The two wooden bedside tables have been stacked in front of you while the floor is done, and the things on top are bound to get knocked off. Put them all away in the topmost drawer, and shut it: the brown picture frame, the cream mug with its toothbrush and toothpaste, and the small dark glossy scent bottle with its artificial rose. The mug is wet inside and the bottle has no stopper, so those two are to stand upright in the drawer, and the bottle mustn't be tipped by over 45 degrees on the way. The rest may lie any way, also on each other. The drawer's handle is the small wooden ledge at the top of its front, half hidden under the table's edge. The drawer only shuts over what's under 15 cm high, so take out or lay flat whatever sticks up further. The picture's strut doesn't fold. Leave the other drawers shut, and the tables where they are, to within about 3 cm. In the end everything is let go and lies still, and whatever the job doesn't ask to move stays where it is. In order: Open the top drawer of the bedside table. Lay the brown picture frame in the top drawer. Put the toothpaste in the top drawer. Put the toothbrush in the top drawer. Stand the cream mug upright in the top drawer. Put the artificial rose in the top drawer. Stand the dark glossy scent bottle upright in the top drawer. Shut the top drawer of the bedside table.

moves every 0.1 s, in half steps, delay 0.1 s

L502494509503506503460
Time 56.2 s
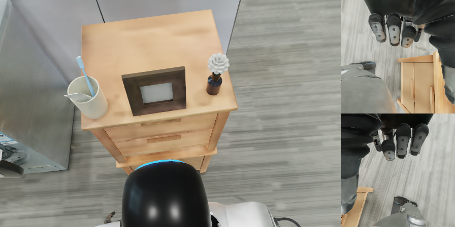C565 R567759264435575513425440471086e555675246 L452758264562546564433573513086e454680229

L504490517505514507460
L507478534511526515470
L506470546514534522491
L509456561518544529500
L514446573523550534500
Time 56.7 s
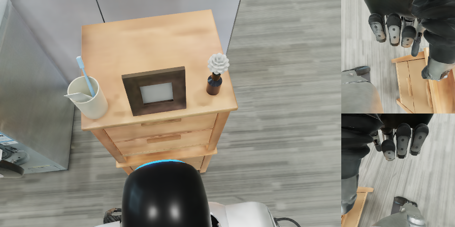C565 R567759264435575513425440471086e555675246 L453753271568549555429564531037e452679228

L521436579528554541500
L525432581531556544500
L527430580533554546500
L526428576534552549500
L528426576538548550500
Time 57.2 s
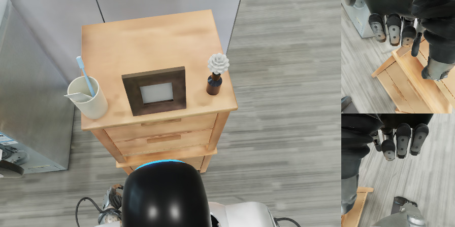C565 R567759264435575513425440471086e555675246 L457741287569562538435531569037e447677228

L527426572540546550500
L528426568542542550500
L527424563545542553500
L530424560547538554500
L530424556550538552500
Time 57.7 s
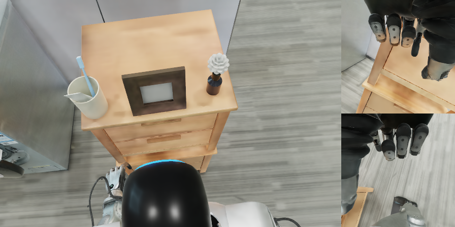C565 R567759264435575513425440471086e555675246 L462727300555575537458486590037e444677231

L529424552552534553500
L528424547554534551500
L531424544556532552500
L530426540556530550500
L529428533558528550500
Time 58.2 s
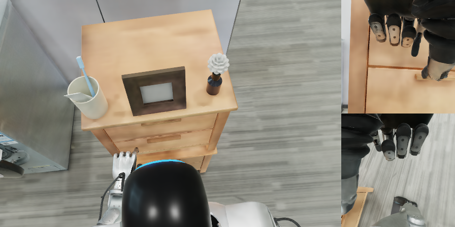C565 R567759264435575513425440471086e555675246 L468713310537576554494444583037e442677236

L526430529558526550500
L525434524560524551500
L528432523561524549500
L526434520563524547500
L527434516563524547500
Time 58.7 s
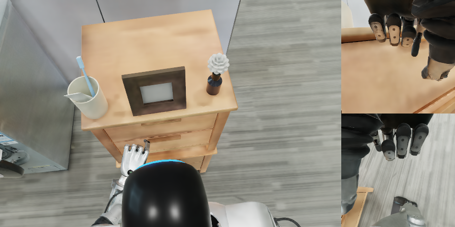C565 R567759264435575513425440471086e555675246 L474700315525559577533420550037e442678241

L524442512560520542500
L523448509555518539500
L519456508548514531500
L515460507541512526500
L511468505531508519500e489492530
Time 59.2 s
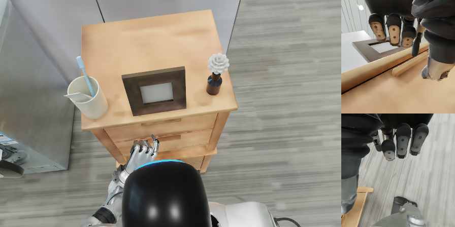C565 R567759264435575513425440471086e555675246 L478692317524535591559421515037e442678247

L507474504524506514500e485490529
L503480503515502505500
L499488504508500500500
L497488505
L497486505
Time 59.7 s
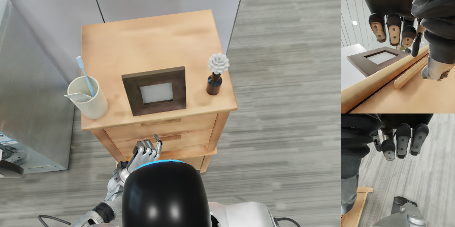C565 R567759264435575513425440471086e555675246 L480690317525528593565424506037e440677250

L499486506
L499484506
L499486506
L499490504
L498494502
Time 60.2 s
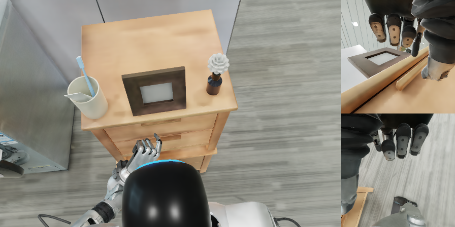C565 R567759264435575513425440471086e555675246 L480689317525527593565424505037e440677250

L500496502
hold
hold
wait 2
L497498512
L495496521
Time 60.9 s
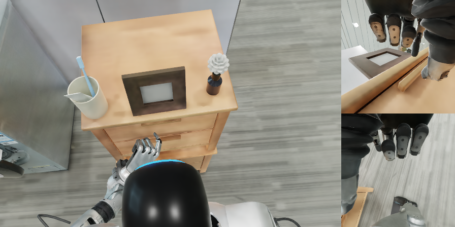C565 R567759264435575513425440471086e555675246 L479688318525525594564424504037e440677251

L493498529
L491500529
L491502529
L494504527e500492529
L496506526e500494529
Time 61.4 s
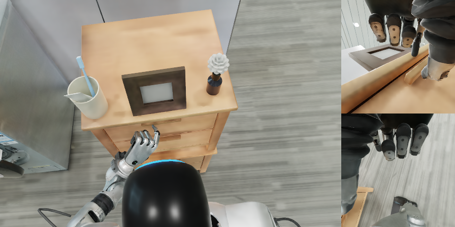C565 R567759264435575513425440471086e555675246 L478686325525525594564423504037e441677255

L495508523
L495508523
L493506529494496501500
L492506527492494500500
L492506527490492498500
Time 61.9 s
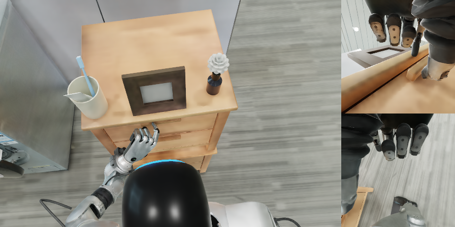C565 R567759264435575513425440471086e555675246 L478686325528521593565424498037e441676259

L492506525490490498500
L490506524490490498500
L492504525490490500500
L492504525490490500500
L492506525490490500500
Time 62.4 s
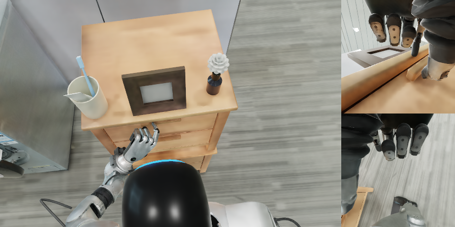C565 R567759264435575513425440471086e555675246 L478686325528521593565424498037e441676259

L492504525490490498500
L490506524490490500500
L490506524490490500500
L490504524490490500500
L490504524490490498500
L492504525490490498500
L494508509492490500500
L495514495492490500500
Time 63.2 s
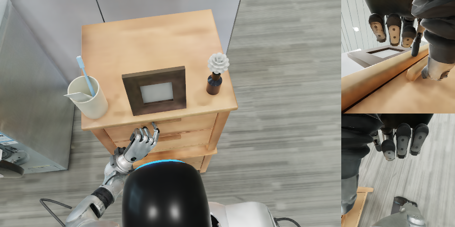C565 R567759264435575513425440471086e555675246 L478686326528522593565424498037e441676259

L497512497492492500500
L498514500494496501500
L501504506
L499504514
L495504521
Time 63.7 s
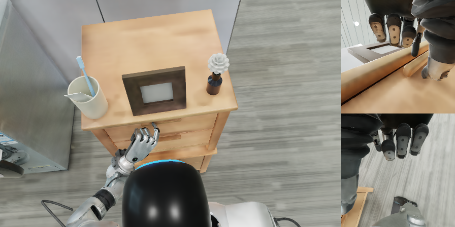C565 R567759264435575513425440471086e555675246 L478688327525526593564423504037e442676258

L495504523
L494502517
L496500509
L496500509
L498500510
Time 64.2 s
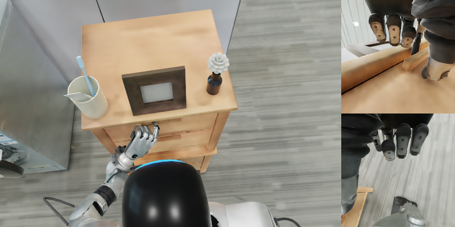C565 R567759264435575513425440471086e555675246 L478688328526525593564423503037e442676260

L496500509
L496500509
L498500510
L496500509
L496500509
L498498510
L498500508
L496500509
L496500509
L497498512498498500465
L497498514498498500465
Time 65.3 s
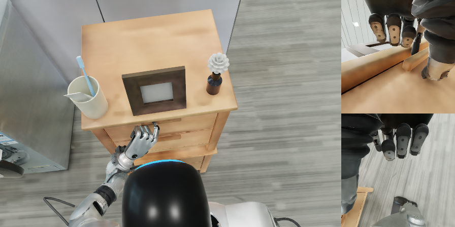C565 R567759264435575513425440471086e555675246 L479688329527524593564423502022e443676260

L489504512496496501483
L489504514497494503483
L489504512497494503483
L489504512497494503490
L497510497495498503490
L504518482493502505490
L509524477491504504490
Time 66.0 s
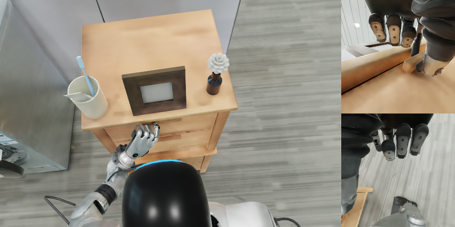C565 R567759264435575513425440471086e555675246 L479688328527525593563422502022e443676261

L514528474493506505490
L520534468490510506490
L524540456488512506490
L524536448488512506490
L523534444488512506490
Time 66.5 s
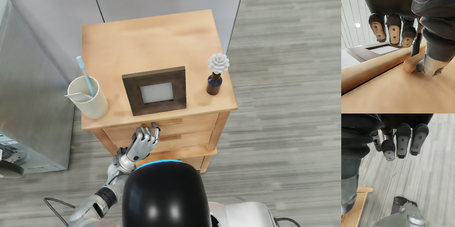C565 R567759264435575513425440471086e555675246 L479688325526524594563422502022e442677259

L523534454488512506490
L522534466488512506490
L518534473488512506490
L518534473488512506490
L520534474488512506490
L518534473488512506490
L518534473488512506490
L520534474488512506490
L518534473488512506490
L518534473488512506490
L518534473488512506490
L518534475487512505490
L518534475487512505490
L500500500500500500490
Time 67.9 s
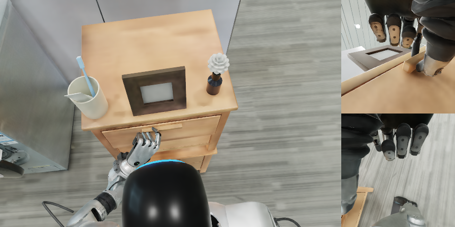C565 R567759264435575513425440471086e555675246 L480688323526524594563423502022e441677257

hold
L501506496
L503508495
L508514490495504503490
L512520484493506503490
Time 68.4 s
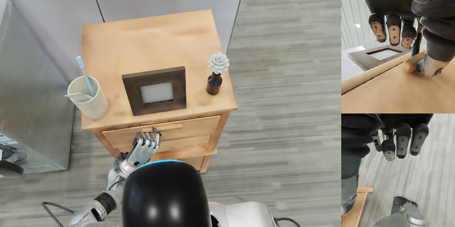C565 R567759264435575513425440471086e555675246 L480688323526524593563422502022e441677256

L516526473491510502490
L521530464489512504490
L520526455491510504490
L521524451491510504490
L521524443491510504490
L520524437491510504490
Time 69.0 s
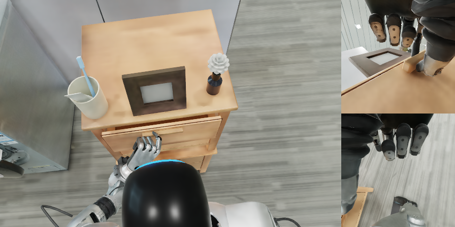C565 R567759264435575513425440471086e555675246 L480688318526524594563422502022e440677253

L521522433491510504490
L521522433491510504490e484492478
L519522445493510505490e486490489
L517522453493510505490
L516522465491510502490
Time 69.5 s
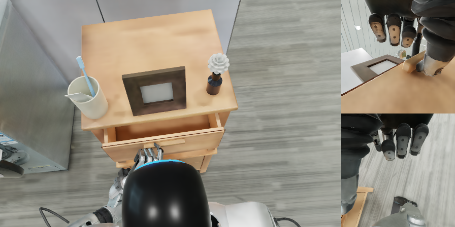C565 R567759264435575513425440471086e555675246 L482688310526524594563423502021e438676249

L515522471491510504490
L514522476491510504490
L515522477491510504490
L515522479491510504490
L515522479491510504490
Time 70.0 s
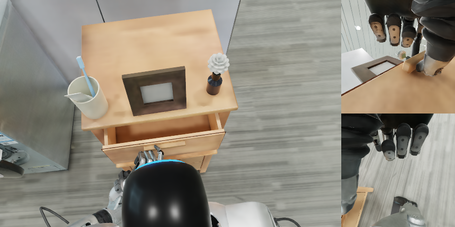C565 R567759264435575513425440471086e556675245 L482688309526524594563423502021e438676249

L515522479491510504490
L515522479493510505490
L515522479493510505490
L515522479491510504490
L515522479491510502490
L515522479491510502490
L513522478491510504490
R495492511505496505474 L509514488493506503522
R493484523510492510474 L503506495498502502522
R486464544518486518491 L503506495496502501514
R482450560523484524500 L503504497
R472428578530480529500 L492508490496504501500
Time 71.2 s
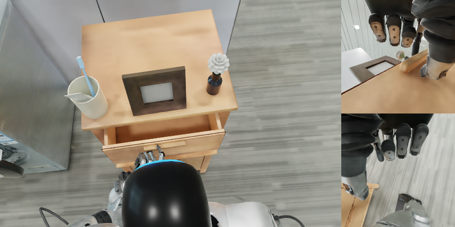C565 R565754269428568513433437461060e558672244 L482689308527526593564423503035e437675248

R467414593534476532500 L482510482498506502500
R459398599538474533500 L460516466496508501500e472478488
R454390602540474534500 L440522456493510503500e466470480
R457384599540476532500 L415512458492498500500
R456382597540476532500 L407502467489488495500
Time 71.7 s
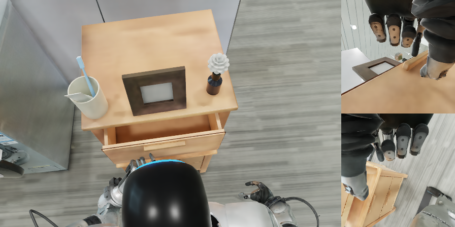C565 R557734288412546512458437435060e565666241 L473692300532530590566425502035e432670245

R457378593540476532500 L384478486494462492500
R457376589540476532500 L368460503497440493500
R460368587542476532500 L367446501506432499500
R460364585542476534500 L374442496511434505500
R466368578542476532500 L406454489513450507500
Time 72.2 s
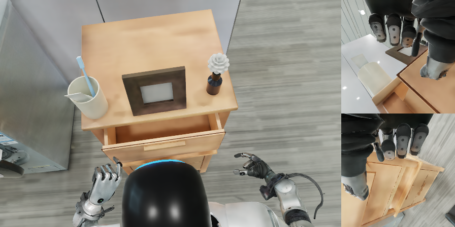C565 R547710305402522503486450415060e569663245 L446685297497532595558423528035e427662236

R470374569539478529500 L431464488510464508500e500486471
R477392554534482524500 L462478494506482508500
R481402547530484523500 L482486500505492507500
R488424534523490517500 L497492503
R494440525518494512500
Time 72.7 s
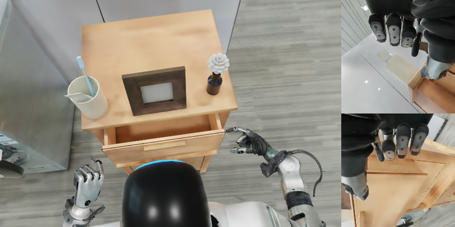C565 R541691315400504491507467406060e571663251 L438681296481528594556424534035e426660232

R500462516513496505500
R501472515510498502500
R504478511508500502500
R504480511508500502500
R504480511508500502500
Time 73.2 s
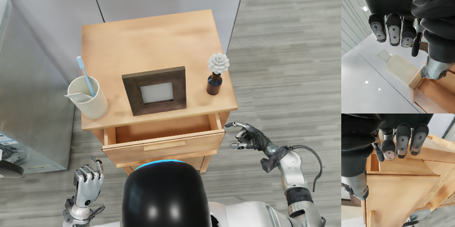C565 R541688316401502490509469405060e571663253 L438681296480527594556424533035e426660232

R504480511508502500500
R503484507506502501500
R501488504
R502496502
hold
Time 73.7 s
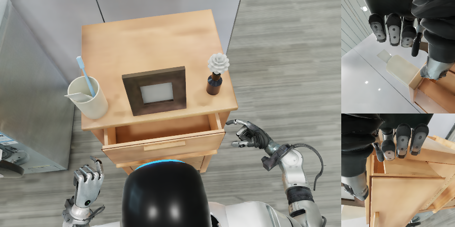C565 R541686317401502490509472404060e571663253 L438681296480527594556424533035e426660232

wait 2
R487496495
R474492490
R454494487
R443500489
R455506482
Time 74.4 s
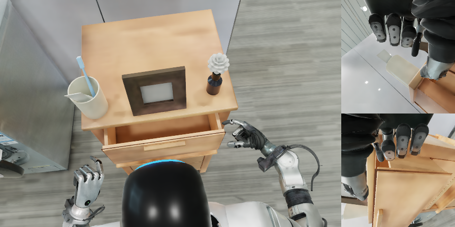C565 R535684316400502491509473404060e571662251 L438681296480527594556425533035e426660232

R473508473
R487514475497498497500
R490516479495496497500
R493518476492496498500
R495522468490494498500
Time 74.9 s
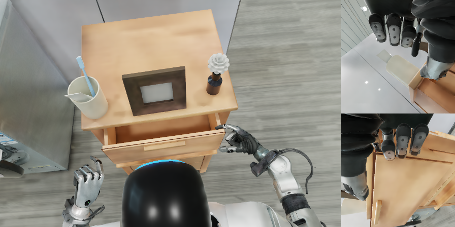C565 R532685313400502491508472404060e571662247 L438681296480527594556425533035e426660232

R497518460492494498500
R499518451492494498500
R500516438492494498500
R501516433492494498500
R501514422492494498500
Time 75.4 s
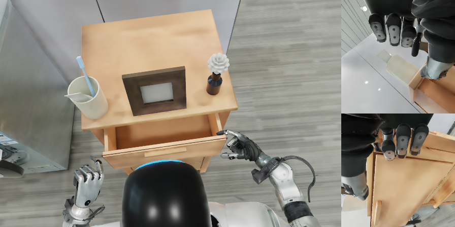C565 R533685306400502491508472404060e571659242 L438681296480527594556425533035e426660232

R502514416492494498500
R503514404492492498500
R505514397492492498500
R505512397492492498500
R504512400492492498500
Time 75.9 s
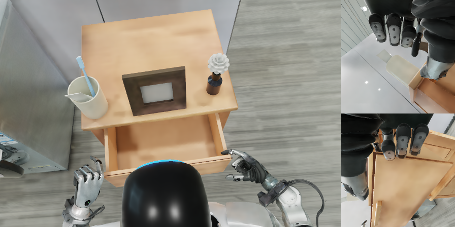C565 R536685290400502492507472404060e569654231 L438681296480527594556425533035e426660232

R501512412492492498500
R499512422492492498500
R498512438492492498500
R495512448492492498500
R493512459490492500500
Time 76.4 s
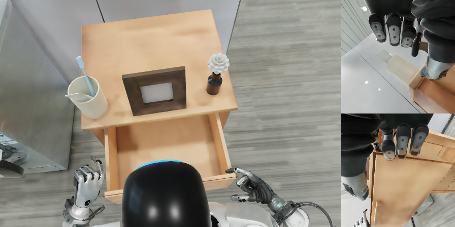C565 R537685280400503491508473404060e566650224 L438681296480527594556425533035e426660232

R493510466490494500500
R493510470490494500500
R492510472490494500500
R492512474490494500500
R492512474490494500500
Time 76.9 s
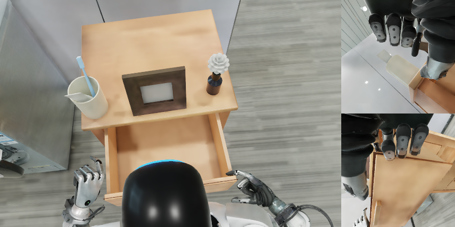C565 R537685279400503491508473404060e567648224 L438681296480527594556425533036e426660232

R492512474490494500500
R492510474490494500500
R492512474490494500500
R492512474490494500500
R492512474490494500500
R492512474490494500500
R492510474490494500500
R502490484492494500500
R509468496492496500500
R512442503491492502500
R512420511495494503500
R498434526501490504500
R486444542511488505500
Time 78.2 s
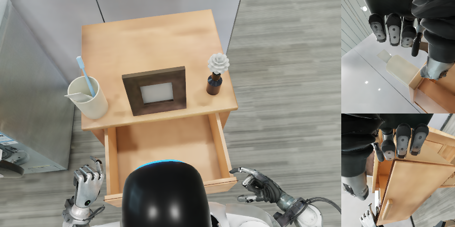C565 R539674280402504483515469406060e571642227 L438681296480527594556425533036e426660232

R469452565528486504500
R460458575536484502500
R449458591546482498500
R439460597549480493500
R435458598549480484500
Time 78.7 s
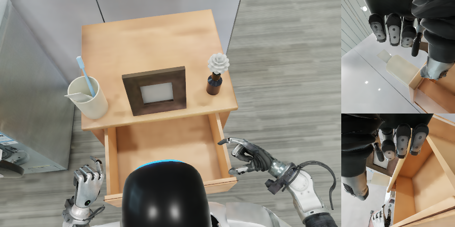C565 R529661299406512469531502405060e576646243 L438681296480527594556425533036e426660232

R437456599545482481500
R439452597536484475500
R441448599531486470500
R442444595525492463500
R444440596518496455500
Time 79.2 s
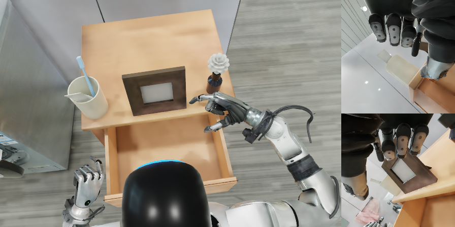C565 R513644321416540463549529418060e575647271 L438681296480527594556425533036e426660232

R452448587506504448500
R460458585496512444500
R469480573488520442500
R474496568484524443500
R475518564477534437500
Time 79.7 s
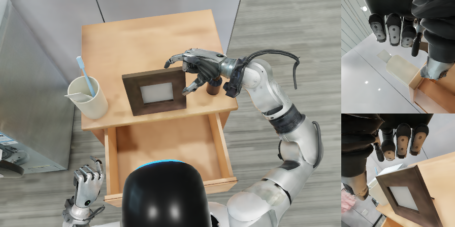C565 R501631335437571467556511418060e562632294 L438681296480527594556425533036e426660232

R473518564478540434500
R479520555482544434500
R489524549485548439500
R496516538491544451500
R497510530497538458500
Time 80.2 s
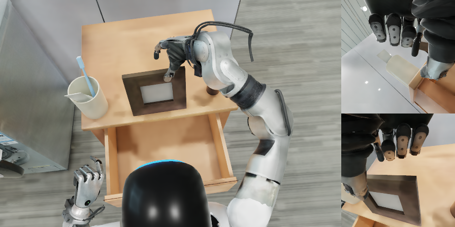C565 R494634344466588468532479407060e545619302 L438681296480527594556425533036e426660232

R503504523500530471500
R504498517502522480500
R506494512505514489500
R504492509506508493500
R501490506507506495500
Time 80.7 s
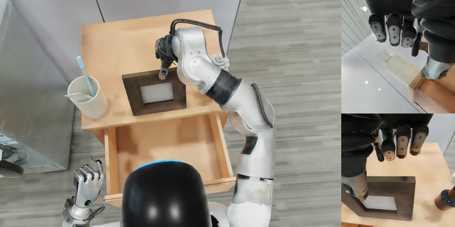C565 R494636346474592470517474405060e536615302 L438681296480527594556425533036e426660232

R499488506507504497500
R499488506507502497500
R501492504
R502494502
R500496502
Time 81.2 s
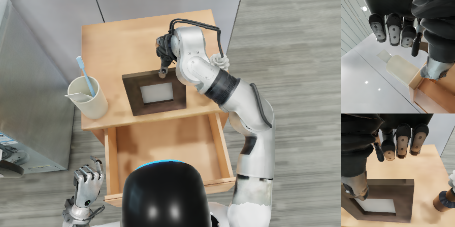C565 R494635346475593472515476404060e535615302 L438681296480527594556425533036e426660232

hold
hold
hold
hold
R494512490500500500483
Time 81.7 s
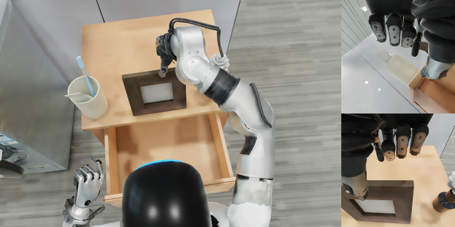C565 R494634347475593473515476404060e535615302 L438681296480527594556425533036e426660232

R489522483500502500483
R487534483500502500494
R490540488
R495534493
R495524495
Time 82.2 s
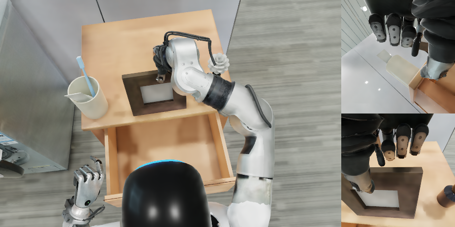C565 R491641343476593472515476404044e536617303 L438681296480527594556425533036e426660232

R497510497
R500504500
R500504500
R500504500
R500504500
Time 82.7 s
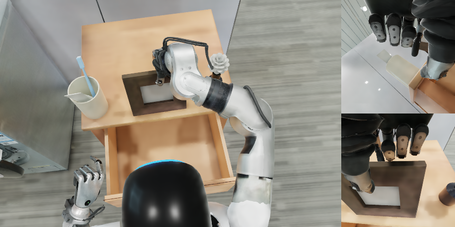C565 R491642343475593474515477404044e536618303 L438681296480527594556425533036e426660232

R500504500
R500504500
hold
hold
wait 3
R500502500498500500460
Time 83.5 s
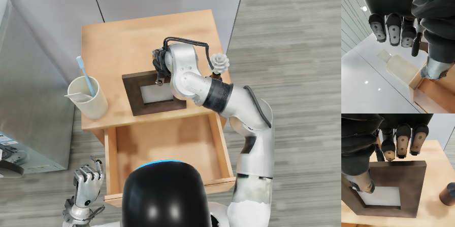C565 R491642343475593474515477404044e536618303 L438681296480527594556425533036e426660232

R500502500498500500460
R500502498500500500486
R501502496498500500490
R500502498498500500490
R502502500498500500490
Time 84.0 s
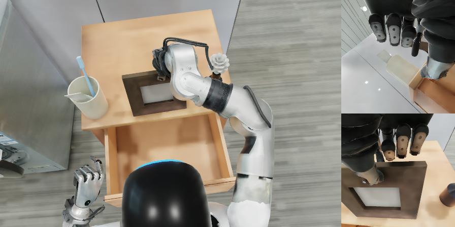C565 R491642343475593474515478404014e536618303 L438681296480527594556425533036e426660232

hold
hold
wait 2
R502488500
R500474502500500498490
R501450496499500504490
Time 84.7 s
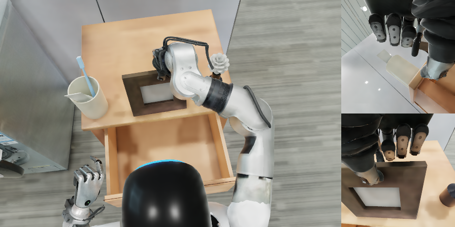C565 R491642343475593473514475404014e537618303 L438681296480527594556425533036e426660232

R500428492497498512490
R498434483494492525490
R500444482492494537490
R499466467483490549490
R494476456477488556490
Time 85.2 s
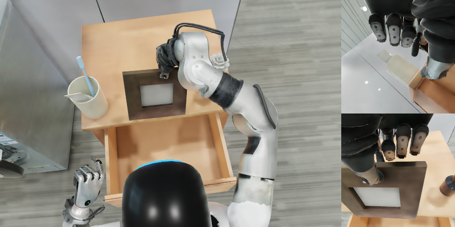C565 R493637339463583458521463409014e540619302 L438681296480527594556425533036e426660232

R492484445471488563490
R491486439469490567490
R494506435467494562490
R493526433467496556490
R491560430469504546490
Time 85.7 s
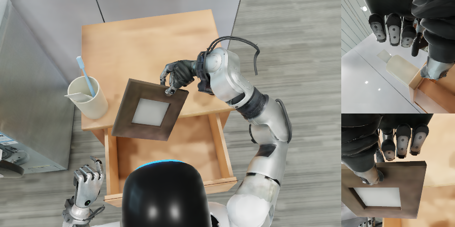C565 R494644328435545439539452422014e551632302 L438681296480527594556425533036e426660232

R500500500500500500490
R500500500500500500490
R498462518514494493490
R503514503
R497488497505498503490
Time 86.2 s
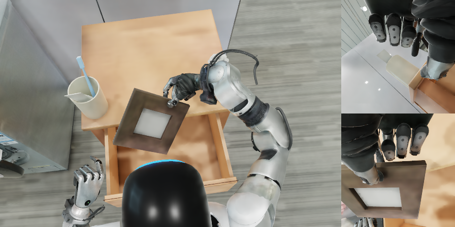C565 R495653327434541437535443426014e553638300 L438681296480527594556425533036e426660232

R492476500509496504490
R492476500509496504490
R493474503509498506490
R494480501507498506490
R496484499505498503490
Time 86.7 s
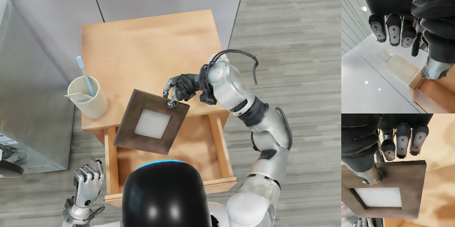C565 R495651328434541438536445425014e553638300 L438681296480527594556425533036e426660232

R496492499
R498496500
hold
hold
R501508494499502504490
R505516487498502508490
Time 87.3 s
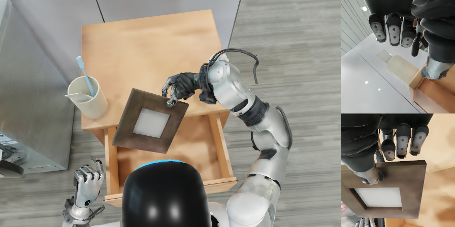C565 R494650327434542438538447424014e554640299 L438681296480527594556425533036e426660232

R508530473497506514490
R510538465496508516490
R512548456498516520490
R511554449499520522490
R512560445499526522490
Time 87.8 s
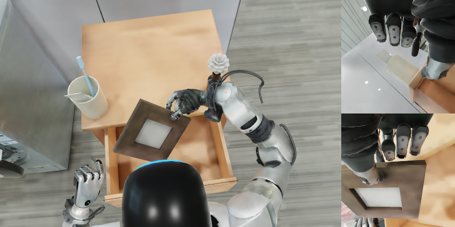C565 R497662319423530443536447423014e559653291 L438681296480527594556425533036e426660232

R510558447498530520490
R509564461492538517490
R505572468486540515490
R503574486479536510490
R501572496478530507490
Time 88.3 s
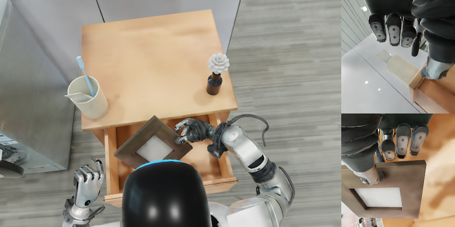C565 R500678311407516467518441421014e560669273 L438681296480527594556425533036e426660232

R494554499478520505490
R490542490476512505490
R487522485485502505490
R487512483491498504490
R487502483497494505490
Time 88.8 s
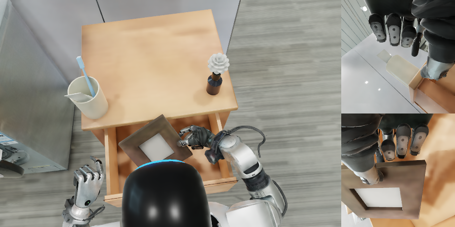C565 R501686314403512479508432427014e557674268 L438681296480527594556425533036e426660232

R486500480497494505490
R486500480497494505490
R486500480497492505490
R487498483499492504490
R490498488499494504490
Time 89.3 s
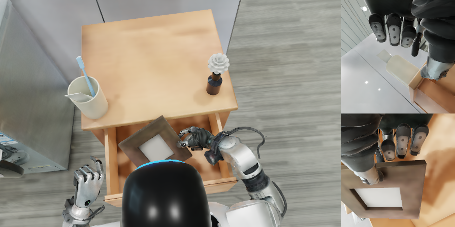C565 R500687312403510477510432428014e556674267 L438681296480527594556425533036e426660232

R495498493
hold
hold
R496502491495506505490
R493506484489512512490
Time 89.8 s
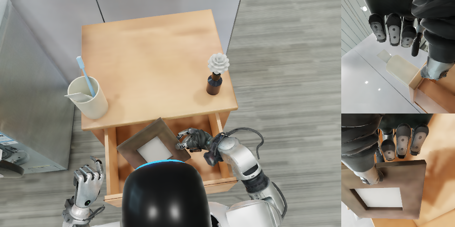C565 R499687311403509476512431428014e555675265 L438681296480527594556425533036e426660232

R490516473474524515490
R489522469460532514490
R485536474451528509490
R488552481448518505490
R493552503453498500490
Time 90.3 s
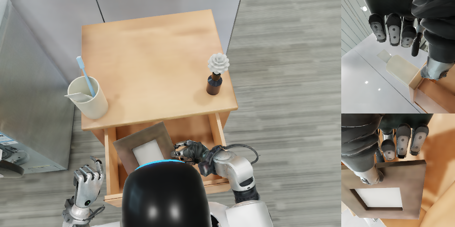C565 R496692306400494496507416447014e547678261 L438681296480527594556425533036e426660232

R495540515459482499490
R489514528471470500490
R486502534478468499490
R485502548480480500490e510458592
R484504564480498500490e496458581
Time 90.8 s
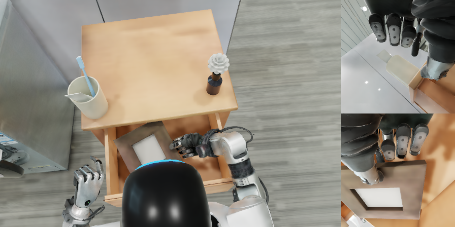C565 R495695315402496482510407464014e545675276 L438681296480527594556425533036e426660232

R480516563466518505490
R476528554454530506490
R476540535449534509490
R480540526453534508490
R480534518463530508490
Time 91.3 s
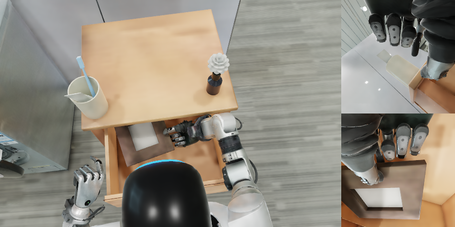C565 R489702326401490504509401489014e539671286 L438681296480527594556425533036e426660232

R479526520472528508490
R482516514480520506490
R487512511487512503490
R493504505494504501490
hold
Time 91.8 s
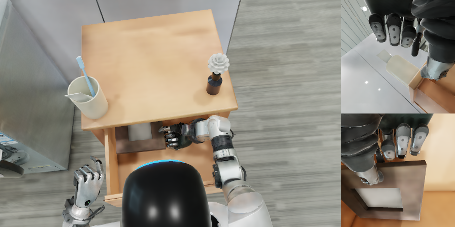C565 R486706329403487521514401500014e533671287 L438681296480527594556425533036e426660232

hold
R499498496
R499498496
R499498496
R499500496
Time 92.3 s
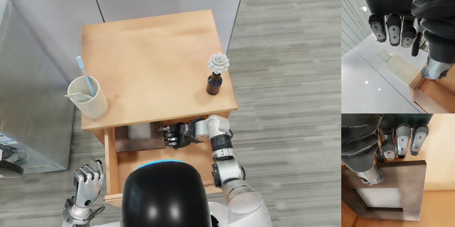C565 R485706329403487521513401500014e533670287 L438681296480527594556425533036e426660232

R501500496
R501500496
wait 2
R498500498500500500540
R498498500500500500540
R498500500500500500540
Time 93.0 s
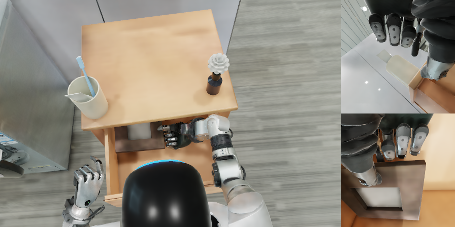C565 R485705329403487520514401501044e533670287 L438681296480527594556425533036e426660232

R500502500500500500540
R502502500503498497530
R502502500505496495512
R508508502510494490500
R512510501515492487500
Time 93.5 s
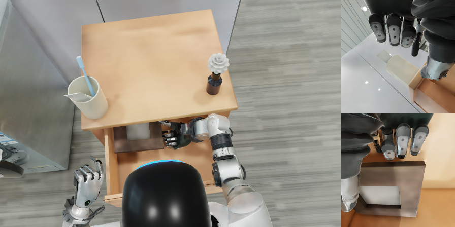C565 R485704328402486517514401500082e533670287 L438681296480527594556425533036e426659232

R516512502522490483500 L496496507500500492500
R520512500525488479500 L490492516497500485500
R524512501528484476500 L487484532496498470500
R529514498530480474500 L484478542497496460500e499500506
R531514501535478471500 L486474552498494446500e500504508
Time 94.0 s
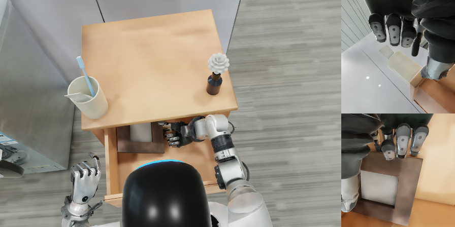C565 R487705328400495503504401484083e536670286 L436679300483532593545418536036e425659233

R533516501540476470500 L485470558498494438500
R533514501544474469500 L486462562497496430500
R534514495544474467500 L486460562497498423500
R545500492544490467500 L487456559497502421500
R554488488546504469500 L486454554499506422500
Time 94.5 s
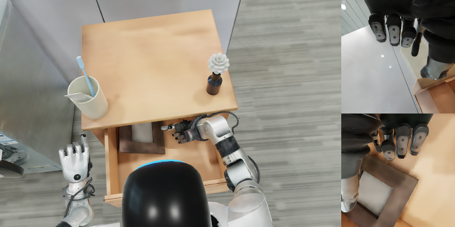C565 R493705327402516486492411455083e544671284 L433673313498540592498408540036e424659236

R545466483548502476500e547514453 L487452546501510424500
R528446486551492481500e548502468 L486448544505512425500
R522426456556482498500 L487446538507516426500
R524412430562478516500 L489444532510520426500
R534402430563480522500 L486444526512526429500
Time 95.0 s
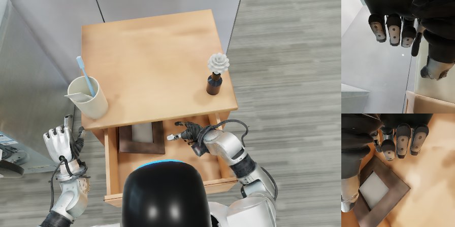C565 R500695317404527487492434425083e555672272 L430665321528534590453423543036e423658238

R536398440556482523500 L487442522512530431500
R543410471550492513500 L488438516511538433500
R549424491545500508500 L490436510512544437500
R568444515540512505500 L493436505512546447500
R590460528534520502500 L496436499512546456500
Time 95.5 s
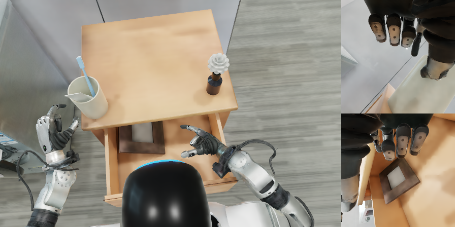C565 R508677308403516485508461408083e568666254 L429657325562510578435451558036e423657239

R620482531529530500500 L497440497509540467500
R643496530525536499500 L497444495508536473500
R651510522523540499500e496474425 L495454495508526483500
R649516513519540498500 L495462495507518487500
R616516506513532495500 L495470497508508494500
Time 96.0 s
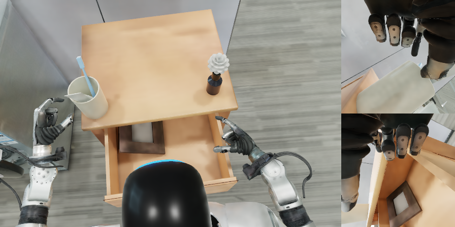C565 R533676312401511509488475404083e570661240 L430651324580495559444462573036e422656241

R586512501510524494500 L494474499507502497500
R550508497504514493500 L494476501508500500500
R533508497500510492500 L494476501508500500500e503508503
R521508497497508493500 L494478501508498500500
R519510496497506493500 L494480501506498499500
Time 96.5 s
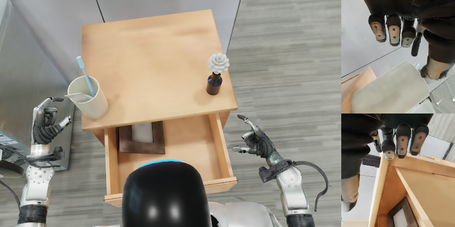C565 R541676313402509517481480404083e568661236 L429649324581493558444462573036e422656241

R519510496497506493500 L498484502
R519510496497506493500 L500490500
R515506499499504494500 L500494500
R508504500499504496500
R504504499
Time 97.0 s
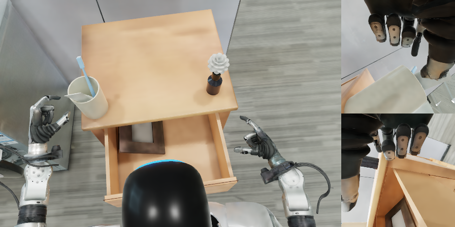C565 R543677312402511519479479405083e568660236 L429647324581493558444460573036e422657241

hold
hold
hold
L511490507
L524480514
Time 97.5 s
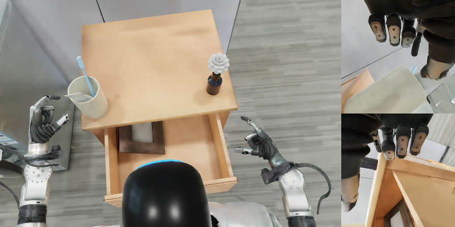C565 R544677312403512520478479405083e568660235 L429647324581492558444461573036e422656242

L538478523
L547486529
L539498525
L529508519
L514512511
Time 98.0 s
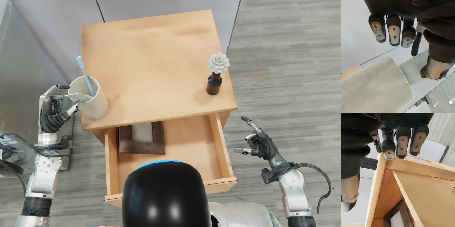C565 R544677312403512520478479405083e568660235 L437643329581491558444461573036e422656245

L507510506
L502506500
L502504500
hold
hold
hold
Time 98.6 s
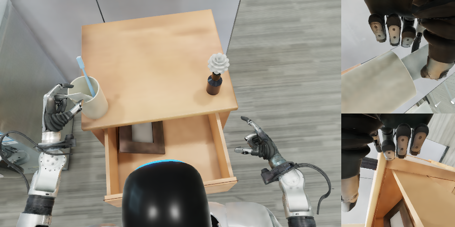C565 R544677312403512520478479405083e568660235 L438644330581492558444461573036e422657246

hold
hold
hold
L498502498500500500462
L499504496500500500462
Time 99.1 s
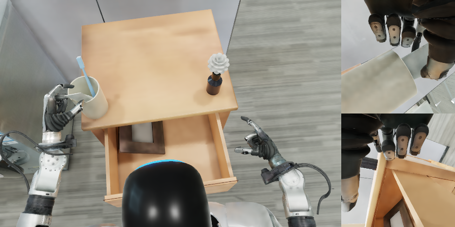C565 R544677312403512520478479405083e568660235 L438644330581492558444461573013e422657246

L500504492502500500490
L499504494
L499502496
hold
hold
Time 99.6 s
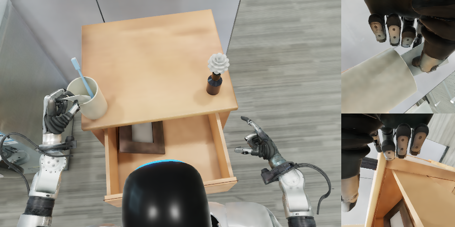C565 R544677312403512520478479405083e568660235 L438644329581492558444460572004e422657245

hold
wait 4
L500490500
L500478498
L501454494
L502432490
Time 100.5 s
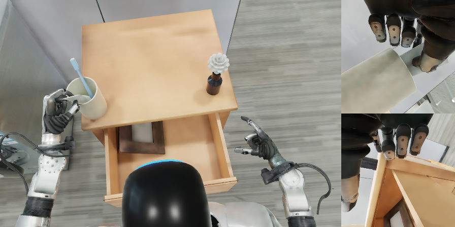C565 R544677312403512520478479405083e568660235 L438642328581494558444461573003e421654245

L503406488500500500500
L503392486498498500500
L506394473516502491500
L507410459533508481500
L509428449551512483500
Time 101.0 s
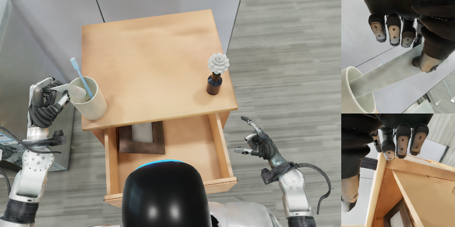C565 R544677312403512520478479405083e568660235 L439624324581488557444460572003e419646243

L519438443557514492500
L533462446551516503500
L546478451541518511500
L559500456527520518500
L568518460517522522500
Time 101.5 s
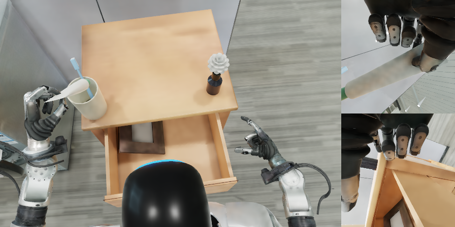C565 R544677312403512520478479405083e568660235 L445617314587471540451438562003e421654241

L579542460506526526500
L585558460500528529500
L592576455493530533500
L597584452488532536500
L600592449483532537500
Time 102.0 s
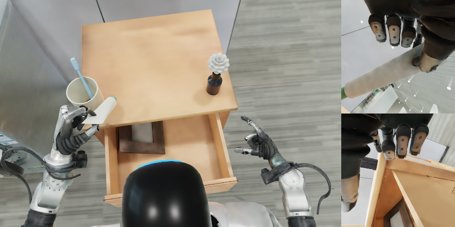C565 R544677312403512520478479405083e568660235 L463630305597493522480432570003e423656239

L600592449481532539500
L588588454483530539500
L576584464485526538500
L562586481491520541500
L556588496496516544500
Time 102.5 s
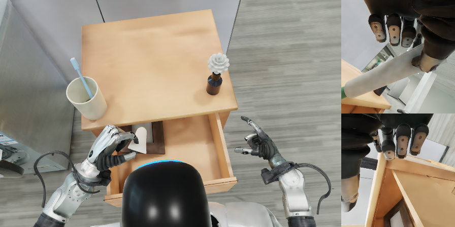C565 R544677312403512520478479405084e568660235 L481649297597525501515439578003e423657239

L556604517502514554500
L555620531506512563500
L554632541511514570500
L552638542510514572500
L554640543512516572500
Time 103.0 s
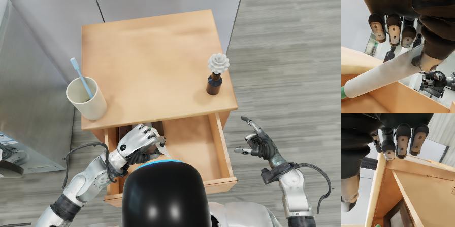C565 R544677312403512520478479405084e568660235 L493672304575566495550448569003e428664253

L552638542516518575500
L546630541518520574500
L543618538519520570500
L535606537519518562500
L530594538520516556500
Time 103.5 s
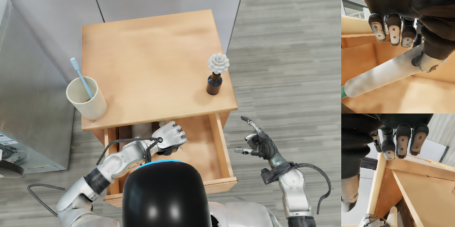C565 R544677312403512520478479405084e568660235 L504697314533595499580473554002e439669269

L524580538518512549500
L520566539517510543500
L513556534513506532500
L506550526509504525500
L505536513506504512500
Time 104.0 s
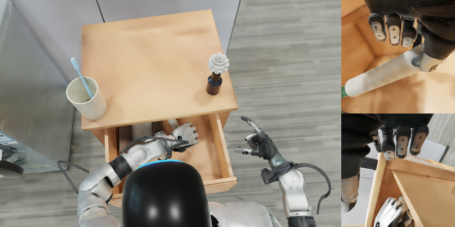C565 R544677312403512520478479405084e568660235 L507712321504600507588493547002e449669278

L503522505
L506508499
L508500500
L510496500
L510496500
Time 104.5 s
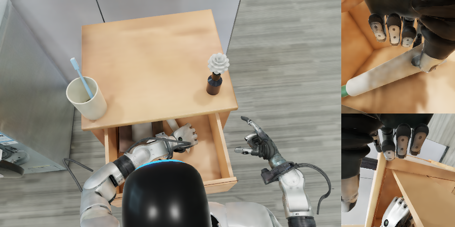C565 R544677312403512520478479405084e568660235 L506715322501600508588495547002e451670278

L510494500
L510494500
L508496500
L506496501
hold
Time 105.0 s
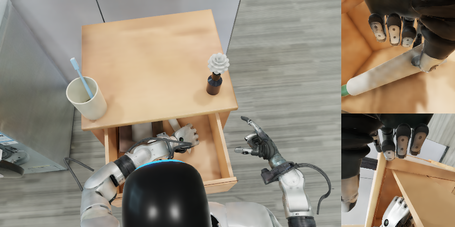C565 R544677312403512520478479405084e568660235 L507715322502600509589494546002e452670278

hold
hold
hold
L500500498500500500540
L500500498500500500540
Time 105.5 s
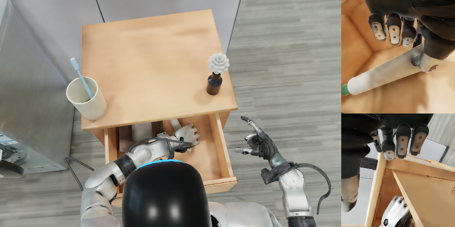C565 R544677312403512520478479405084e568660235 L508715322502600509589494546014e452670279

L500500498500500500524
L501500496500502500506
L500484500
L498466502498500500500
L497450485
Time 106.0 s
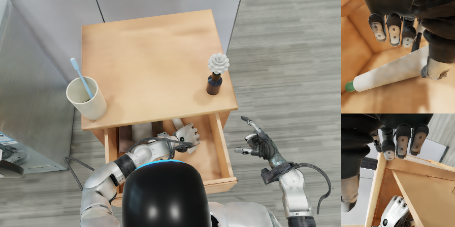C565 R544677312403512520478479405084e568660235 L508713322502600510589494545037e450669278

L497442469498502498500
L488428452499500485500
L479418448499496475500
L463394463497484460500
L453376481496476452500
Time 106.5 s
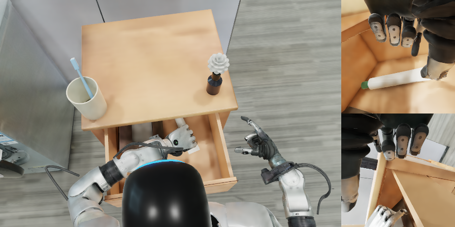C565 R544677312403512520478479405084e568660235 L503698314511599509586486548037e440667273

L439372505493466447500
L433368524494462445500
L426376537491460447500
L423380542493458447500
L417384543493458449500
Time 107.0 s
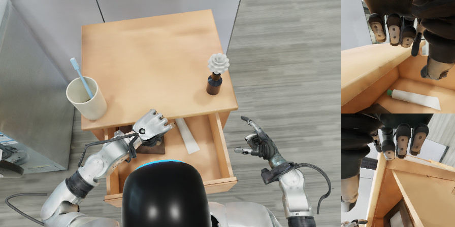C565 R544677312403512520478479405084e568660235 L487673319543589511559462571037e429662264

L413388542495458452500
L405386540494458454500
L403392538494458454500
L400408535490458455500
L400424533488460454500
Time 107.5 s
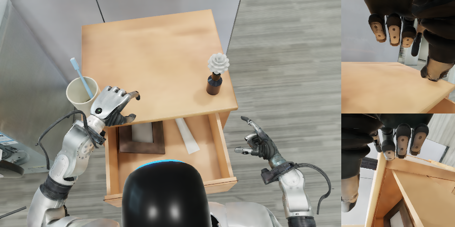C565 R544677312403512520478479405084e568660235 L469649327566571525519452586037e425658260

L397446530482460451500
L390460533480458444500
L384470531477458439500e503506503
L383478529473458437500
L387482530471458436500
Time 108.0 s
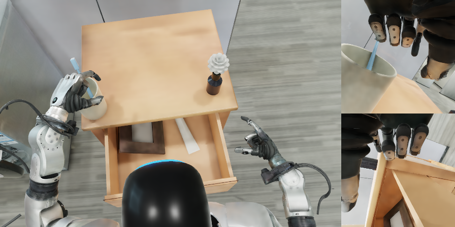C565 R544677312403512520478479405084e568660235 L447641334581545538475467591037e425657261

L389484528471458436500
L412494536470464440500
L432504540472468444500
L456514541472476453500
L469518538474480461500
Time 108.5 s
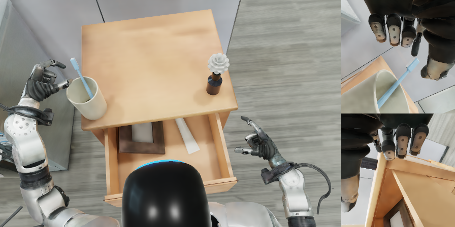C565 R544677312403512520478479405084e568660235 L431637342583518553446501584037e426654267

L479516528479484473500
L483516521484488482500
L490512510492494492500
L493506503497496497500
L496504499
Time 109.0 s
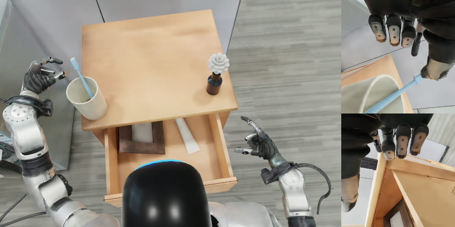C565 R544677312403512520478479405084e568660235 L429639347581512558441517579037e428652272

hold
hold
hold
L511498507
L523498515
L535500524
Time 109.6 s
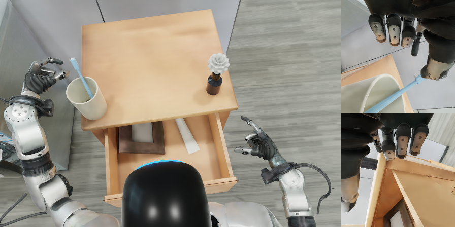C565 R544677312403512520478479405084e568660235 L430639348581512558441517579037e428652273

L537502527
L528504521
L517502516
L508502508
L503498505
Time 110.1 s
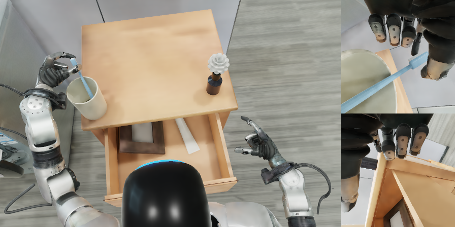C565 R544677312403512520478479405084e568660235 L436640352581512558441517579037e431652277

hold
hold
hold
L500500502500500502461
L500500502500500500461
L500500500500500500488
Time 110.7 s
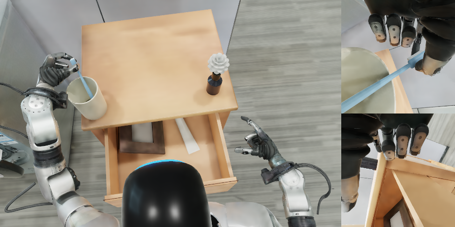C565 R544677312403512520478479405084e568660235 L436640352581512558441517579014e431652277

L500500500500500500490
L500500500500500500490
L500500500500500500490
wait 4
L500488502
L497476505
L493454511
L488442516496498499490
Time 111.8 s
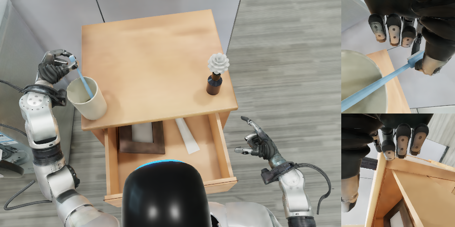C565 R544677312403512520478479405084e568660235 L436635353581512558441516579014e432648279

L490426508498500502490
L492416500499502504490
L508406483510512512490
L523402470518518518490
L537418461522524521490
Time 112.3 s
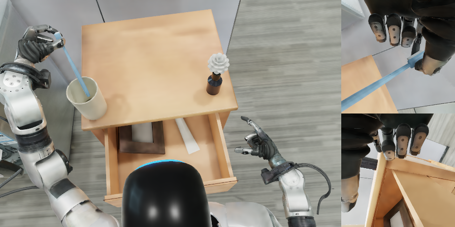C565 R544677312403512520478479405084e568660235 L437613352583512554445507583014e432634281

L544430459520524519490
L556454453511530513490
L563472449505534507490
L565504449498536508490
L564526451498538508490
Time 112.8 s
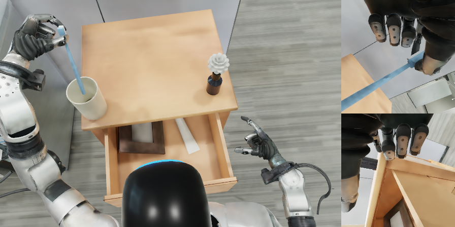C565 R544677312403512520478479405084e568660235 L448604342591517537464495593014e430633279

L566556453501540515490
L568572452504542519490
L572586446509544525490
L575592441510546527490
L574592435510546527490
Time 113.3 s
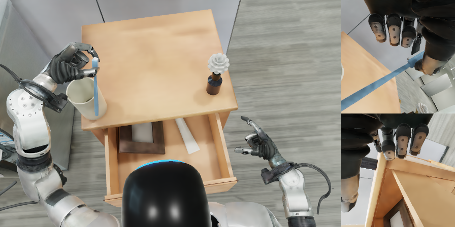C565 R544677312403512520478479405084e568660235 L461623332594532508494493600014e427644275

L572590434508544526490
L569592438508540526490
L569598442508538528490
L569604450514536530490
L569606456520536531490
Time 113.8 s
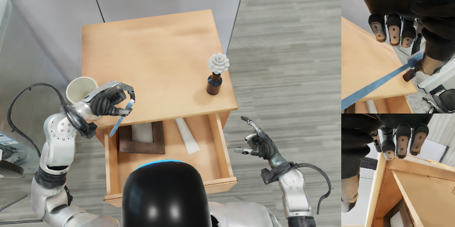C565 R544677312403512520478479405084e568660235 L477646319584551482526491596014e428656268

L571610465527540537490
L572612471530542542490
L575620476533546544490
L572624481535546547490
L571624485536550549490
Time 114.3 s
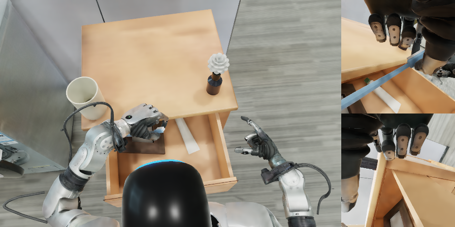C565 R544677312403512520478479405084e568660235 L493671313557578474559483579014e433663269

L569626487538552552490
L564624488532552550490
L556624488528550549490
L547612490523546542490
L537604492520542539490
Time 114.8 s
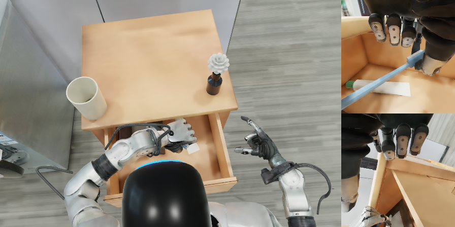C565 R544677312403512520478479405084e568660235 L508695311516597482589493546014e443666277

L528590492513534532490
L520586492508528526490
L513568495504518517490
L505560497501510513490
L502540498
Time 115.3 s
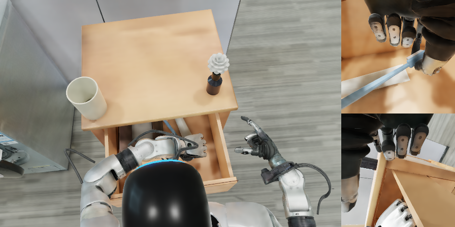C565 R544677312403512520478479405084e568660235 L512713309494599489596509527014e453666282

L500526500498498500490
L502512498
L505504497
L505502497
L504500499
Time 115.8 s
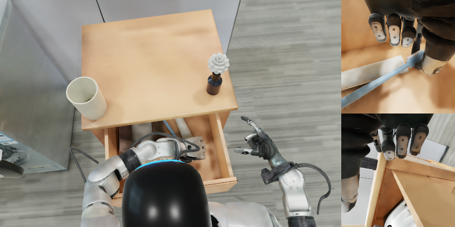C565 R544677312403512520478479405084e568660235 L511716309493599490596510526014e454667282

L504500499
L504500499
L502498498
L502498498
hold
hold
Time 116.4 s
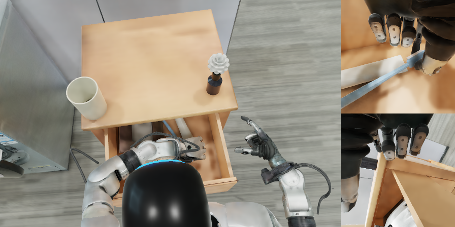C565 R544677312403512520478479405084e568660235 L512716309494599489596509527014e454667282

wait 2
L500500498500500500525
L500500498500500500525
L500500498500500500516
hold
L502486500
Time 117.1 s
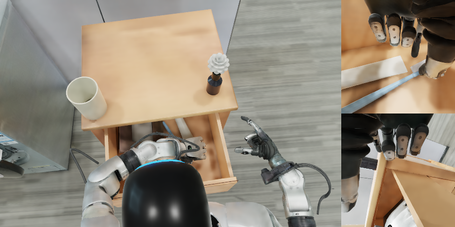C565 R544677312403512520478479405084e568660235 L512716309494599488596509528030e454667282

L503472503500502500500
L505444503
L503422505500500498500
L487398505500488490500
L469384509500478484500
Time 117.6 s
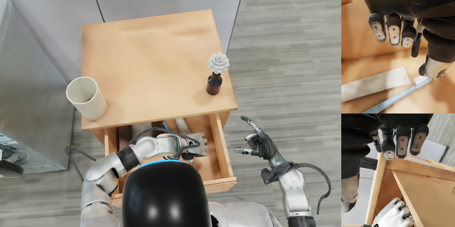C565 R544677312403512520478479405084e568660235 L511704310495599488595509529030e450664282

L447376515499464477500
L439372517498460473500
L423380532498452473500
L417390541496450474500
L413398548495450476500
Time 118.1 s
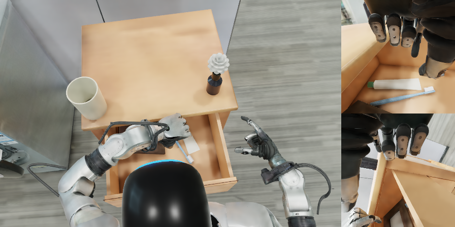C565 R544677312403512520478479405084e568660235 L496680316514598488581495558030e437659278

L409404551495450476500
L406408555495452478500
L403410556497454479500
L399410557497454479500
L397410557497452479500
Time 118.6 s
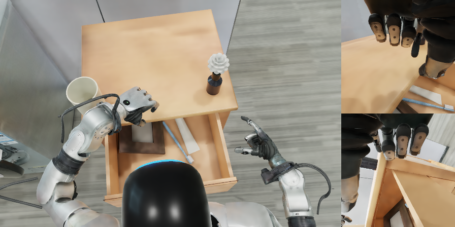C565 R544677312403512520478479405084e568660235 L476661327532594493555488583030e429652274

L393410556499450479500
L389410555499448479500
L388426551498448481500
L393440548498446483500
L394472544496446489500
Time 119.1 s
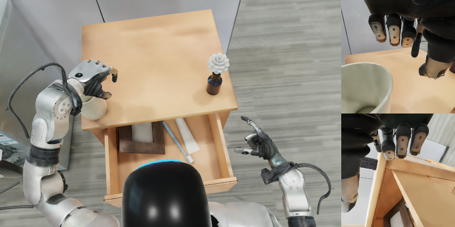C565 R544677312403512520478479405084e568660235 L454643338546589506519484597030e427644275

L394496544495444493500
L401516537493448496500
L411522531492452498500
L434520520494464501500
L452516514496474501500
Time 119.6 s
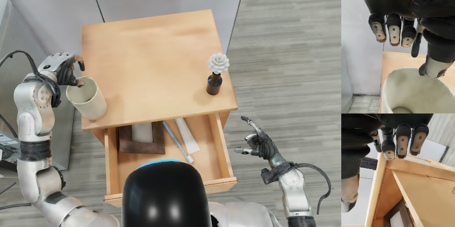C565 R544677312403512520478479405084e568660235 L436646345546587516485489598030e427641275

L472506506500486502500
L483502504500492502500
L489498502
L489498502
L490496500
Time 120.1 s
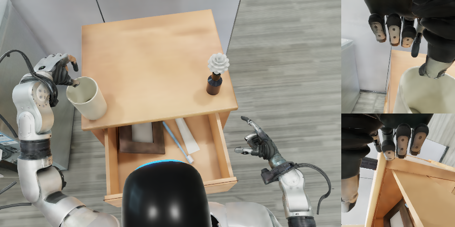C565 R544677312403512520478479405084e568660235 L434647346545587518480491598030e427641276

L492496500
L494496501
L494498501
L496498501
hold
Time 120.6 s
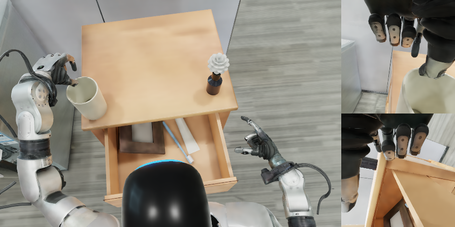C565 R544677312403512520478479405084e568660235 L433647346544588518479490597030e427641276

hold
hold
hold
L509510498
L515522497
L520530500
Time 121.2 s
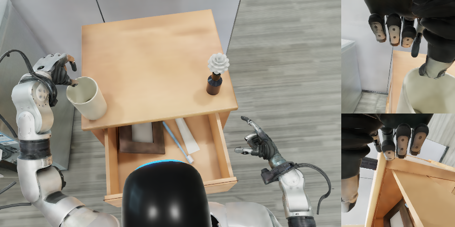C565 R544677312403512520478479405084e568660235 L433649346544588518479491597030e427642276

L521530505
L517526506
L513522505
L508510502
L504506501
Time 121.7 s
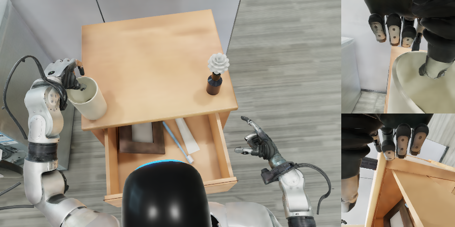C565 R544677312403512520478479405084e568660235 L436653347544588519479490597030e427645275

L502504500
L502504500
L502504498
L502504498
hold
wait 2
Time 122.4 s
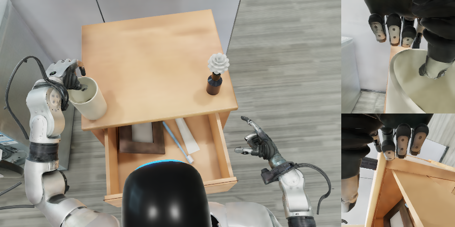C565 R544677312403512520478479405084e568660235 L437654347544588519479490597031e428646275

L500500500500500500468
L500500500500500500468
L500500500500500500492
hold
hold
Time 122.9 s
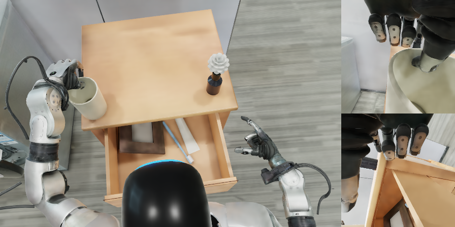C565 R544677312403512520478479405084e568660235 L437654347544588519479490597003e428645275

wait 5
L497486503500498500500
L494472507
L504460493500502500500
L514456476500508500500
L535464453502520500500
L549472437502528498500
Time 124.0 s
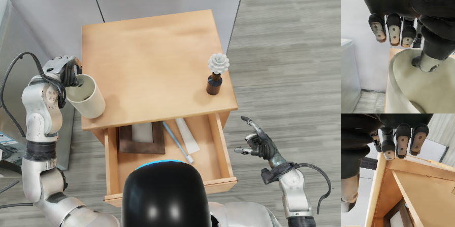C565 R544677312403512520478479405084e568660235 L439647344544589516483490598003e427644274

L566486418500536498500
L576488408503540497500
L581492404503540497500
L581502404500540498500
L576520417502536498500
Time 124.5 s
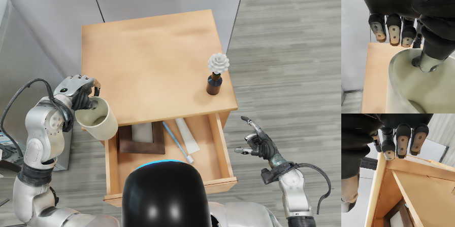C565 R544677312403512520478479405084e568660235 L454648324547588502510492599003e423648265

L571540430502534498500
L567564448504530499500
L567578458506526499500
L560588462506522499500
L555588465506518501500
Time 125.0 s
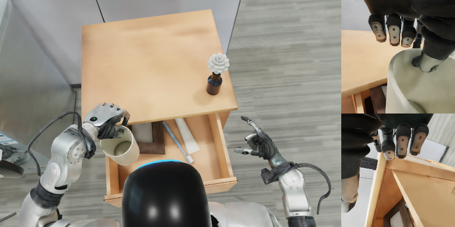C565 R544677312403512520478479405084e568660235 L469663312549587492531491595003e423656257

L546584467506516501500
L544580469504514501500
L535578471502512502500
L530576474502510502500
L520572482502506502500
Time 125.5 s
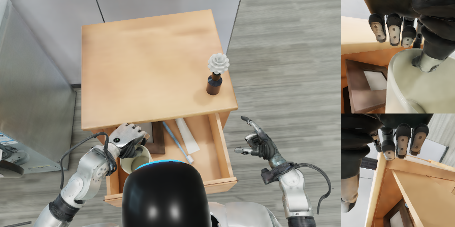C565 R544677312403512520478479405084e568660235 L477681305548587490540489591003e426664250

L511570488
L505562495
L501558494
L501550494
L502544492
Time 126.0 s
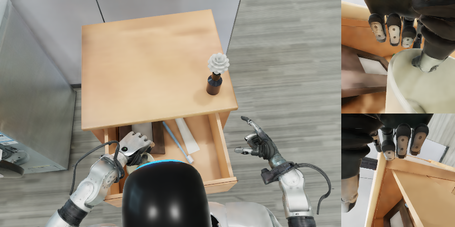C565 R544677312403512520478479405084e568660235 L478693305547588491540488591003e428667247

L503530495
L504522493
L504514493
L504512493
L502512492
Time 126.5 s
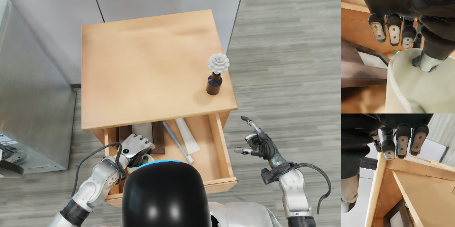C565 R544677312403512520478479405084e568660235 L478696305547588492541487590003e429667246

L502512492
L502510492
L502512492
L502510490
L502510492
L502510492
L500510492494502499500
L500510490494502499500
L500510490494500499500
L500510492
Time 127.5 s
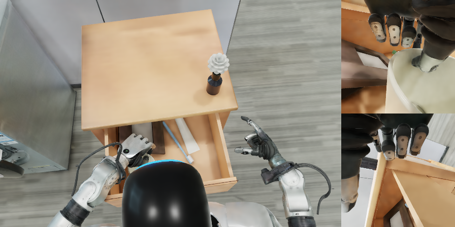C565 R544677312403512520478479405084e568660235 L479696305547588492541486590003e429667246

L500510492
R498492510506500501494 L501504494496500499528
R495486521510500502494 L500498498500502498528
R493476539517500506500 L500498498500502498515
R492470554523502507500 L502496500
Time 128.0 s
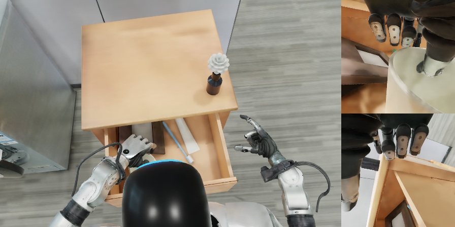C565 R543675315402510520479483404081e568662239 L479697305547588491541487590023e428667246

R490458570528502511500 L498484498498500500500
R490450580532504511500 L495472495498500502500
R490440592534504512500 L485448493496498501500
R488434598536504512500 L479432493494496499500
R490436590532504511500 L460428505500486492500
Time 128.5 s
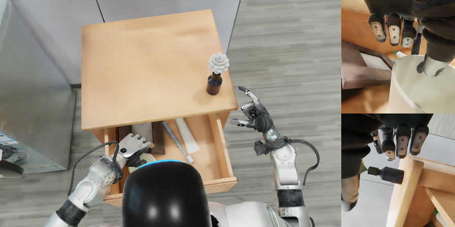C565 R540662335403495522477508403081e566668255 L476691304545588489540491591023e427664245

R492442580526504512500 L447432519506478483500
R494452564518504510500 L420438537517466477500
R494456556515502507500 L405440548527460471500
R493468539511502505500 L381440553533452471500
R493476529509500504500 L370436551537450471500
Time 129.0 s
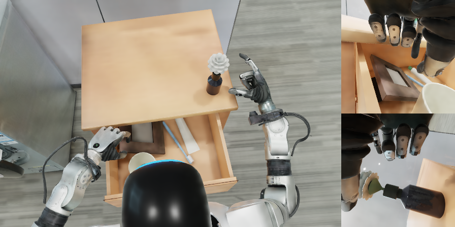C565 R539651349404484524474520406081e562669270 L458680310559580511513477596023e424660239

R493486513 L374442539534454475500
R492490506 L384450531532458478500
R492492500 L413462521524468485500
R492492500 L436472512517478489500
R492490500 L464482506509488496500
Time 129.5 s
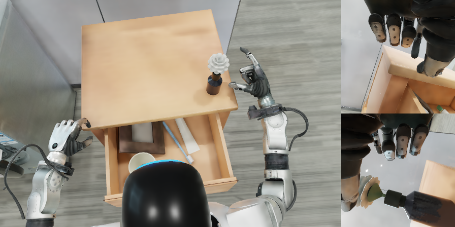C565 R539650351404483524473521406081e561669273 L437672317562566543482459590023e425660235

R492490500 L483488502505494497500
R494492501 L494492501
R496494501 L496492501
R496496501 L496492501
L496492501
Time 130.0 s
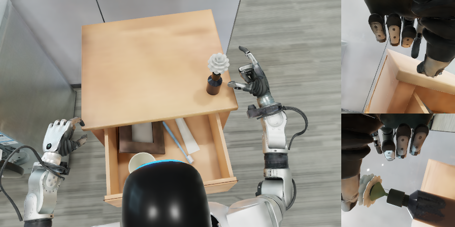C565 R538649351404483523474522406081e561669274 L435671317562565545479458589023e426661234

L496494499
L498496500
hold
hold
hold
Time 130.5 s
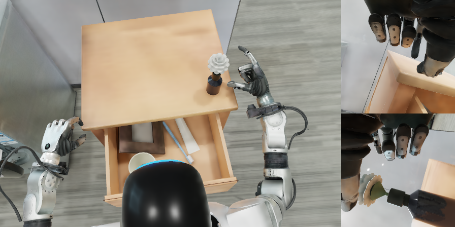C565 R538649351404483523474522406081e560669274 L434671317562564546479458588023e426661234

R482498498
R464496498
R446494502
R441494507
R453494508
R468496507
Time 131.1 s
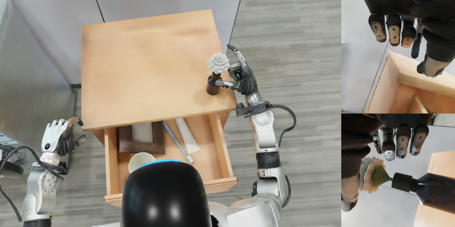C565 R528647352404482522474523406081e558670275 L434671317562564546479458588023e426661234

R483500504
R491502502
hold
hold
hold
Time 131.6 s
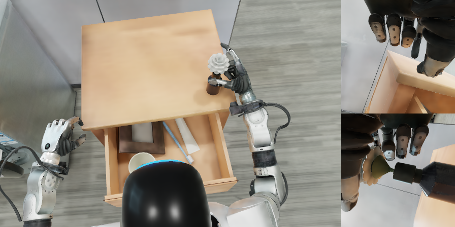C565 R526647352404483523474522406081e557670276 L434671317562564546479458588023e426661234

R500500500498500500460
R500500500498500500460
R500500500500500500460
R500500500500500500460
R500500500500500500460
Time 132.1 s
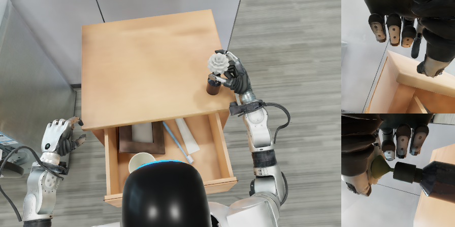C565 R526647352404483523474522406055e557670276 L434671317562564546479458588023e426661234

R500500500500500500460
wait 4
R500490500
R498478500
R500456502
R502436502
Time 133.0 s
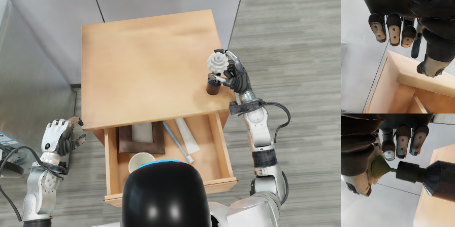C565 R525645352404484523474522406055e558668277 L434671317562564546479458588023e426661234

R503416503
R504402501
R507404504
R507412506
R506434501
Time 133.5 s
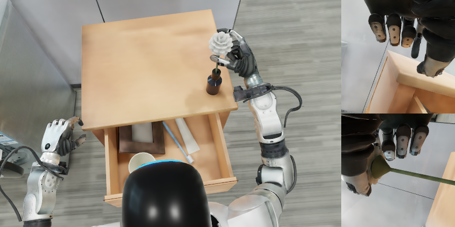C565 R525624353404484522475524406055e561662283 L434671317562564546479458588023e426661234

R502450490497498497490
R494478470498492489490
R486496454500486482490
R478526444501482478490
R474548443499482475490
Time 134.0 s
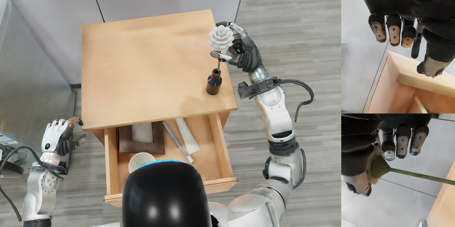C565 R523621346401494515484524404055e565658283 L434671317562564546479458588023e426661234

R470572442500484471490
R466582441505484468490
R463600445504484464490
R461604444502484464490
R462608442500484463490
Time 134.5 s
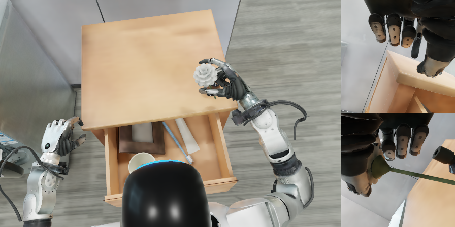C565 R515641334402517502502524403055e569661272 L434671317562564546479458588023e426661234

R462608440498484463490
R465608439496486462490
R467608437494486462490
R471612438493486459490
R473614437491486459490
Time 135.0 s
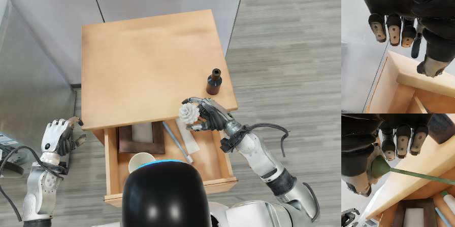C565 R507666320411544488520515403055e570663264 L434671317562564546479458588023e426661234

R475622447487486456490
R477630458483486455490
R477630483482484451490
R478626499481484449490
R482614518481484449490
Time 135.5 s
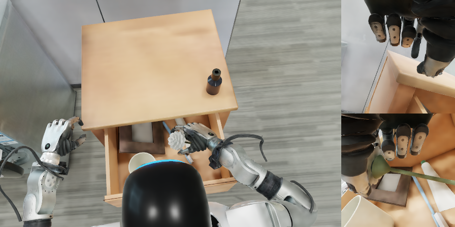C565 R500690313432568472536497407055e567664269 L434671317562564546479458588023e426661234

R488608526483488447490
R495594530486490452490
R502586527488494454490
R510572521491496465490
R513564515494498474490
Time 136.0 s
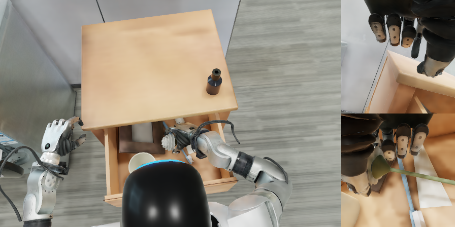C565 R497708319460582460540476412055e558666282 L434671317562564546479458588023e426661234

R511544507499500487490
R503528503
R502512502
R502506502
hold
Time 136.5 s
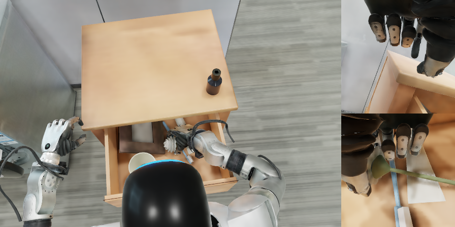C565 R498714319465584458539473412055e555667283 L434671317562564546479458588023e426661234

hold
hold
hold
hold
hold
hold
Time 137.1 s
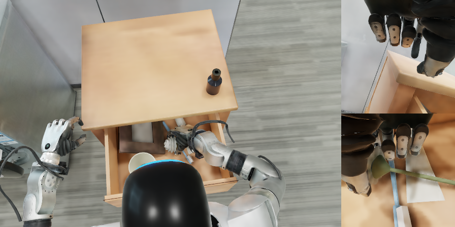C565 R499715319465584459539473412055e555667283 L434671317562564546479458588023e426661234

hold
R498500500500500500518
R498500498500500500518
R500500498500500500514
hold
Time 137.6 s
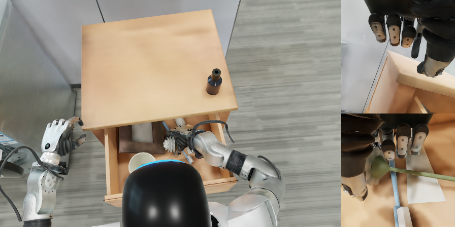C565 R498715319465584459539473412065e555667283 L434671317562564546479458588024e426661234

R504484509498500498500
R508468520
R503450513503502507500
R496444501508506518500
R497432467511506531500
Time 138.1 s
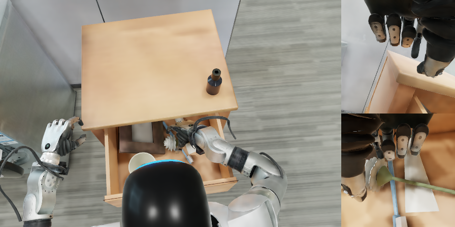C565 R499708321462584461539476411065e558665282 L434671317562564546479458588024e426661234

R505428444512508540500
R517414444510502537500
R519400461511498533500
R527382488513494525500
R532368503513490523500
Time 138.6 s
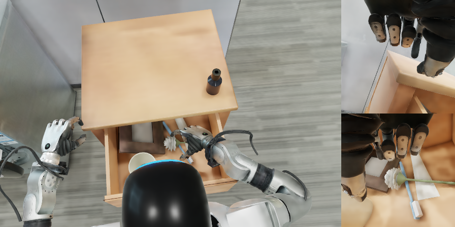C565 R505691312443576469539492408065e569661272 L434671317562564546479458588024e426661234

R535368537514494518500
R539380556513500513500
R544390580512508511500
R555396592510512510500
R562400598508518512500
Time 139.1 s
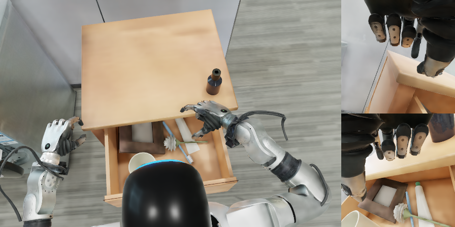C565 R513666325436574478539506408065e573652274 L434671317562564546479458588024e426661234

R568404599506520512500
R571424594500524510500
R573442592496526509500
R570472581490526508500
R566494572486526507500
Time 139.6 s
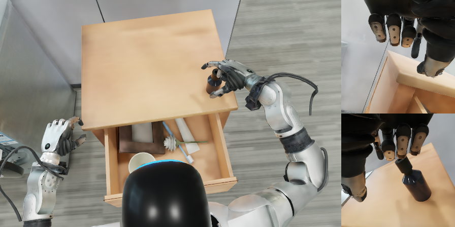C565 R527649346428569491522510403065e571646282 L434671317562564546479458588024e426661234

R550510550487520505500
R535510535489514502500
R519506517494506501500
R508500508
R503498503
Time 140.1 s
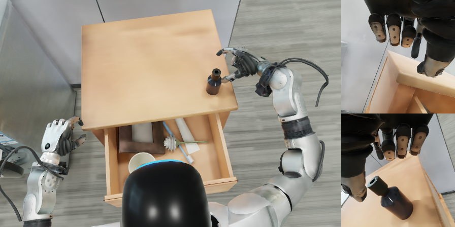C565 R534652353426567493512503401065e569645286 L434671317562564546479458588024e426661234

R502494502
R502492500
R500494500
R500494500
R502494500
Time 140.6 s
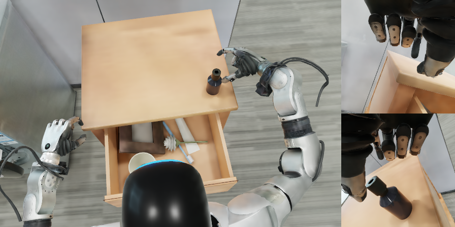C565 R534652353426567493513503401065e569645287 L434671317562564546479458588024e426661234

R502496500
hold
hold
hold
R491506496502502500484
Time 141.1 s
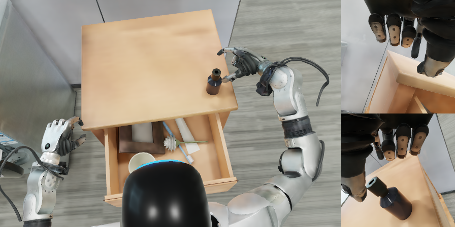C565 R534651353426567493513503401065e569645286 L434671317562564546479458588024e426661234

R481516494502502502484
R473524494500502502494
R468526495
R474526496
R482524498
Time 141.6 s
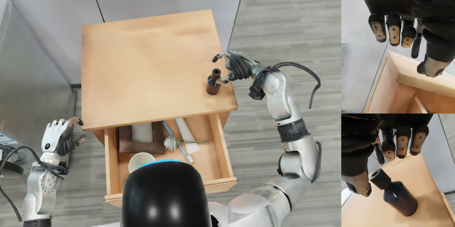C565 R529654352425566493512504401053e569647286 L434671317562564546479458588024e426661234

R492516500
R496512501
R498510500
R500510500
R500510500
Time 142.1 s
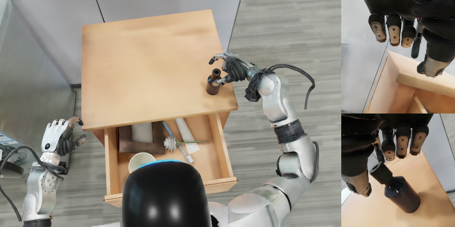C565 R528655352425566493512504401053e568648286 L434671317562564546479458588024e426661234

R500510500
R500506500
hold
hold
hold
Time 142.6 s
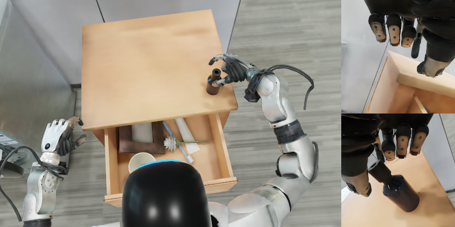C565 R528656352426567493512503401053e568648286 L434671317562564546479458588024e426661234

hold
R500502500500500500460
R500500500500500500460
R500500500500500500472
R500500500500500500482
R500500500500500500482
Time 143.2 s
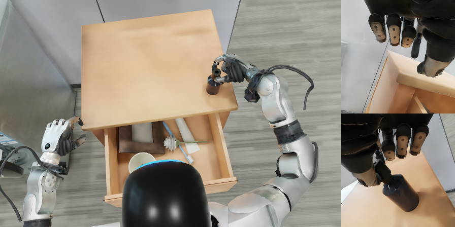C565 R528656352426567494512503401022e568648286 L434671317562564546479458588024e426661234

R500500500500500500482
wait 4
R502488502
R503474507500502500490
R499458494502498500490
R494446482504492501490
R478454454504482501490
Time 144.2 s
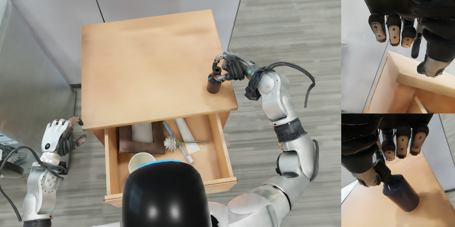C565 R528653351427567492513502401022e569647286 L434671317562564546479458588024e426661234

R465464437503472503490
R454478414502464502490
R448486402501460504490
R444494393503458503490
R442500393503458505490
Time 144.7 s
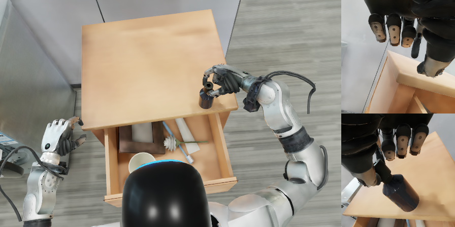C565 R519651333430567474536501407022e572647281 L434671317562564546479458588024e426661234

R442522405505462503490
R443542417505468503490
R445566434505476503490
R445582443506480501490
R450588450506484501490
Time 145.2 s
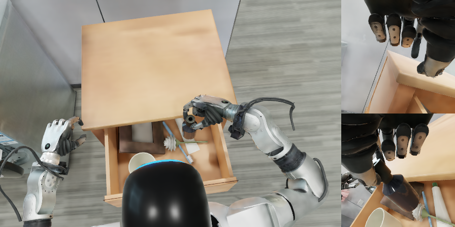C565 R507663316436565459556502417022e572653275 L434671317562564546479458588024e426661234

R453588453504488499490
R458584458504490499490
R462580461502492500490
R469576466502494500490
R476574470
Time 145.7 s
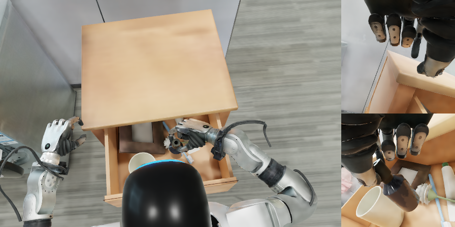C565 R498681308439566457560503420022e569662271 L434671317562564546479458588024e426661234

R484568480
R489564485
R492556490
R496550491
R496540491
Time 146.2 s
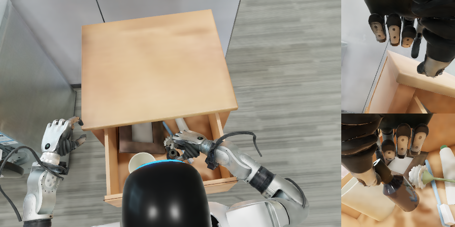C565 R497695306440568458560503420022e566666268 L434671317562564546479458588024e426661234

R496534491
R494522490
R494514490
R492506490
R494504490
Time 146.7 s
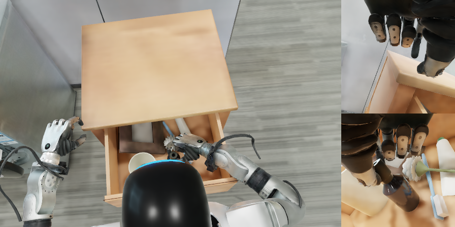C565 R497700306439567458561505421022e565667268 L434671317562564546479458588024e426661234

R494504490
R496504491
R496504491
R496504491
R498504491
R497504493
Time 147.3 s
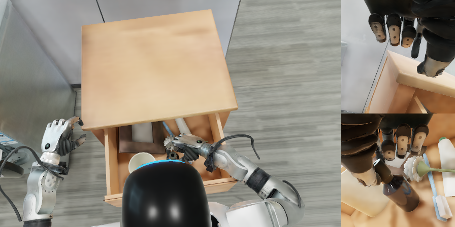C565 R496700306439567458561505421022e565668268 L434671317562564546479458588024e426661234

R499504494
R499502494
R501502496
R501502496
hold
R500500500500500500527 L507502487501502496500
R500498502500502500527 L514504474500504492500
R499498504500502500518 L526504448502508484500
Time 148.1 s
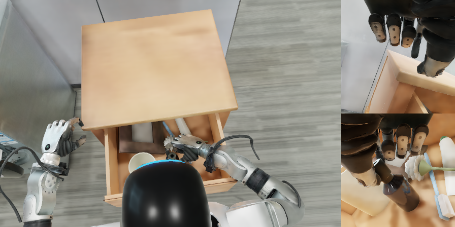C565 R496701304440567456562503421039e565668268 L435672315563564545478459589024e427660231

R498490510 L536500430504510480500
R500478510502500498500 L548500406504512474500
R506466512501500494500 L557494392502512472500
R517444516501504486500 L565492377498510471500
R526428520500506482500 L568488372496510472500
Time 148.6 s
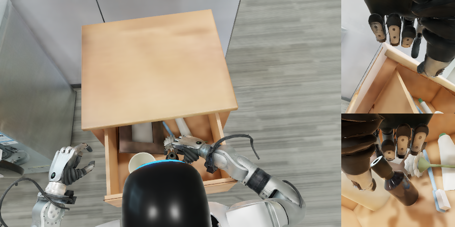C565 R498698304444569454562497421041e567666268 L444674293576551540476466591024e436657215

R543420528503514486500 L570490372489510475500
R559422538506522493500 L573490375487510475500
R583438550513532507500 L574508390479508473500
R600450557521538517500 L575522404476506470500
R618458559527544525500 L586554421469508466500
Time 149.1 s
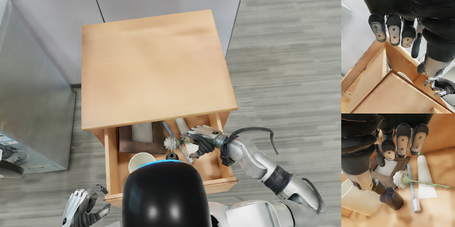C565 R513687310441572464547494412041e573658263 L459675268586541531474483595024e452648200

R631458562533546526500 L592578428462506461500
R627454553534544524500 L592596455460508460500
R619454543532540520500 L589600477462506461500
R589458530526530514500 L577590495467504466500
R567464523521522509500 L570580497468502470500
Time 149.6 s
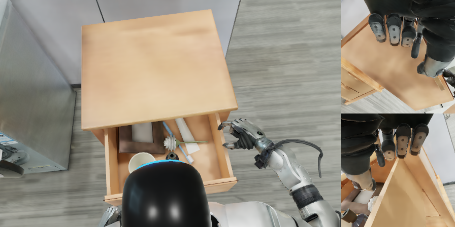C565 R539683317425566496517513402041e577654251 L475694261595525519478510597024e458652200

R535472518515512505500 L556556498474502478500
R517478514511506505500 L544540496479502483500
R508482512507504504500 L531520491486502489500
R506484512507504504500 L523510489492502492500
R506484512508504502500 L517502489495502493500
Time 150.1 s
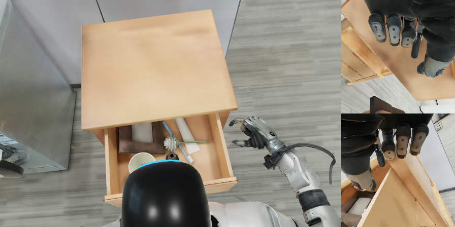C565 R542682318424565501513517402041e577653249 L480702262597519516480522595024e460659203

R506484512508504502500 L516500491495500493500
R506488508 L516498491495500493500
R503492505 L516496491497500493500
R502494502 L512496494
L507496497
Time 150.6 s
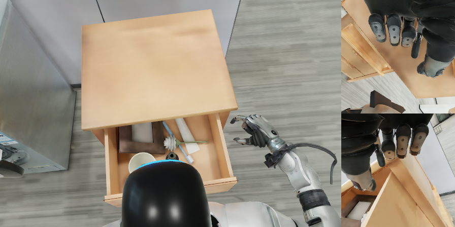C565 R543680319424564504511520403041e577653249 L482702261597518515480524595024e461659203

L504498499
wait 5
L499500506
L499500512
L498500518
L495500521
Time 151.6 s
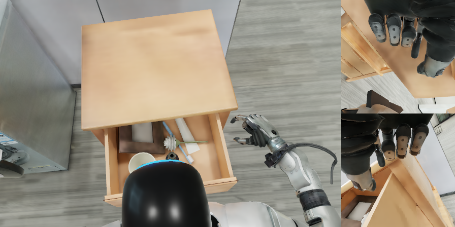C565 R543680319424564504511520403041e577653249 L482702263597517515481524595024e461659203

L494498519
L494496517502496498500
L492496527504494499500
L488494536506492499500
L488494544506492499500
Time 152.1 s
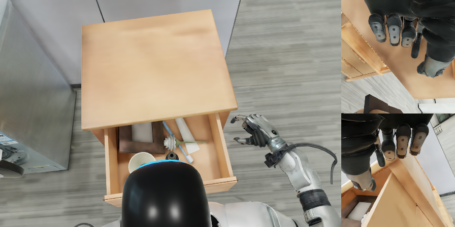C565 R543680319424564504511520403041e577653249 L482702265598517514482525595024e460661204

L487494548504492499500
L487496557504494501500
L486494562504494501500
L484496570504494501500
L485496575502494498500
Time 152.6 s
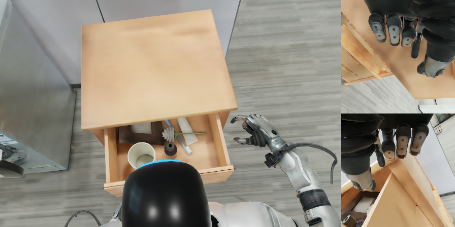C565 R543680319424564504511520403041e577653249 L481702274597518514481524595024e458666209

L483496582502494498500
L482496588500494498500
L480496598500494500500
L481496604500494500500
L481498600500494500500
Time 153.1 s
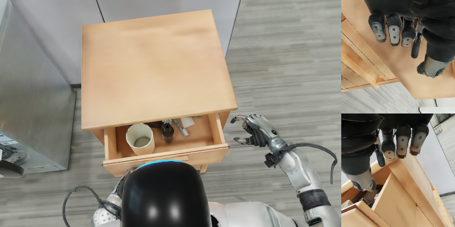C565 R543680319424564504511520403041e577653249 L478702292597518514481524595024e455675220

L482498596500494498500
L483498586500494498500
L483498582498494498500
L483498574
L484498570
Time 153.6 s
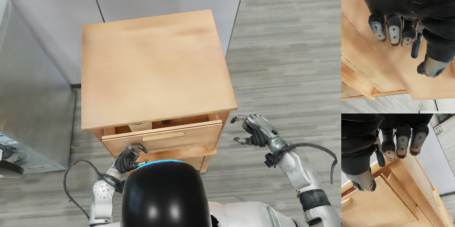C565 R543680319424564504511520403041e577653249 L476702309597517516481524595024e452681235

L486496560
L487496557
L489498549
L490498543
L491496533
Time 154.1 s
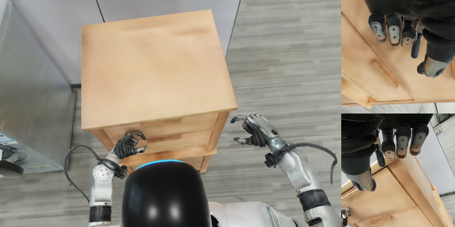C565 R543680319424564504511520403041e577653249 L474702318597517516480524595024e451682244

L492498527
L492494525
L495494523
L493494523500494502500
L492494525500494502500
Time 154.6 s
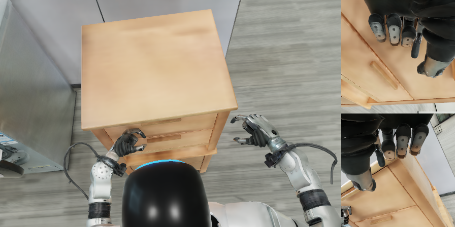C565 R543680319424564504511520403041e577653249 L474702319598517514482523596024e451682244

L492494525500492502500
L492494525500492502500
L492494525502492502500
L492494525502492502500
L492494525500492502500
L492494525502492502500
L492494525502492502500
L492494525502492502500
L492494525500492502500
L500496498500496500526
L509498469500500500526
L500494447502502498513
L492480437508504500500
L478476435510502500500
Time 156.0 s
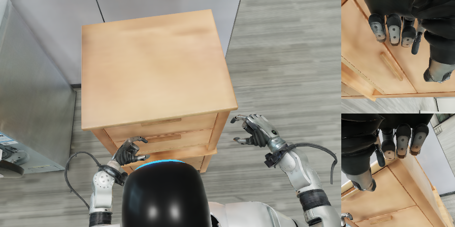C565 R543680319424564504511520403041e577653249 L474705308598516514482528594047e451681237

L469478438510500500500
L473478457510502500500
L479480473508502500500
L487482493508500500500
L493486503506500501500
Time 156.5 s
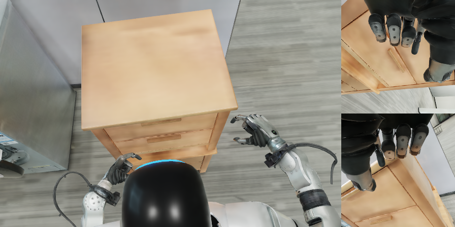C565 R543680319424564504511520403041e577653249 L470703297598516514482527595047e450678226

L494488509
L494490509
L494492509
L494492509
L496494507
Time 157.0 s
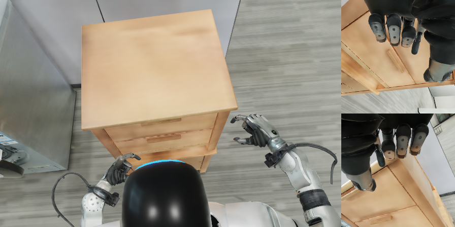C565 R543680319424564504511520403041e577653249 L470702298598516514482525595047e450677226

L497496503
hold
hold
hold
hold
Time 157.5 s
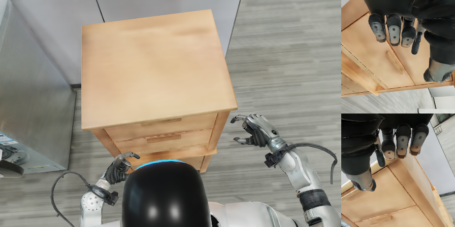C565 R543680319424564504511520403041e577653249 L470702298598516514482524595047e449678226

hold
hold
hold
hold
hold
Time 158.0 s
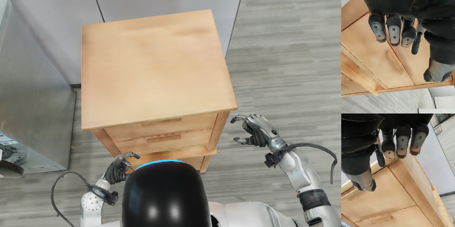C565 R543680319424564504511520403042e577653249 L470702298598516514482524595047e449678226

hold
hold
hold
hold
hold
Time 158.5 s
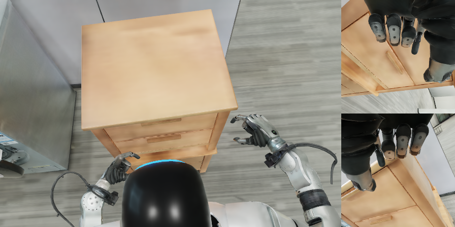C565 R543680319424564504511520403042e577653249 L470702298598516514482524595047e449678226

done
